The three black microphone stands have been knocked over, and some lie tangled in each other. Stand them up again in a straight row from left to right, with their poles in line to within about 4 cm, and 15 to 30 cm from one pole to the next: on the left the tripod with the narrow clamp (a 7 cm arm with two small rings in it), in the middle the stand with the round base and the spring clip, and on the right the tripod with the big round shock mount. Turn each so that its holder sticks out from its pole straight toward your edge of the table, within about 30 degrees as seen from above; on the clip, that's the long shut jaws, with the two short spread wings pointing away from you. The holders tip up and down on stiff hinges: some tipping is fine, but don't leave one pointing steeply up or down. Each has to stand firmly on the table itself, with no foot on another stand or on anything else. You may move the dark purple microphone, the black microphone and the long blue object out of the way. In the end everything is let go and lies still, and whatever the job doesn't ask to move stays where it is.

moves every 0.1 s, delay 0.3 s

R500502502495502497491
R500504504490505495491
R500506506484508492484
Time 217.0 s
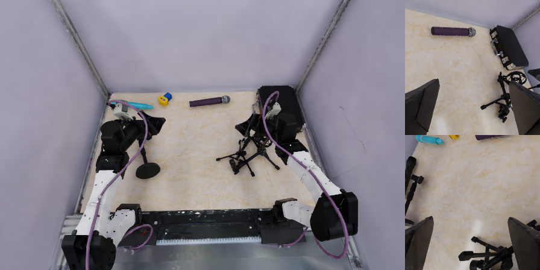C558 R544691381441530575576552539089 L454670374543513589576442472090

R500505508481509490490
R502508507478511488484
R505515505475512488490
R507520503474513488484
R508523501473513488490
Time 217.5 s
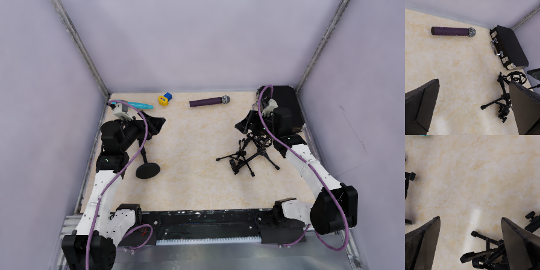C558 R543692384448546571582551527070 L454670374543513589576442472090

R509524500473514488484
R509523500473514488490
R510523498474514488493
R512523497474514487500
R513523494474514487500
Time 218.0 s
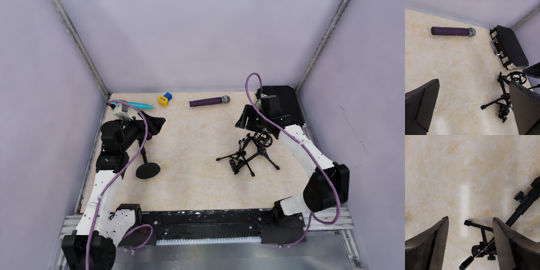C558 R544700387465573559591542502047 L454670374543513589576442472090

R513522492474513487500
R511522489474514486500
R509522486474514486500
R506522484474514486500
R504522481474514486500
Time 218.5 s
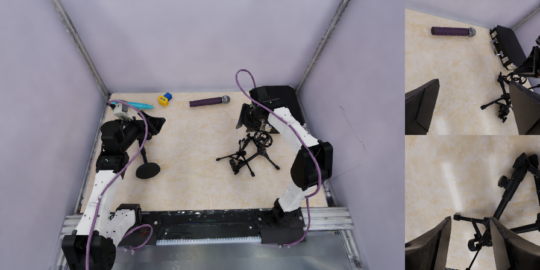C558 R547709389483591537594526480046 L454670374543513589576442472090

R504521480475514485500
R504518479477513485500
R505513479481511487500
R506509480484509488500
R507506482487507490500
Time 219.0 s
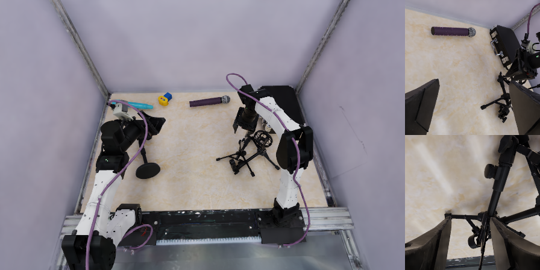C558 R546719387500599511593504463046 L454670374543513589576442472090

R507504485489506491500
R506505487490505491500
R506505487490504491500
R505505488491503491500
R505503488492503492500
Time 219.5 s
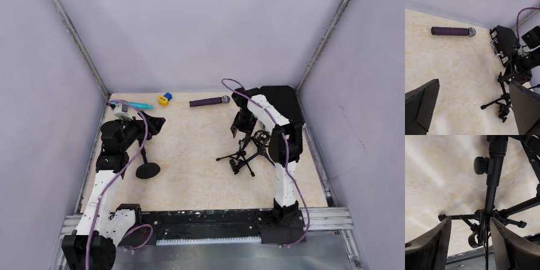C558 R546723384508600498590492457046 L454670374543513589576442472090

R505500489494502493500
R505497491495502494500
R505496492496501495500
R505496493497501495500
R505497492497501495500
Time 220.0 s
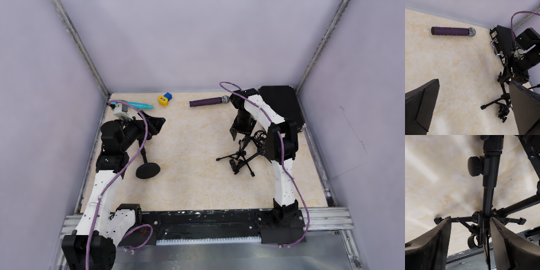C558 R547726382511599492588486455046 L454670374543513589576442472090

R505497493497501495500
R503498495498500497500
R502499497
hold
hold
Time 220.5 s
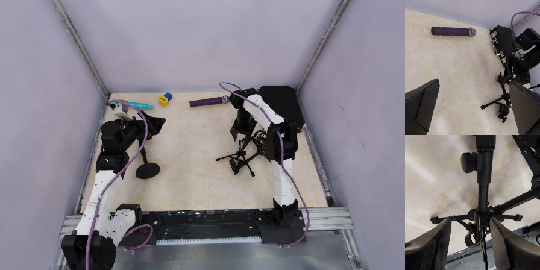C558 R547725381515598489587482455046 L454670374543513589576442472090

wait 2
R502509496494500498500
R505518492489500496500
R508527487483500494500
R510530484481500494500
R511525484482500494500
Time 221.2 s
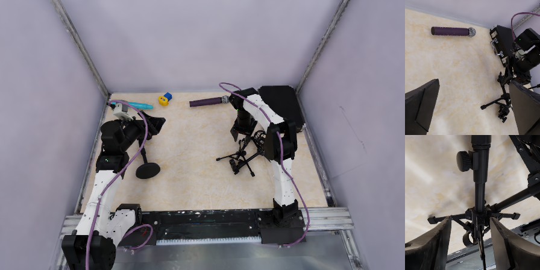C558 R548728379518597484587476456046 L454670374543513589576442472090

R511517485484501495500
R509510489488500497500
R508506490490500497500
R508500491492500498492
R508496493493500499492
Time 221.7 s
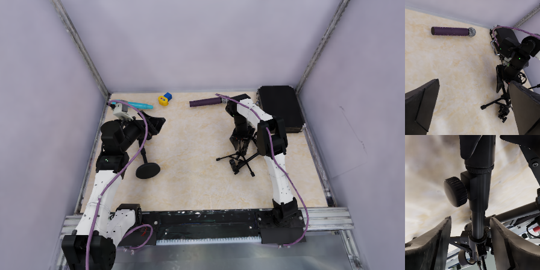C558 R550738375525591467585463462046 L454670374543513589576442472090

R508494493494500499494
R507493493494500499500
R508493492494500499500
R508493491494500499500
R508493491494500499491
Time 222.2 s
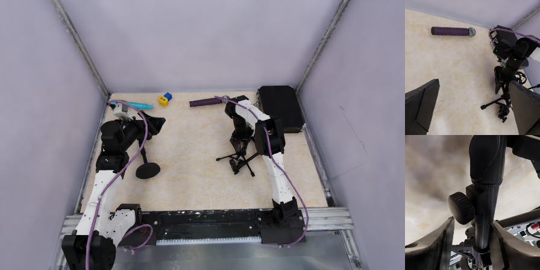C558 R550740375526590465585462463039 L454670374543513589576442472090

R507493490494500499491
R506493489494500499493
R503494489494500498500
R502494489494500498500
R502494489494500498500
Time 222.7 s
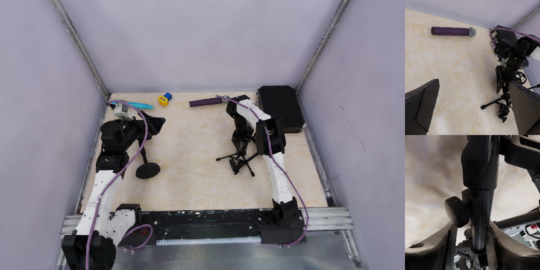C558 R551740376525590465584462462031 L454670374543513589576442472090

R503493489494500498469
R503493489495500498469
R501494491495500499480
R499496493497501500488
R499496493497501500488
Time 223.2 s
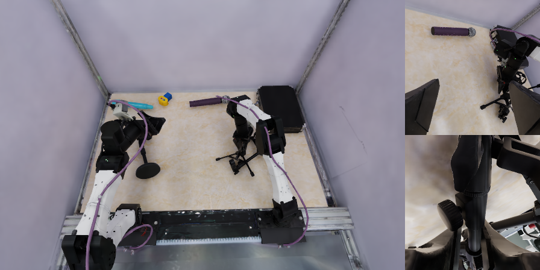C558 R552739375527589463584460464013 L454670374543513589576442472090

R499496493497501500488
R499491494499501501490
R500487494501501501490
R501478496505501502490
R501469498509501503490
R500469501510501504490
R500471502508501503490
R500478501506500502490
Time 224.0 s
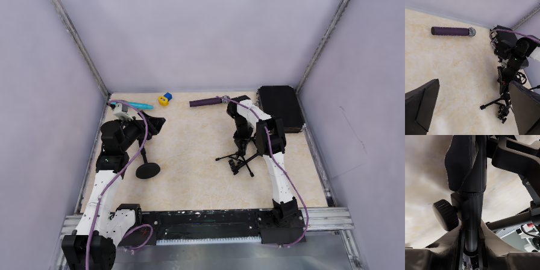C558 R552739374526589464584460464013 L454670374543513589576442472090

R501485500504500501490
R501487499503500501490
R501487499503500501490
R501487499503500501490
R501488500503500501490
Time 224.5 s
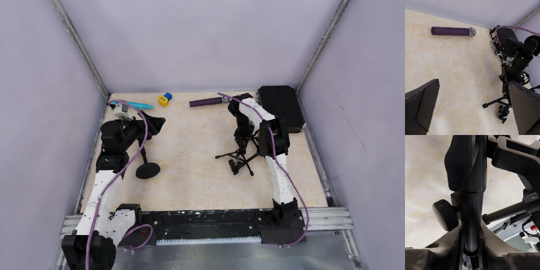C558 R552735374524592468585464462013 L454670374543513589576442472090

R501492500
R501498499
R501502498
R501503498
R501503499
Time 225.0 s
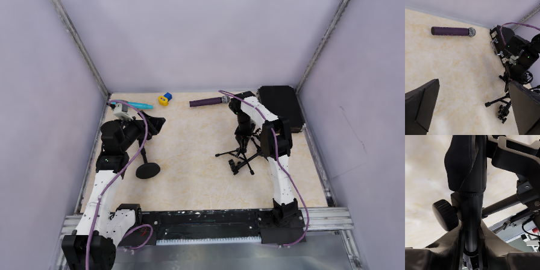C558 R552731375523593472585467460013 L454670374543513589576442472090

R501502500
R501502500
R500502500
R501502500
R500502500
R501502499
R499489504505499499490
R498475507510497498490
R495460511518495497490
R494444515526494496490
R491435516532493495490
R489434518535493495490
R489444520535493494490
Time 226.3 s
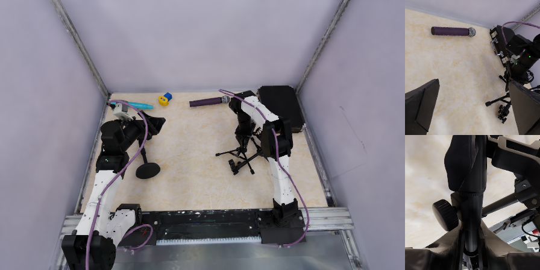C558 R552727376524594478586468459013 L454670374543513589576442472090

R490455524535494493490
R488464531536495494490
R485470538539495495490
R482475549542495496490
R477477560546495498490
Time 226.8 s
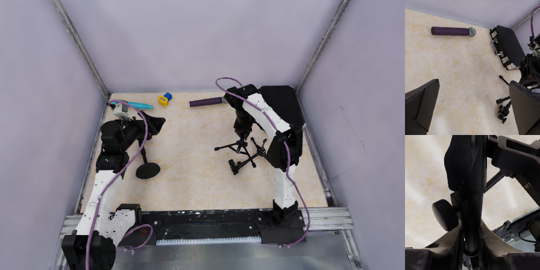C558 R549707375530595508589475461013 L454670374543513589576442472090

R474479571549495498490
R473480576551495498490
R476479569544497501490
R477477571545497500490
R477474575547497499490
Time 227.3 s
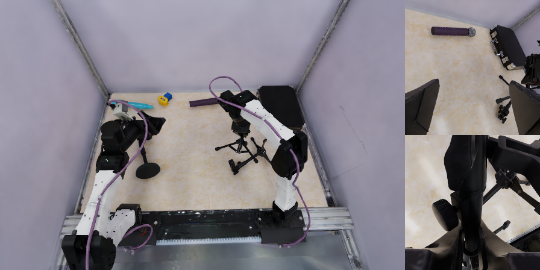C558 R547705379538586533590475463013 L454670374543513589576442472090

R479473567542497500490
R478472568544497498490
R478469571546498497490
R480469564542499499490
R480467564543500498490
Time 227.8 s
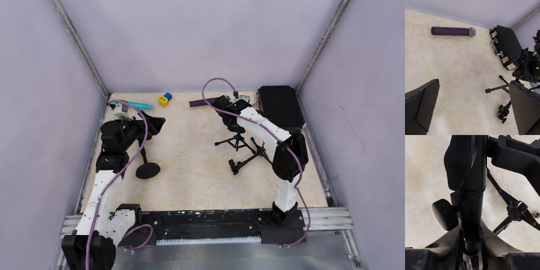C558 R545709391542573555590475465013 L454670374543513589576442472090

R480464566544502498490
R482467566545503496490
R481469564545504495490
R481471561544506496490
R481470558544507496490
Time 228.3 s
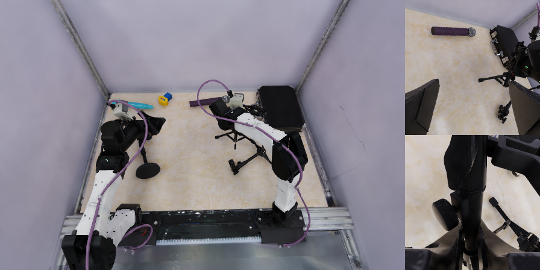C558 R544710401544556570590474465013 L454670374543513589576442472090

R480468555545508498490
R480466553545509499490
R480465549546511500490
R480465546546512501490
R481467542546513502490
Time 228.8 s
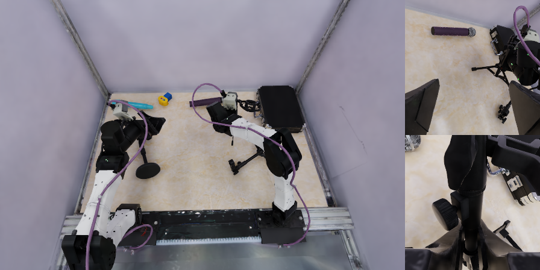C558 R542713412547538580588470462013 L454670374543513589576442472090

R482468538546514503490
R483472533546515505490
R485475528546516506490
R487487523545516508490
R489495518543516510490
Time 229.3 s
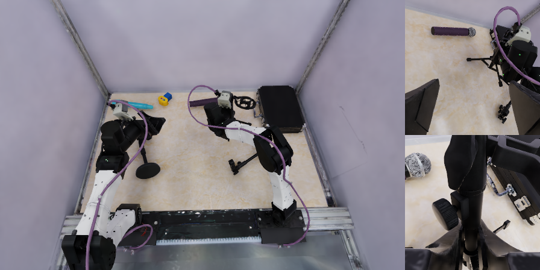C558 R538713421550522584585470457013 L454670374543513589576442472090

R490501513541515511490
R491507509537513512490
R493512505534511512490
R495515501530509512490
R496516497525507511490
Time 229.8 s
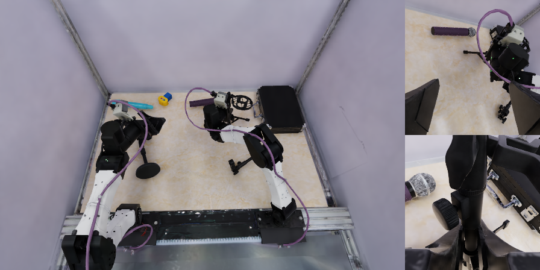C558 R536714426556506583581476447013 L454670374543513589576442472090

R497515495520505510490
R497513492515503507490
R497510492509501504490
R497511493507501502490
R496511494505500502490
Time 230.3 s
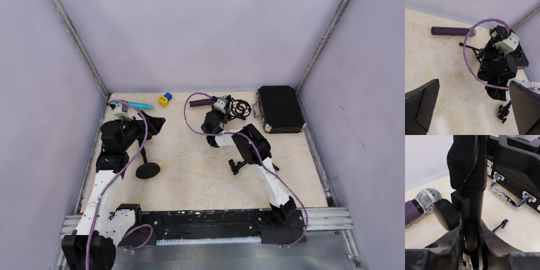C558 R536718428562496578578495438013 L454670374543513589576442472090

R496511494505500502490
R497511493504500502490
R497511493504500502490
R497511493504500502490
R497511493504500502490
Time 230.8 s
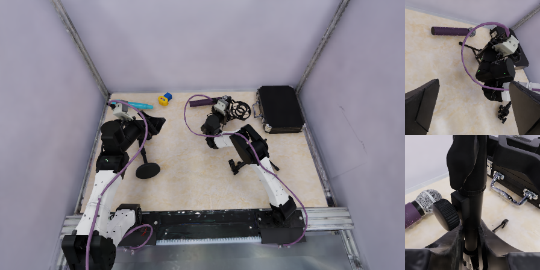C558 R536719428562495578578496437013 L454670374543513589576442472090

R497511493504500502490
R497510494504500502490
R497509495503499502490
R498508496503499502490
R500507497
R500507497
R501506497
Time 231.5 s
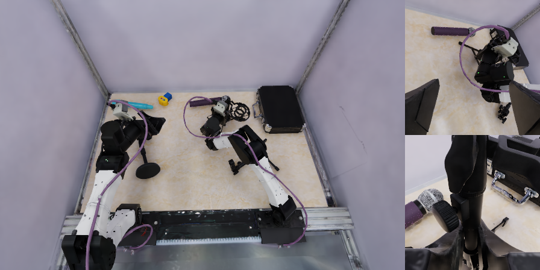C558 R535719427562493578578498438013 L454670374543513589576442472090

R501506497
R501506498
R501506498
R501506498
R501506498
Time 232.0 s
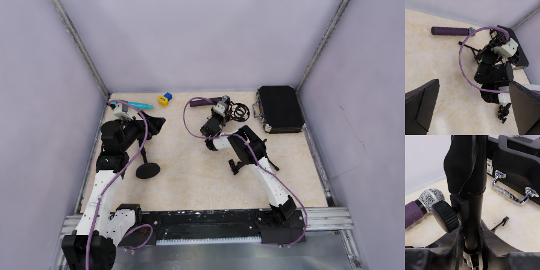C558 R535720427562493578578499438013 L454670374543513589576442472090

R501506498
R501506498
R501506498
R501506498501500501534
R501506497501500501533
R501505498501500501530
R500488500506500505500
R499488501505500504500
R499489500504500504500
R499490501504500503500
R490488490500500501500 L491500503500497500500
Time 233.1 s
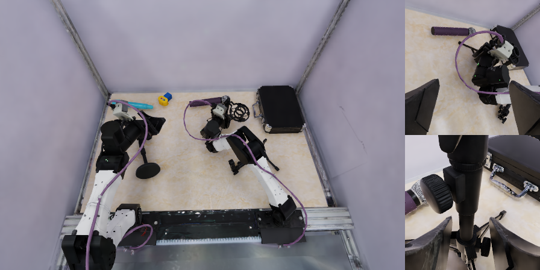C558 R536724426562494578578495438044 L454670374543513589576442472090

R480486481497499498500 L482500505500494500500
R474485476492497492500 L469500508500489500500
R471483475488494488500 L460500510500486500500
R478483481486493485500 L455500509500485500500
R486475490487492485500 L452500508500484500500
R494468499494495492500 L466500505500489500500
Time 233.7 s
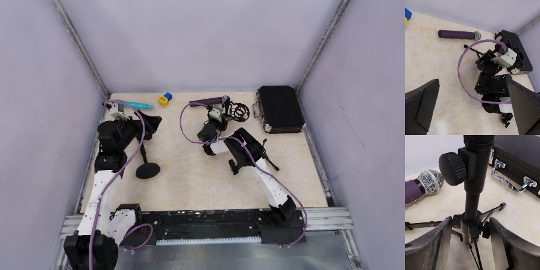C558 R528727419558496581580484442044 L447670376535513593578442478090

R493468502494493493500 L482499502500494500500
R490473502492490492500 L496499501
R487478499488487489500 L498500500
R485480498487485490500
R485481498487485491500
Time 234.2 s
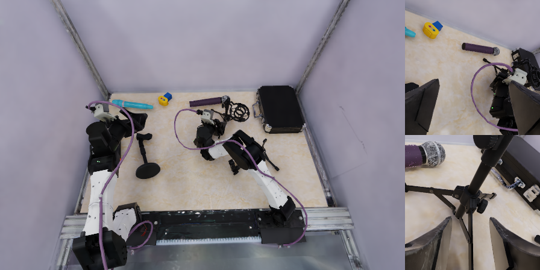C558 R526728414551502586577454455044 L435670377522513597581442489090

R487483497487485492500
R489485496486486493500
R490486495485486493500
R490485494484486494500
R491484493484486495500
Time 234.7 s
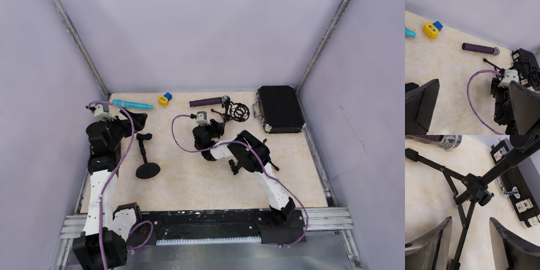C558 R523729410539512591571433479044 L435670377522513597581442490090

R492484492483487496500
R493484492483487496500
R494483491482487497500
R493481491482487497500
R493477491482487498500
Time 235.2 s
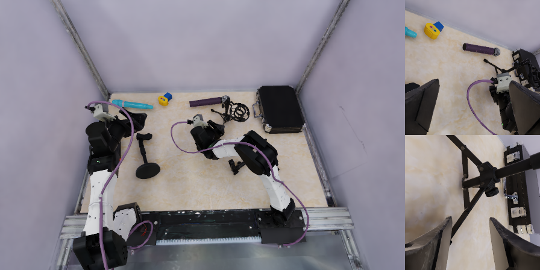C558 R523732405527533590558420512044 L435670377521513597581442490090

R493474492483488499500
R493471493483487499500
R494470493483487499500
R496471493482487499500
R498472492482487499500
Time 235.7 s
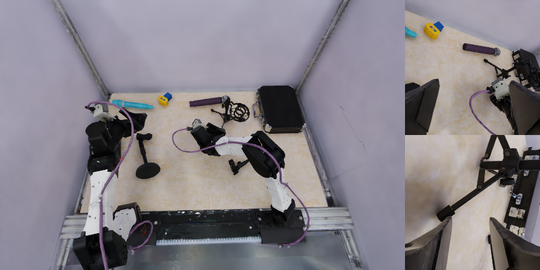C558 R524733398521554582546421540044 L435670377521513597581442490090

R499473492481487499500
R501473491481487499500
R503474492481487499500
R506474492481487500500
R508474492481487500500
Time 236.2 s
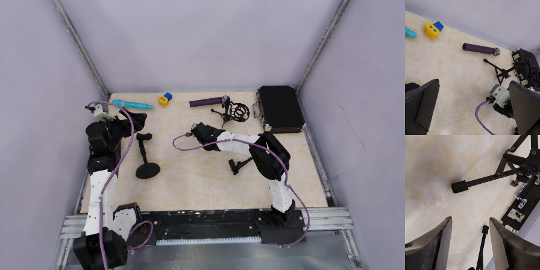C558 R524732390516575564527435570044 L435670377522513597581442490090

R508474491481486500500
R508473491482486501500
R509474491482486501500
R511473491482486501500
R513472491481485501500
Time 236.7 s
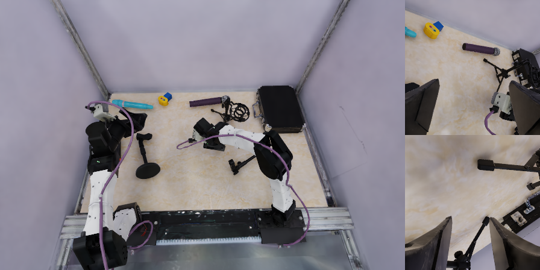C558 R528732384515589544512454588044 L435670377522513597581442490090

R515471491481485501500
R517472490481485500500
R519472489480485500500
R521473488480484500500
R523474487479484500500
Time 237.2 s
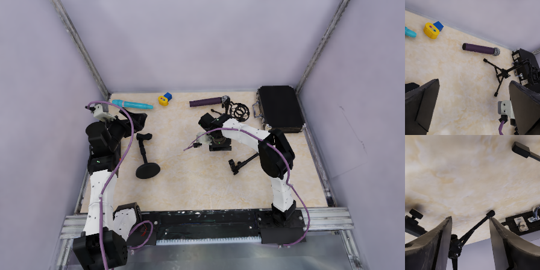C558 R534729378516596521495480598044 L435670377522513597581442490090

R525476486478484500500
R524477487479485501500
R521480488481486502500
R518484489483488502500
R511488493488492502500
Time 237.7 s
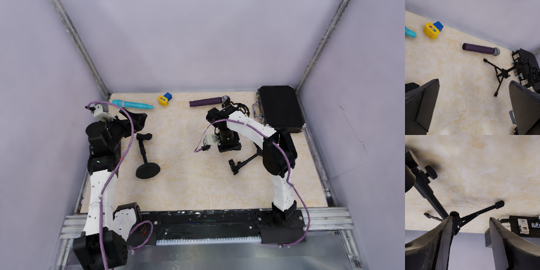C558 R543722373520598499477506597044 L435670377522513597581442490090

R508492495490494503500
R507495497492495503500
R508497498492496503500
R509498498492497503500
R509499498492497502500
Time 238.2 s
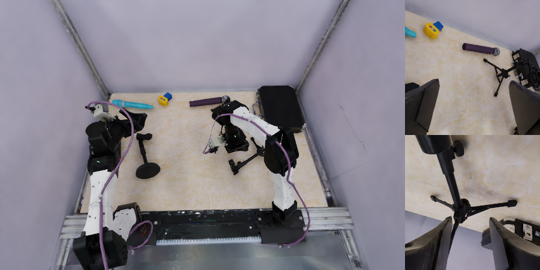C558 R548720369523596486467522592044 L435670377522513597581442490090

R508499497492497502500
R506498497494498502500
R504497499496499503500
R503497500497500503500
R503497501498501503500
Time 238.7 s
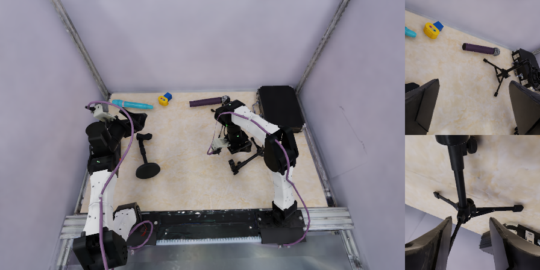C558 R551721367526594479462530588044 L435670377522513597581442490090

R503497501498502503500
R502497501498502503500
R502497501499501503500
R500497501
R498497502
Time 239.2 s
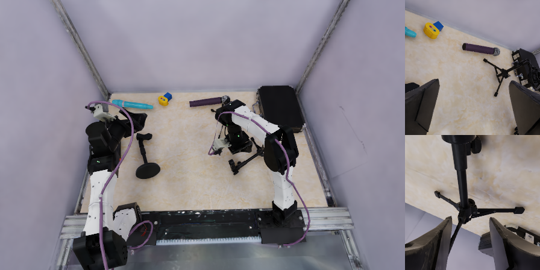C558 R552721367525594477462531587044 L435670377522513597581442490090

R497497502
R498497502
R499498501
hold
hold
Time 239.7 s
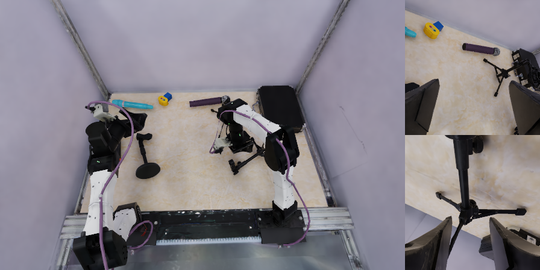C558 R552720367523594476462531587044 L435670377522513597581442490090

R503511497499500499500
R507524493497501498500
R510536488495501497500
R512544486495501496500
R511542489497500497500
R509539491498500498500
R507532495499500499500
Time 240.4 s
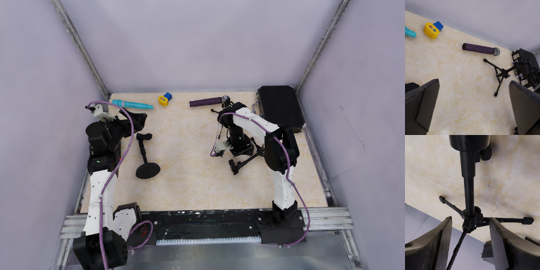C558 R555728362527592470464538585044 L435670377522513597581442490090

R506527497499500499500
R504520499499500499493
R503515500499500499493
R503512500499500499494
R503510500
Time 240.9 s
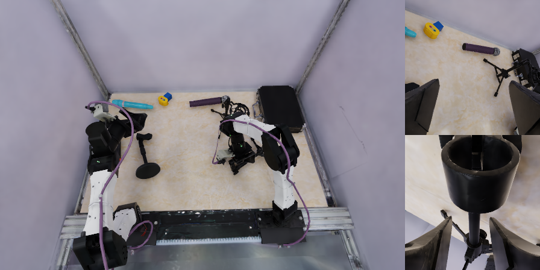C558 R557736360527591468464540584041 L435670377522513597581442490090

R504509499
R503509498
R503508498499500499491
R502505499500500499491
R501502500500500499494
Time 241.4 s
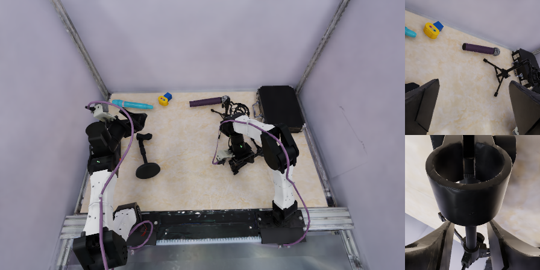C558 R558738360528591468464541584037 L435670377522513597581442490090

hold
hold
hold
R500499501501500500470
R500499501501500500470
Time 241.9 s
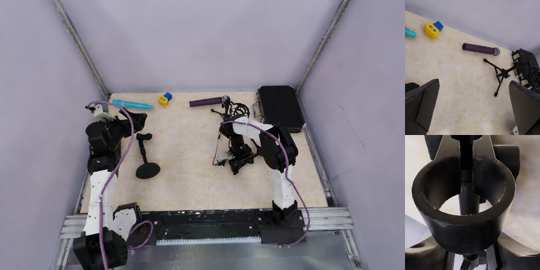C558 R558739359528590467464542584030 L435670377522513597581442490090

R500499501500500500480
R500499501501500500487
R500499501501500500487
R500499501501500500487
R497491500501501501490
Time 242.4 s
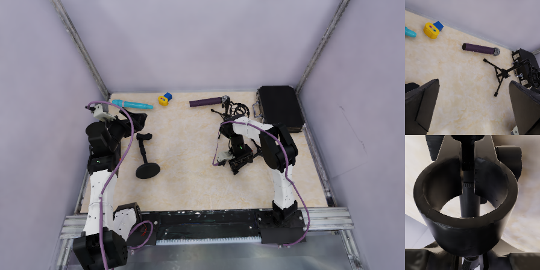C558 R558739359528590467465542584014 L435670377522513597581442490090

R495483500
R486473497504502503490
R478463494506503505490
R482465491505504504490
R487469489503503503490
R494476490501503502490
R498482492
R499483493
R499483494
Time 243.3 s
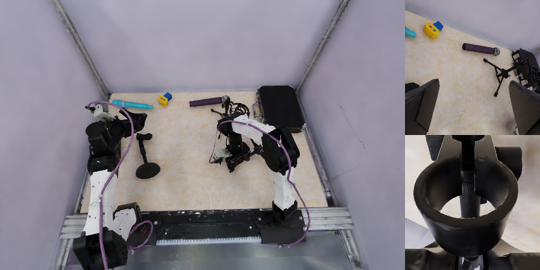C558 R553734360523593471465536586014 L435670377522513597581442490090

R499484495
R498488496
R498493497
R499499498
R500503500
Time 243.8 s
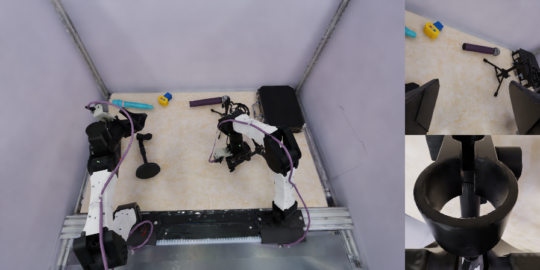C558 R553729358522593471466535587014 L435670377522513597581442490090

R500503501
R500503502
R500503502
R500503502
R500503502
R500503502
R500503501
R500503501
R493495498504503503490
R486487495507506506490
R478477491511511511490
R471467487514514515490
R469462485515516518490
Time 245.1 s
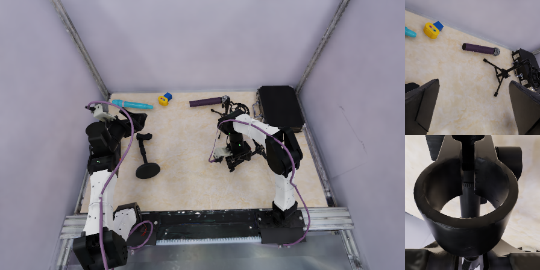C558 R552729358521593471467534588014 L435670377522513597581442490090

R469464485514516520490
R469469487513516520490
R468473489513516521490
R465474493513515523490
R463474495514515524490
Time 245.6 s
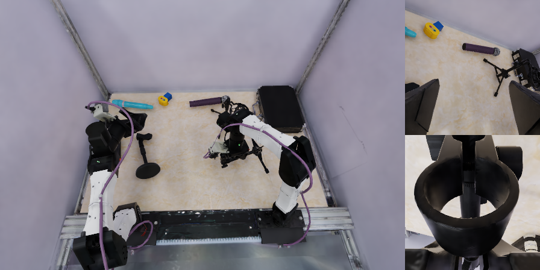C558 R543715354499599487476513596014 L435670377522513597581442490090

R461474500514514526490
R460475503514513527490
R457476508514513528490
R455477512515512529490
R452478517516512530490
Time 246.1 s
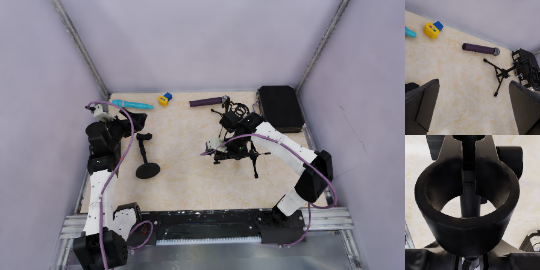C558 R534706349476597502491495599014 L435670377522513597581442490090

R450479521517511531490
R448480526517511532490
R446479530518511533490
R445480534519512534490
R444478536520512534490
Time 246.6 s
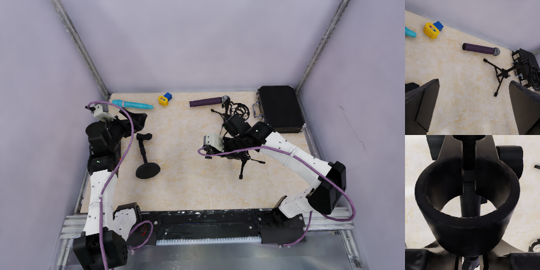C558 R524703350456588518507483598014 L435670377522513597581442490090

R445477538522512535490
R447473541523513535490
R450470543524514535490
R452466544525515535490
R454463544525516535490
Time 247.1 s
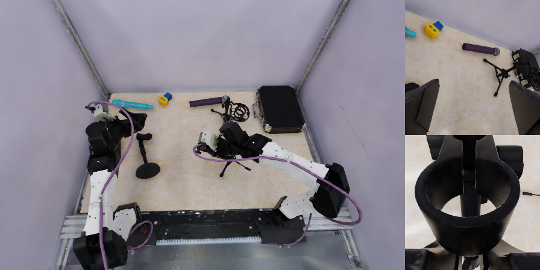C558 R512708355440573533524477594014 L435670377522513597581442490090

R456464544525516535490
R458463543524517534490
R461461542524518534490
R463459540524519533490
R465456538524520533490
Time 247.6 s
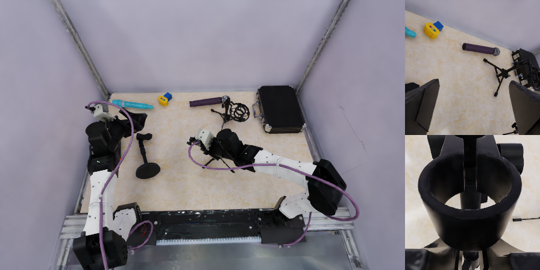C558 R500708364431549553544470585014 L435670377522513597581442490090

R467454536523521533490
R468451535523522533490
R468451533522523533490
R467450532521525533490
R468453528520526534490
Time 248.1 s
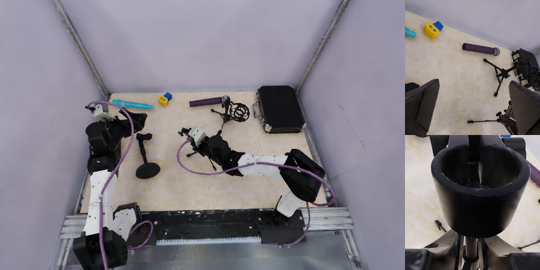C558 R487708375437523574567468567014 L435670377522513597581442490090

R471457524519527534490
R475466517517528535490
R478474512515529535490
R487486506513525532490
R495493502511520529490
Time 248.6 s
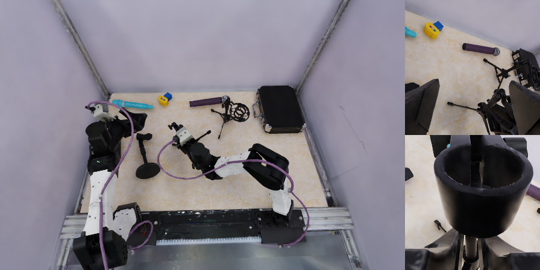C558 R473710382453504588584473546014 L435670377522513597581442490090

R504497500509516524490
R506498500507513520490
R506500500506509515490
R505501499505505511490
R505503498504503508490
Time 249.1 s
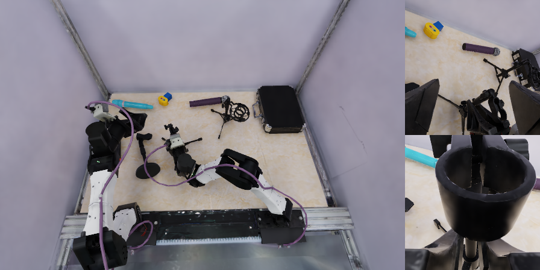C558 R467716384474489596596490525014 L435670377522513597581442490090

R504504498504502506490
R503505498503502505490
R502507498503501504490
R502509498502501503490
R502511498502501502490
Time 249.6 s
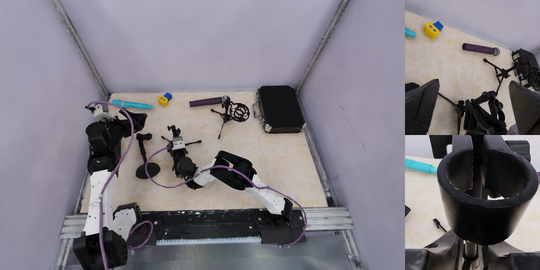C558 R468718384479485597598497521014 L435670377522513597581442490090

R502511498
R502509498
R502508498
R502507498
R502507498
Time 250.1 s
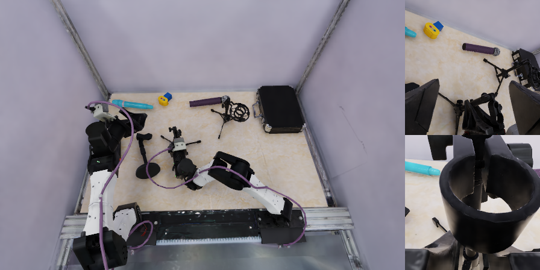C558 R468719384480484597598499520014 L435670377522513597581442490090

R502507498
R502507498
R502507498
R501506499
R501506499
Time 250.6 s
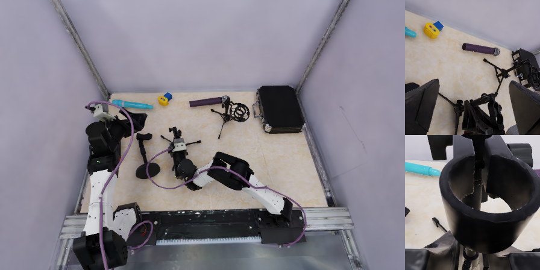C558 R468719384480482596598499520014 L435670377522513597581442490090

R501505500
R501505500
R501505500
R501505499
R501505500
R501505500
R501505500
R501505500
R501505500
R501505500
R501505500499500500540
R501505500499500499540
R501503500499500499540
R498486501502499503508
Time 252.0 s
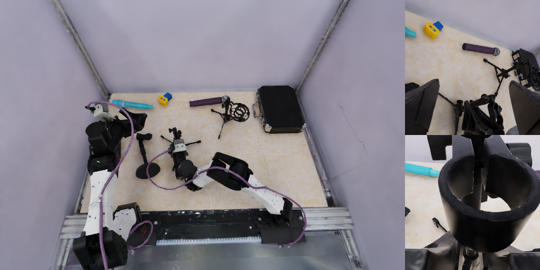C558 R468720383480482596598499520016 L435670377522513597581442490090

R496470502505499507500
R496470502505499508500
R497470502505499507500
R497472502504500507500
R499473488502499503500
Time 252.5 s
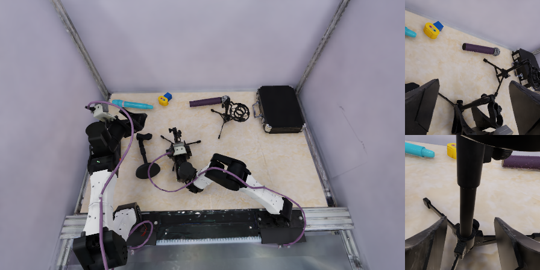C558 R470729383480488597598493519056 L435670377522513597581442490090

R501478474499499498500
R511483463495496492500
R520492458491494487500
R523500466490494486500
R530504478488494486500
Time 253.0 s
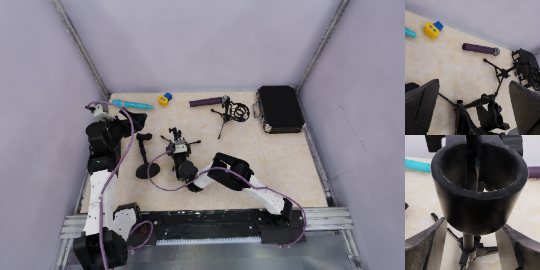C558 R470717377478486596597497522056 L435670377522513597581442490090

R536511485486493486500
R533520487486493485500
R534520495484492486500
R536521504482492486500
R531528506484494485500
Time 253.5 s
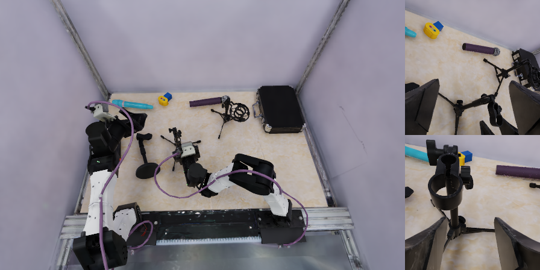C558 R481709368470496595595491529056 L435670377522513597581442490090

R531524512484494486500
R527523514483494485500
R524527512484494485500
R528519517484495487500
R526511519485495488500
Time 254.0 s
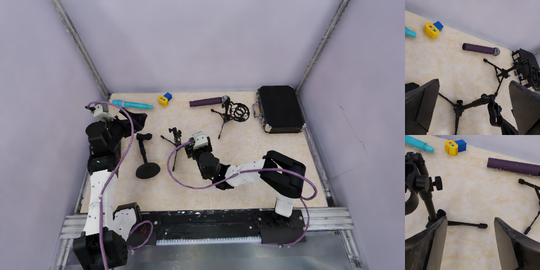C558 R491705373464510593592488537056 L435670377522513597581442490090

R524507520485494489500
R530494526484495491505
R536488528483494491505
R542483527481493491505
R546481524480491490500
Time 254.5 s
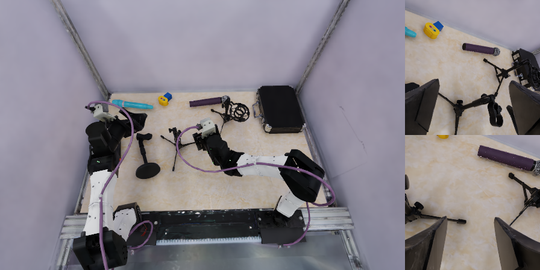C558 R502701383463524590590485541057 L435670377522513597581442490090

R547487518478488489500
R546492514476485488500
R543506512475484489500
R537517509476483490500
R528530508476484492500
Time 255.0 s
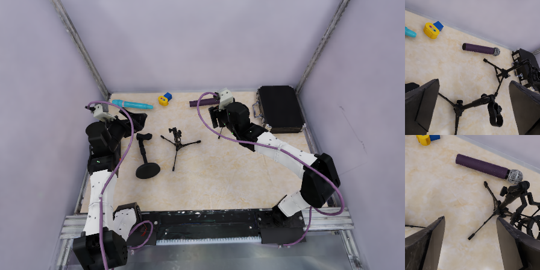C558 R523680399460538584588488547062 L435670377522513597581442490090

R518541504477485492500
R511542505479487494500
R508537506483489496500
R506532509486491498500
R506530510488493498500
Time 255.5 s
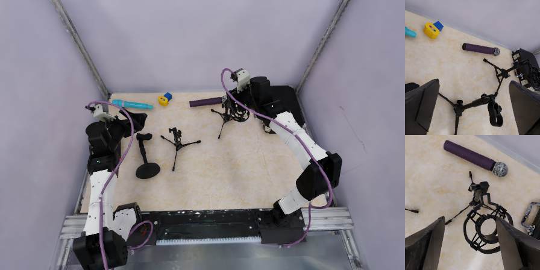C558 R534678405454552572581491557062 L435670377522513597581442490090

R505528509489494498500
R504527508490495499500
R504525508491495499500
R505525508491496499500
R505525509491496499500
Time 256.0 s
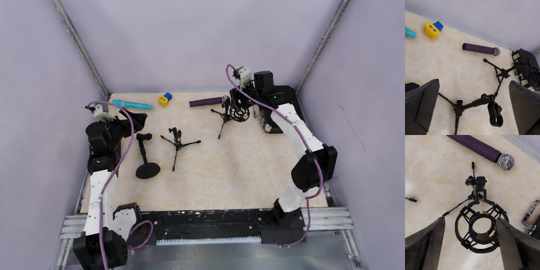C558 R537681408450557566577495563062 L435670377522513597581442490090

R504525507492497499500
R502526504492497499500
R501525502493498499500
R500524502493498499500
R501524502493498498500
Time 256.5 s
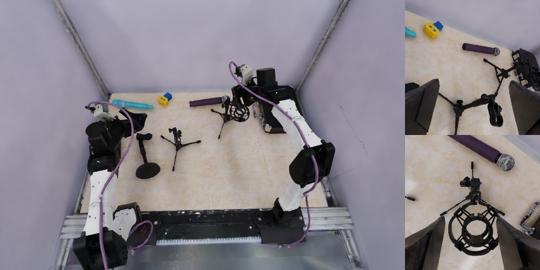C558 R538681411448558563576497565062 L435670377522513597581442490090

R501524502493498498500
R501522502494499498500
R501515501496499499500
R500504500
hold
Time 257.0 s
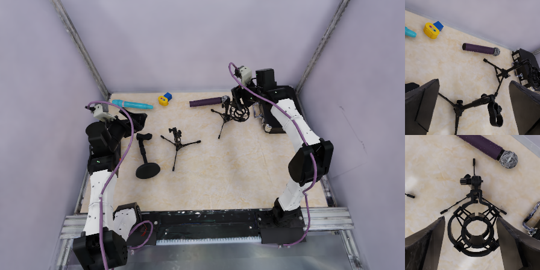C558 R538686411448561560575499566062 L435670377522513597581442490090

R500498500
R500498500
hold
hold
hold
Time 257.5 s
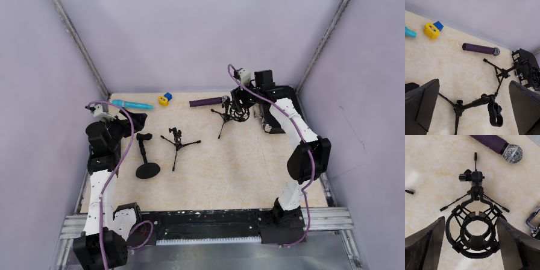C558 R538688411448562558574500567062 L435670377522513597581442490090

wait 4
R494505509
R488513519
R481521528
R476527533
R480523525
R479517521
R480510518503501501500
R483505517504502501500
R484508515503502501500
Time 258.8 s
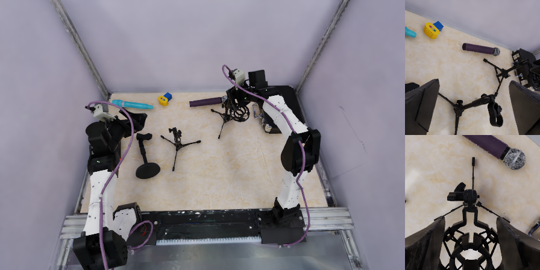C558 R534697419448564556574501568062 L435670377522513597581442490090

R485511513
R487508511501502500495
R490505509501502500495
R492502506
R493501504
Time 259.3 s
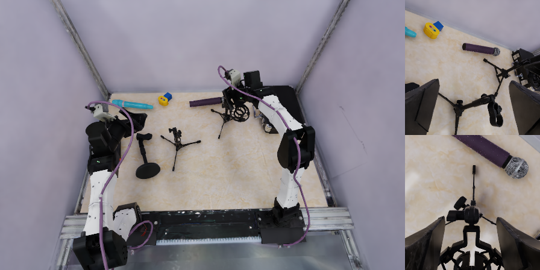C558 R530699423447563557574500568061 L435670377522513597581442490090

R493501504
R493501504
R493501503501502500493
R495502503501501500493
R498502502500501500494
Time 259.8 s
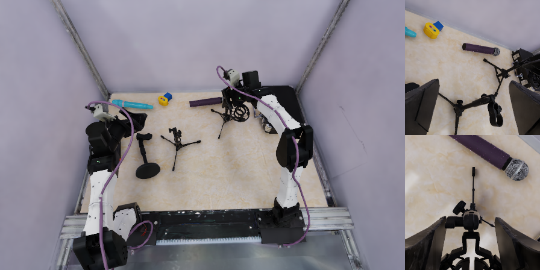C558 R530700424448562558574500567058 L435670377522513597581442490090

R501502502
R502501501
hold
R501499499500500500460
R502499499500500500460
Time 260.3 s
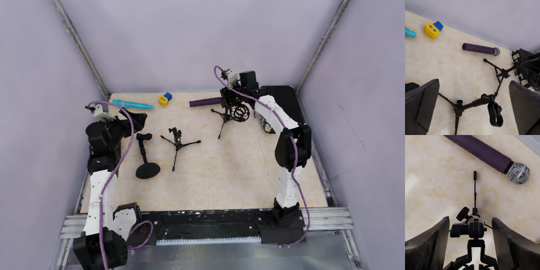C558 R528700424448562559575500567051 L435670377522513597581442490090

R502500499500500500460
R502500499500500500463
R502500499500500500463
R501500499500500500463
R502490497
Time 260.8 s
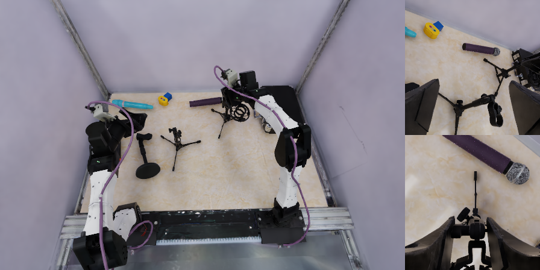C558 R528700424448562559575500566038 L435670377522513597581442490090

R502480495499501500490
R503481496
R502482497
R501485500
R499487501
R499485502503500501490
R498485503504500501490
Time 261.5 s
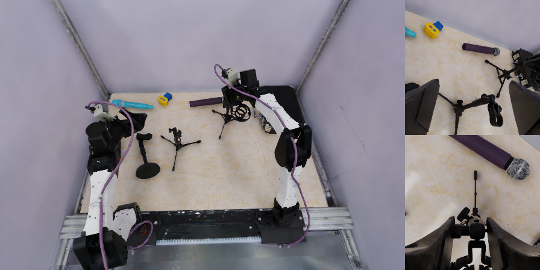C558 R529699423449565557575501566038 L435670377522513597581442490090

R499487504504500501490
R499492502
R500493502
R500494502
R500494502
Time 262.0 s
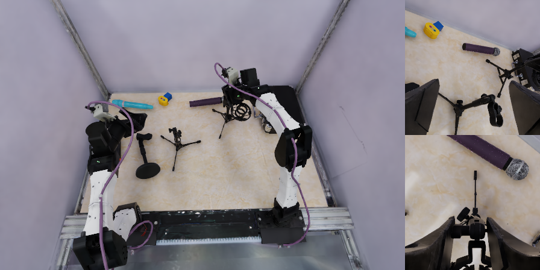C558 R529697423449564558575501566038 L435670377522513597581442490090

R499494501
R499494501
R500494501
R500495501
R500496500
R500496500
R500497499
R501497499
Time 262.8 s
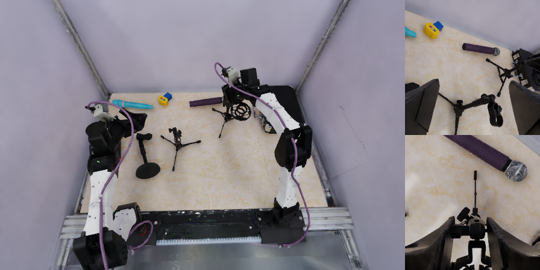C558 R528697424449563558575500566038 L435670377522513597581442490090

R500497499
R501497499
R500498499
hold
hold
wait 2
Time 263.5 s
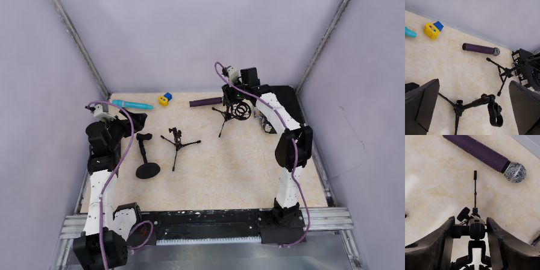C558 R529695423449562559575500566038 L435670377522513597581442490090

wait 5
R506495488498504501490
R512488476497508501490
R512489476497508501490
R515488468495511502490
R516493465493513502490
R518504459489515501490
R523509458489517500490
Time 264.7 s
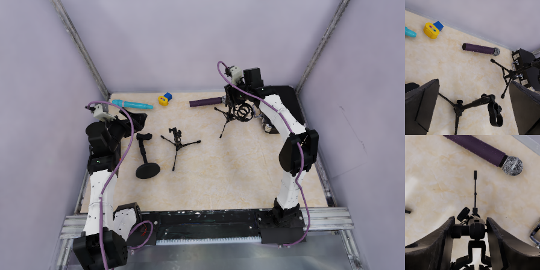C558 R532688418451560563579500561038 L435670377522513597581442490090

R527511459489517499490
R529513460490517498490
R534515464492517498490
R539517468494518497490
R543519471495518496490
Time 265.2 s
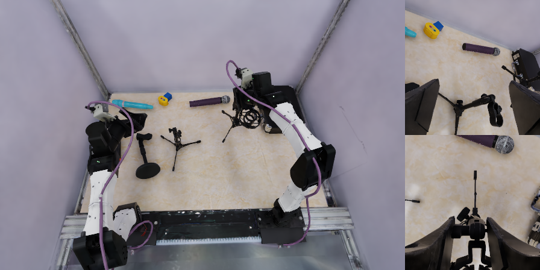C558 R540683404461563568588504547038 L435670377522513597581442490090

R546518475497519497490
R549518477498520497490
R547518478499519497490
R539527483500517498490
R530534489501514498490
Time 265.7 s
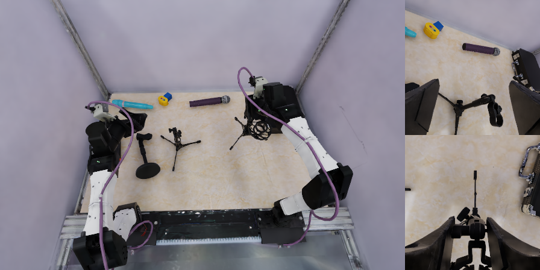C558 R554683392475563573595502530038 L435670377522513597581442490090

R522539495500511499490
R516535500499509499490
R511529505500507499490
R508524507500505500490
R506523507500504500490
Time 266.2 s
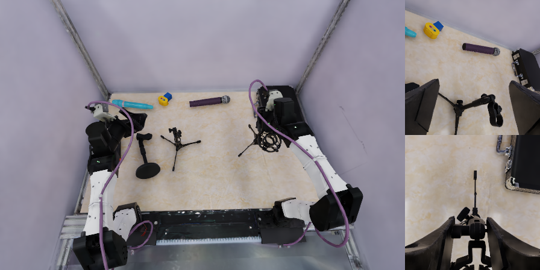C558 R565691384486563577598500517038 L435670377522513597581442490090

R506523506499504500490
R505523505499503500490
R504523504498503499490
R504522504498503499490
R504521504498503499490
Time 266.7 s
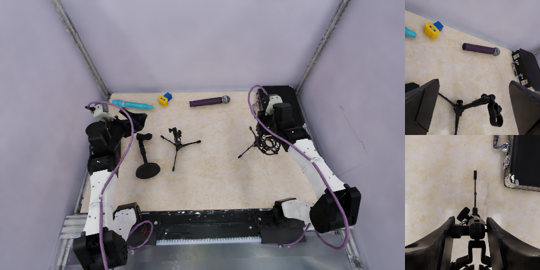C558 R566696385488561578599500516038 L435670377522513597581442490090

R504519504498503499490
R505518503498503499490
R505516503498503499490
R505515502497503499490
R505515502497503499490
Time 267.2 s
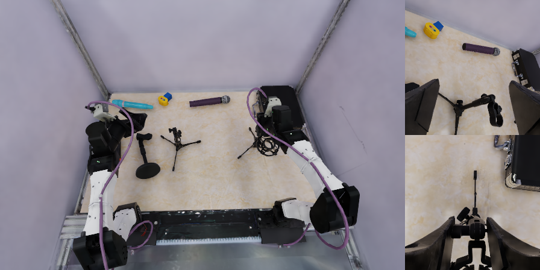C558 R566698385488561579599500515038 L435670377522513597581442490090

R505515502497503499490
R504514502497503499490
R504513501497503499490
R503511501497502500490
R502511499497501500490
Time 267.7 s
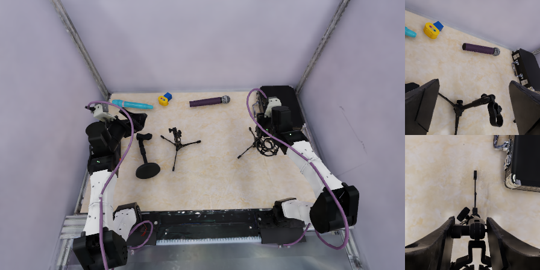C558 R566699386489560579599500514038 L435670377522513597581442490090

R500510497496500500490
R500510496496500500490
R499510495495500500490
R500509494495500500490
R500509494495500500490
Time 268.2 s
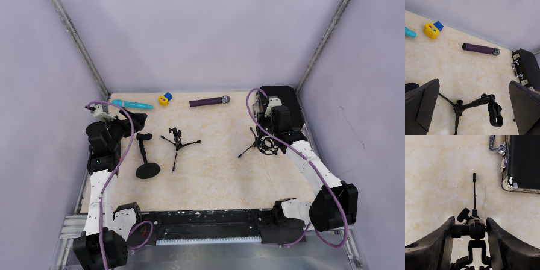C558 R567700387490559580599499512038 L435670377522513597581442490090

R500509493495500500490
R500509493495500500490
R500508493496500500490
R500508494496500500539
R500508494496500500539
R500508494496500500537
R499497500501499500505
R498489505505498500500
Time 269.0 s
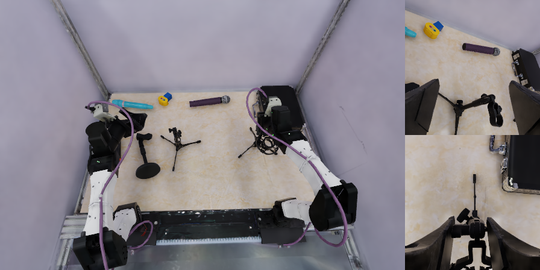C558 R567703386491563577599500512071 L435670377522513597581442490090

R498489505505498500500
R498489505505498500500
R499479496505498500500 L501506500495499502491
R499470487505498500500 L501513500489498504491
R500459479507498501500 L501518499484498505484
R499452475508497501500 L501520500481498507490
R498451477509497501500 L501522499480498507493
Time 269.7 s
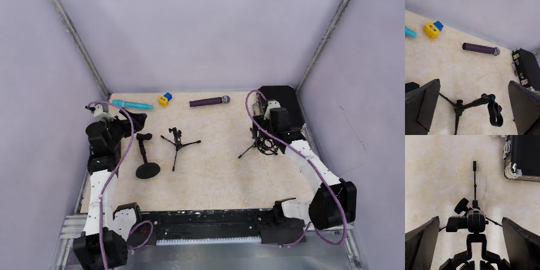C558 R568703383491564576599500511075 L435671377521516596581442492081

R497449482512495502500 L501526497479498508491
R496450485514494503500 L500528495478498508491
R494455489514493503500 L500525494479498508493
R494451489518491503500 L499527493477498508490
R494448489521490504500 L499529491475498509491
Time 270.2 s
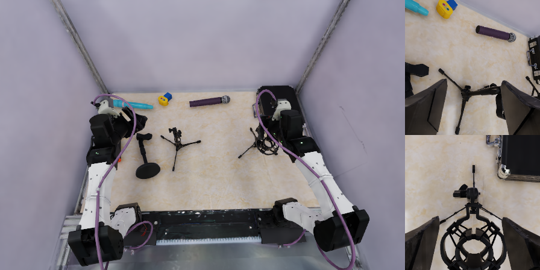C558 R569687375489555583599502512075 L435677377518537591584446505064

R496458493517492503500 L499523492480498508493
R496470487519490504514 L497526489479498509491
R496485481519488505514 L496527487477498510491
R495492474521486506511 L495529485474498511493
R492486470524484506500 L494531484472498512500
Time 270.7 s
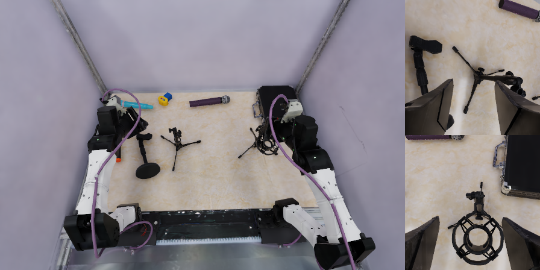C558 R568673369479537590598505521078 L435686376513559579587455520052

R487479483520486503500 L493533480471498513500
R486481494514488501500 L492532478470498513500
R488486503508491499500 L493529478470498513500
R492492505505494499500 L494528477470498513500
R494494505504496499500 L496526477470499513500
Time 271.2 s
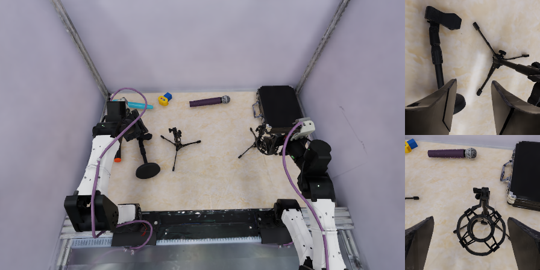C558 R570672359468517593595508531089 L434695373504581558590472532045

R496495505503497498500 L497524477469498513500
R497496504503498498500 L499521479469498513500
R498497503 L501520479469497513500
R499497501 L503519478469497513500
L504518476468497513500
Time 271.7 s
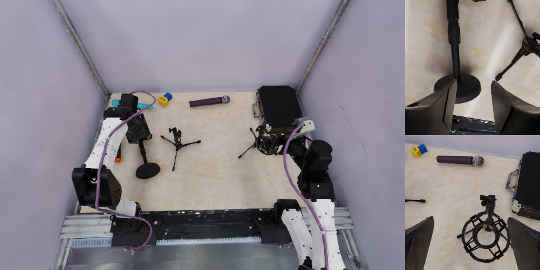C558 R568670360464514592593506535089 L434706370493596525592497538045

L503516476469497514500
L502515476470498515500
L500509477476498513500
L497505476480499511500
L495502477484499510500
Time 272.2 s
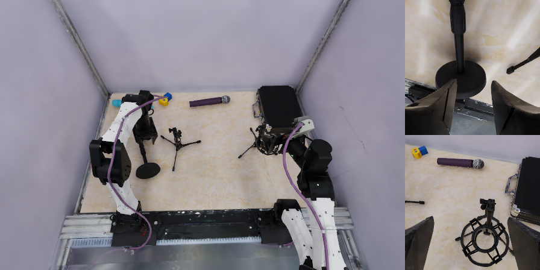C558 R568670360464512592593505536089 L438713369483599497591516537045

L494501479486499509500
L496503481486500509500
L496504482486500508500
L496504482486500508500
L496501483488500508500
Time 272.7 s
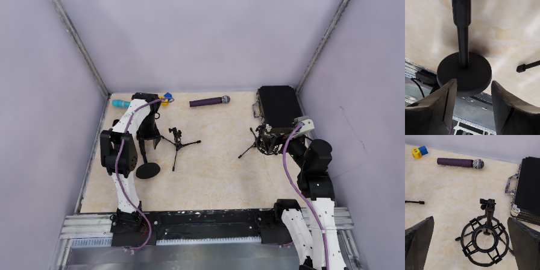C558 R568670360464512592593505536089 L438718365477596482590528534045

L496498485490500507500
L496495486492501506500
L496494487493501505500
L496494487493501505500
L496494487493501505500
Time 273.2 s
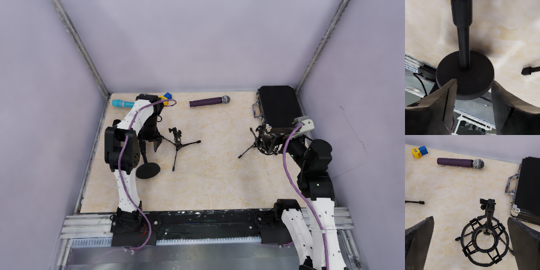C558 R568670360464512592593505536089 L438720364475594476589532533045

L497494488493501505500
L497496490494500504500
L497497492495500502500
L498498495
L499499498
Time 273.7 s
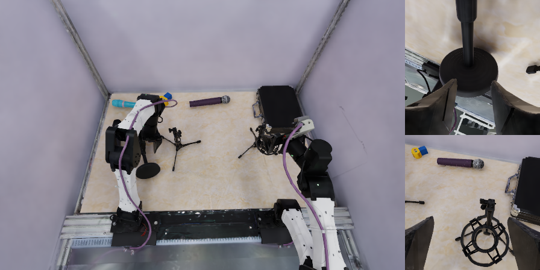C558 R568670360464512592593505536089 L438719362471592473588537531045

hold
hold
hold
hold
hold
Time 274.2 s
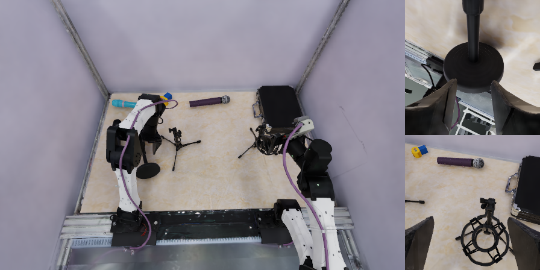C558 R568670360464513592593505536089 L437718361470591470587539530045

L497513498501500498500
L493525494502500497500
L489538489502500496500
L486543488503500496500
L488536494507500495500
L491530498509500495500
L494522501509501496500
L496517501508501496500
L498509502507501497492
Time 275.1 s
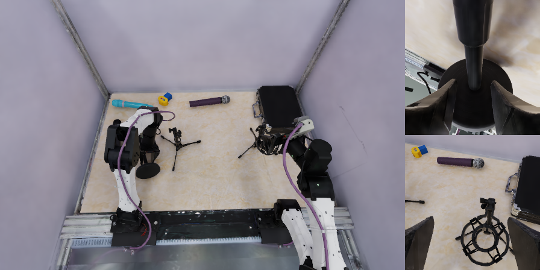C558 R568670360464513592593505536089 L433734353471589465587539528045

L498503503506500497492
L499498503506500497494
L499497502505500498500
L499496501505500498500
L499496500504500498500
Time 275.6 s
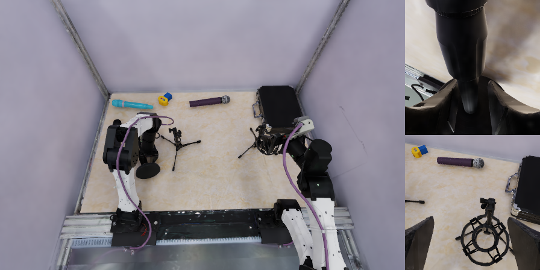C558 R568670360464513592593505536089 L432739353472590468588538529038

L499496500504500498493
L499498500502500498493
L500501500500500499494
L501502499
L501502499
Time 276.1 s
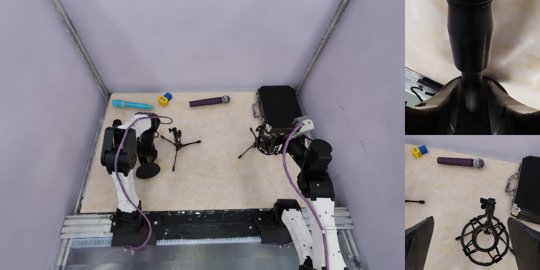C558 R568670360464513592593505536089 L431737354473592472588535531031

L501502499
L501502499499500500469
L501502499499500500469
L501502499499500500480
L500501498499500501484
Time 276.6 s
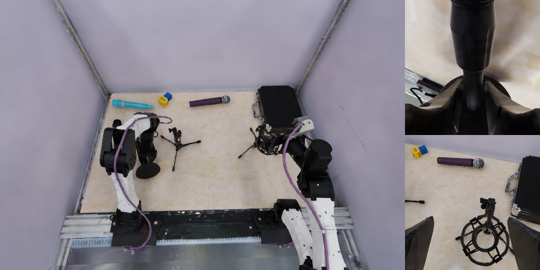C558 R568670360464513592593505536089 L432737354473592472589535531020

L500501498499500501484
L500501499499500501484
L500495500500500500490
L500488503
L500481510504502499490
L501474516507504498490
L501470524511505498490
L501467528514507497490
L500470521512506498490
L500472515509505498490
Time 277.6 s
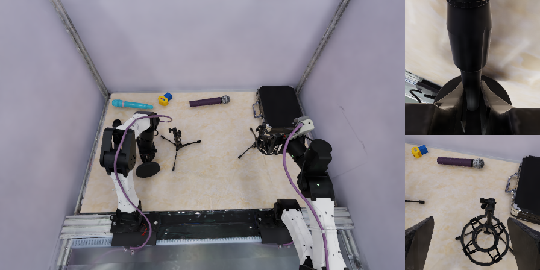C558 R568670360464513592593505536089 L432736357474594476589533531016

L499474509507503499490
L499476507506503499490
L499477506506502499490
L499477506505502500490
L499478505505502500490
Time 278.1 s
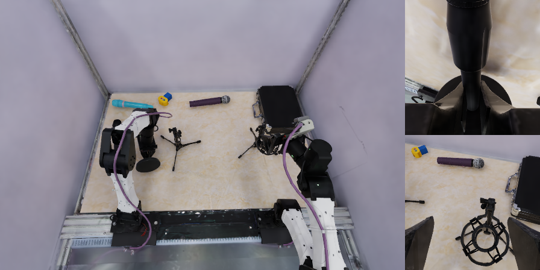C558 R568670360464513592593505536089 L432734361475595482591530530016

L499483503503501500490
L498492498
L498500495
L498504497
L499504499
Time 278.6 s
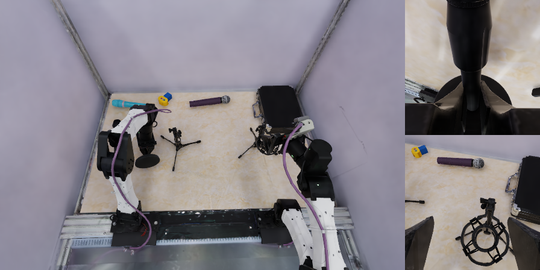C558 R568670360464513592593505536089 L432728363476596489592526530016

L499504500
L499505500
L499504500
L499504500
L499504500
L499504500
L499504500
L499504500
L500504500
L500504500
L500503500
hold
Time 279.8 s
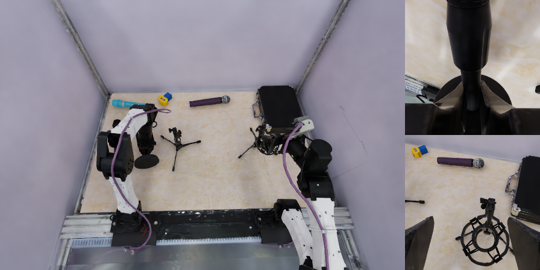C558 R568670360464513592593505536089 L432728362475596487592528529016

hold
hold
hold
hold
hold
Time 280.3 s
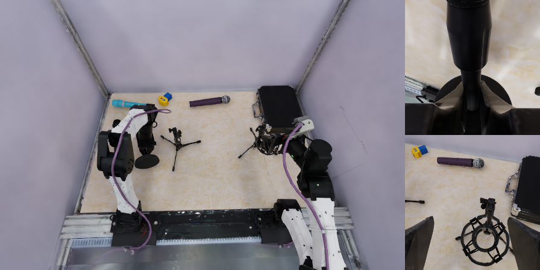C558 R568670360464513592593505536089 L432728363475596487592528529016

hold
L501493512505502499490
L503487524510505498490
L506482537516508497490
L509476550521510495490
L509475549521510495490
L512474552523510495490
L515474554524511495490
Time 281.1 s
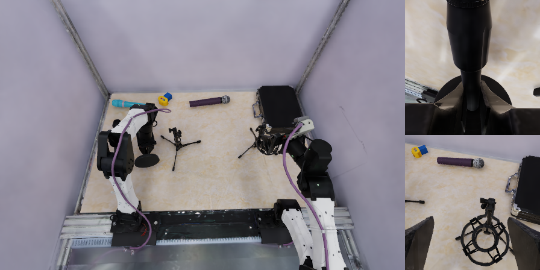C558 R568670360464513592593505536089 L432728367476597493593525527016

L516474549523510495490
L520472555525511494490
L524471559527512493490
L526471557526512493490
L531470561528513492490
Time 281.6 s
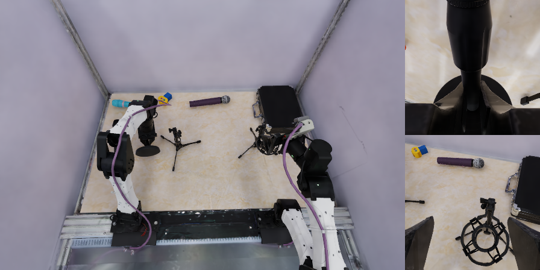C558 R568670360464513592593505536089 L433725380478597512596519523016

L535469564530513492490
L534470560528512492490
L539469563530513492490
L543468565531514491490
L537469557528511492490
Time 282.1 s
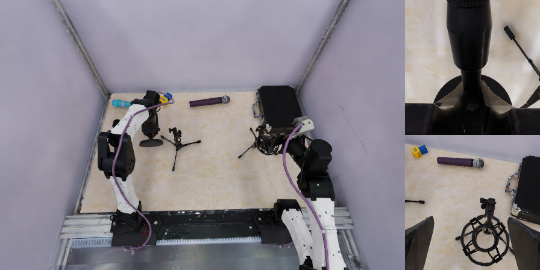C558 R568670360464513592593505536089 L438723390483594529598513515016

L534470553526510492490
L539471552526511492490
L546472554529512492490
L550472554529513492490
L558472550530514492490
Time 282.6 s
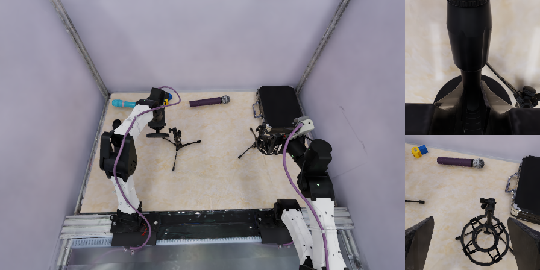C558 R568670360464513592593505536089 L445721400489589544599509508016

L560471546530514493490
L560470543530514493490
L563468538531513493490
L563465534531512493490
L564463531532511492490
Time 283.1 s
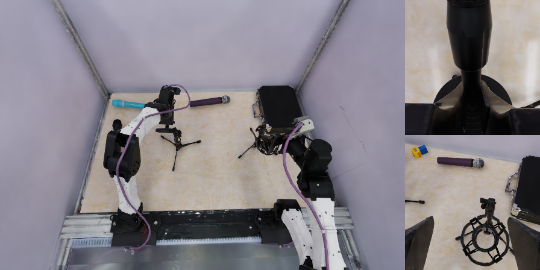C558 R568670360464513592593505536089 L460721407498581558600507494016

L551460531529508492490
L551457528529508491490
L552455524529507491490
L557455519530508491490
L550455519527506490490
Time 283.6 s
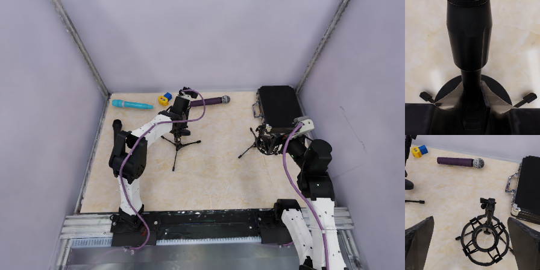C558 R568670360464513592593505536089 L477723408507573568598509481016

L554452514528508489490
L554450512528507487490
L556449508529507487490
L547447512527505487490
L540442518525504486490
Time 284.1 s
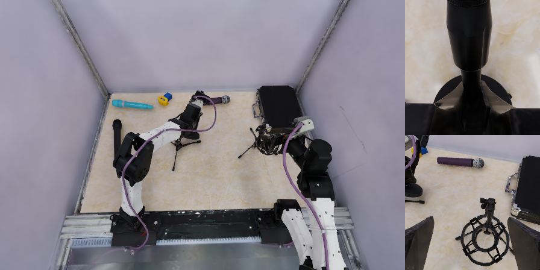C558 R568670360464513592593505536089 L489726403512567573595513473016

L541440515526504484490
L545442509527504483490
L552444499527506483490
L550442501525506483490
L543436510524505482490
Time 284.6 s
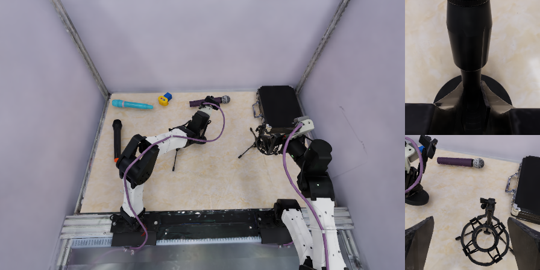C558 R568670360464513592593505536089 L497727400516562577594515469016

L530433520522502482490
L520435525521499482490
L519437524520499483490
L529439513522502481490
L540441501523506480490
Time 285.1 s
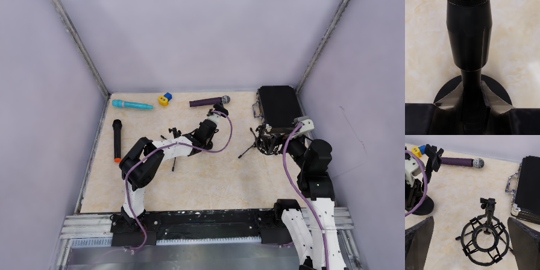C558 R568670360464513592593505536089 L505728394522559578591516462016

L549444489523509479490
L546443492521508480490
L541438500520506480490
L531437510518503480490
L534441504519506478490
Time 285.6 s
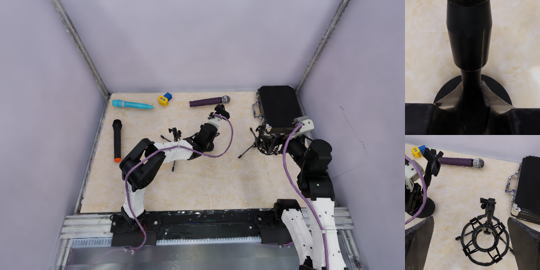C558 R568670360464513592593505536089 L510729390526554580590517459016

L541446493520511476490
L546447488520513475490
L551446487519519472490
L553448488517524470490
L547451494517527468490
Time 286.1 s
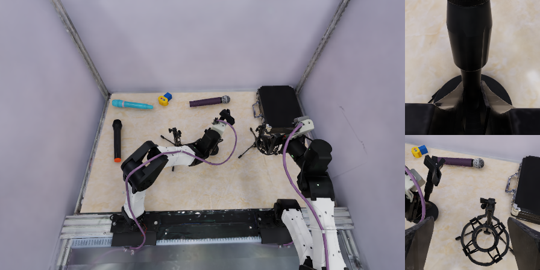C558 R568670360464513592593505536089 L514730386532549581588516455016

L542452497517529468490
L533454503518531469490
L527456507518531470490
L523466507519529473490
L521474502519526476490
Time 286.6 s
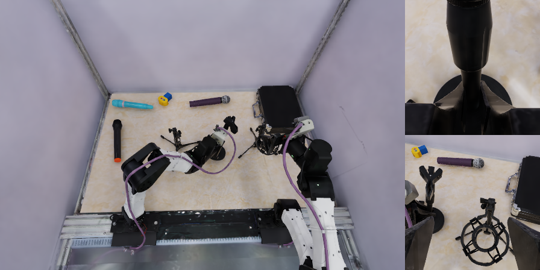C558 R568670360464513592593505536089 L522730381558538572577503436016

L521479496519523479490
L520484492516519483490
L518488490513515487490
L516491490510512489490
L514493490509510491490
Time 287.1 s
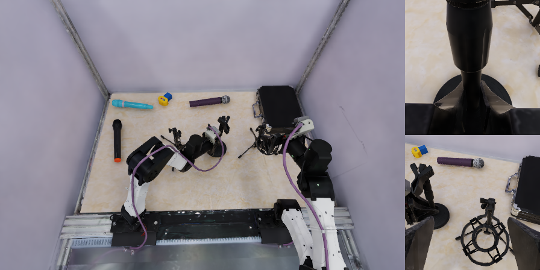C558 R568670360464513592593505536089 L523732386576521562564498423016

L512495490507509492490
L510498490506508493490
L510500490505508494490
L509503490505507495490
L508503490504507496490
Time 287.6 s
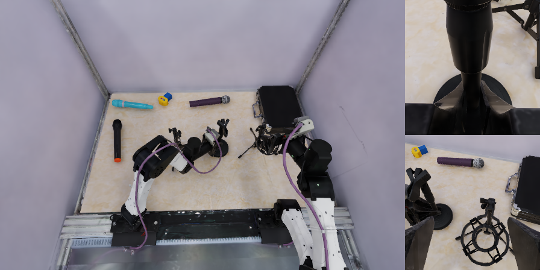C558 R568670360464513592593505536089 L525732386579514560561499420016

L508503490503507496490
L507503490503507497490
L507502490502507497490
L507502490502507497490
L507502490502507497490
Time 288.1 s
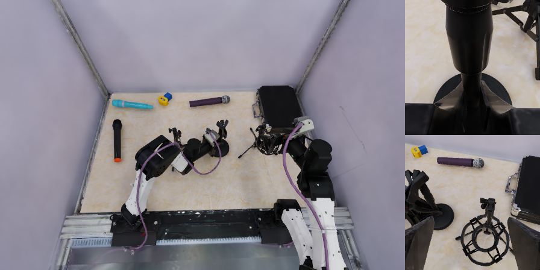C558 R568670360464513592593505536089 L525733386579511560560499420016

L507502490502507498490
L506501491501506498490
L505501492500504499490
L503501495
L501502497
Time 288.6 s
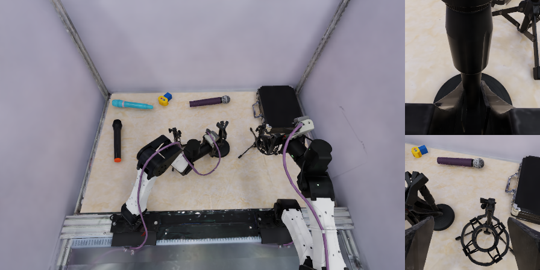C558 R568670360464513592593505536089 L526733385582508557557500418016

L500502498
hold
hold
hold
hold
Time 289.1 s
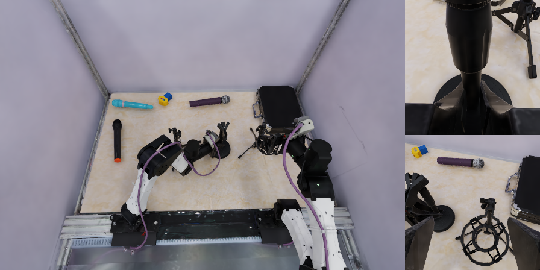C558 R568670360464513592593505536089 L527733384583507555555500417016

hold
L499501500499499500540
L499502500499499500540
L500501501499499500538
L500498503501499500505
L500496505
L500496505
L500496505
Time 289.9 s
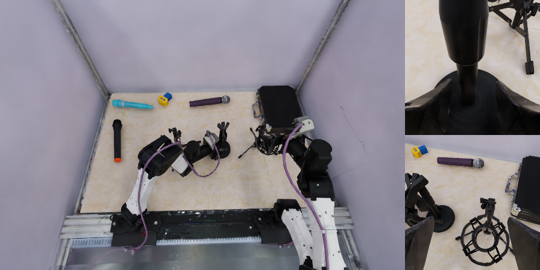C558 R568670360464513592593505536089 L527734383583509555555499416057

L500496504
L492488495
L484481486
L476467471501500500532
L473448462503500498532
L476434458505500496524
L479436456505500496500
L485462469
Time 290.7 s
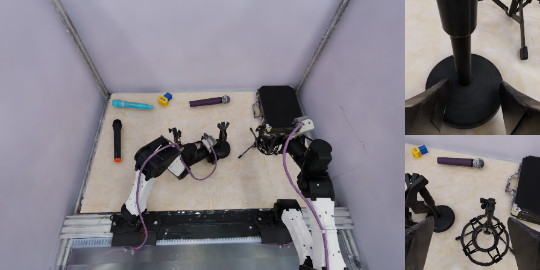C558 R568670360464513592593505536089 L520732375583513554555498417088

L489486484
L493503496498498503500
L494511498497498504500
L495507498498499503500
L495504499
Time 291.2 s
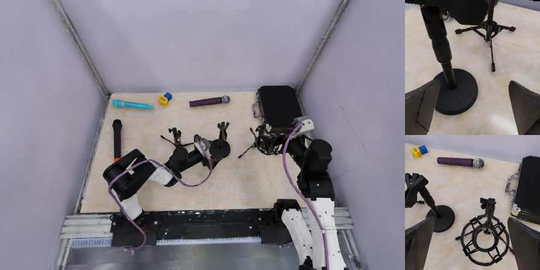C558 R568670360464513592593505536089 L517714365584505554554500416089

L496501499
L498498499
L500495499
L500494500
L500494500
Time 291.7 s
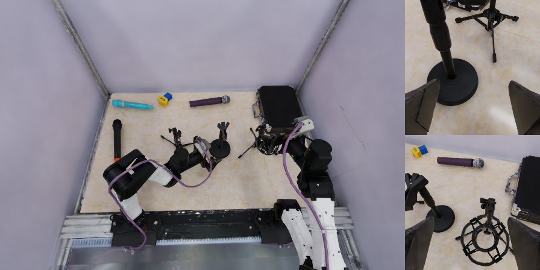C558 R568670360464513592593505536089 L516717364583510554555499416089

L500496501
L500498500
hold
hold
hold
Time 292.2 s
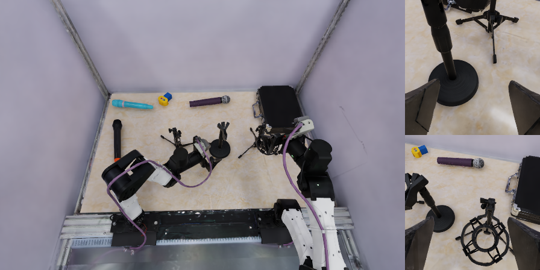C558 R568670360464513592593505536089 L516716364583509554555500416089

hold
hold
hold
hold
hold
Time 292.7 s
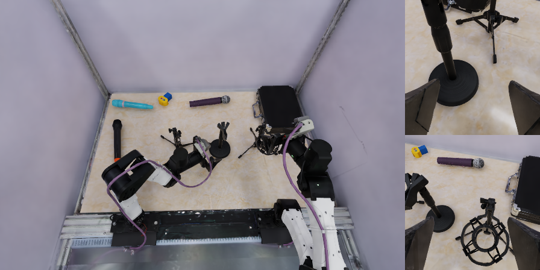C558 R568670360464513592593505536089 L516716364583509554555500416089

hold
hold
hold
hold
hold
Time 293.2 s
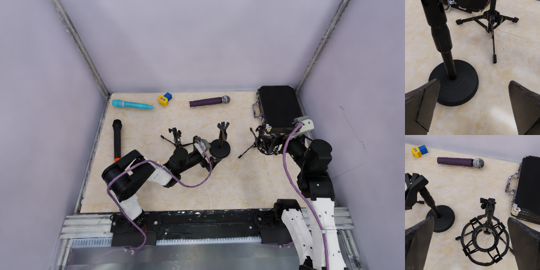C558 R568670360464513592593505536089 L516716364583509554555500416089

done
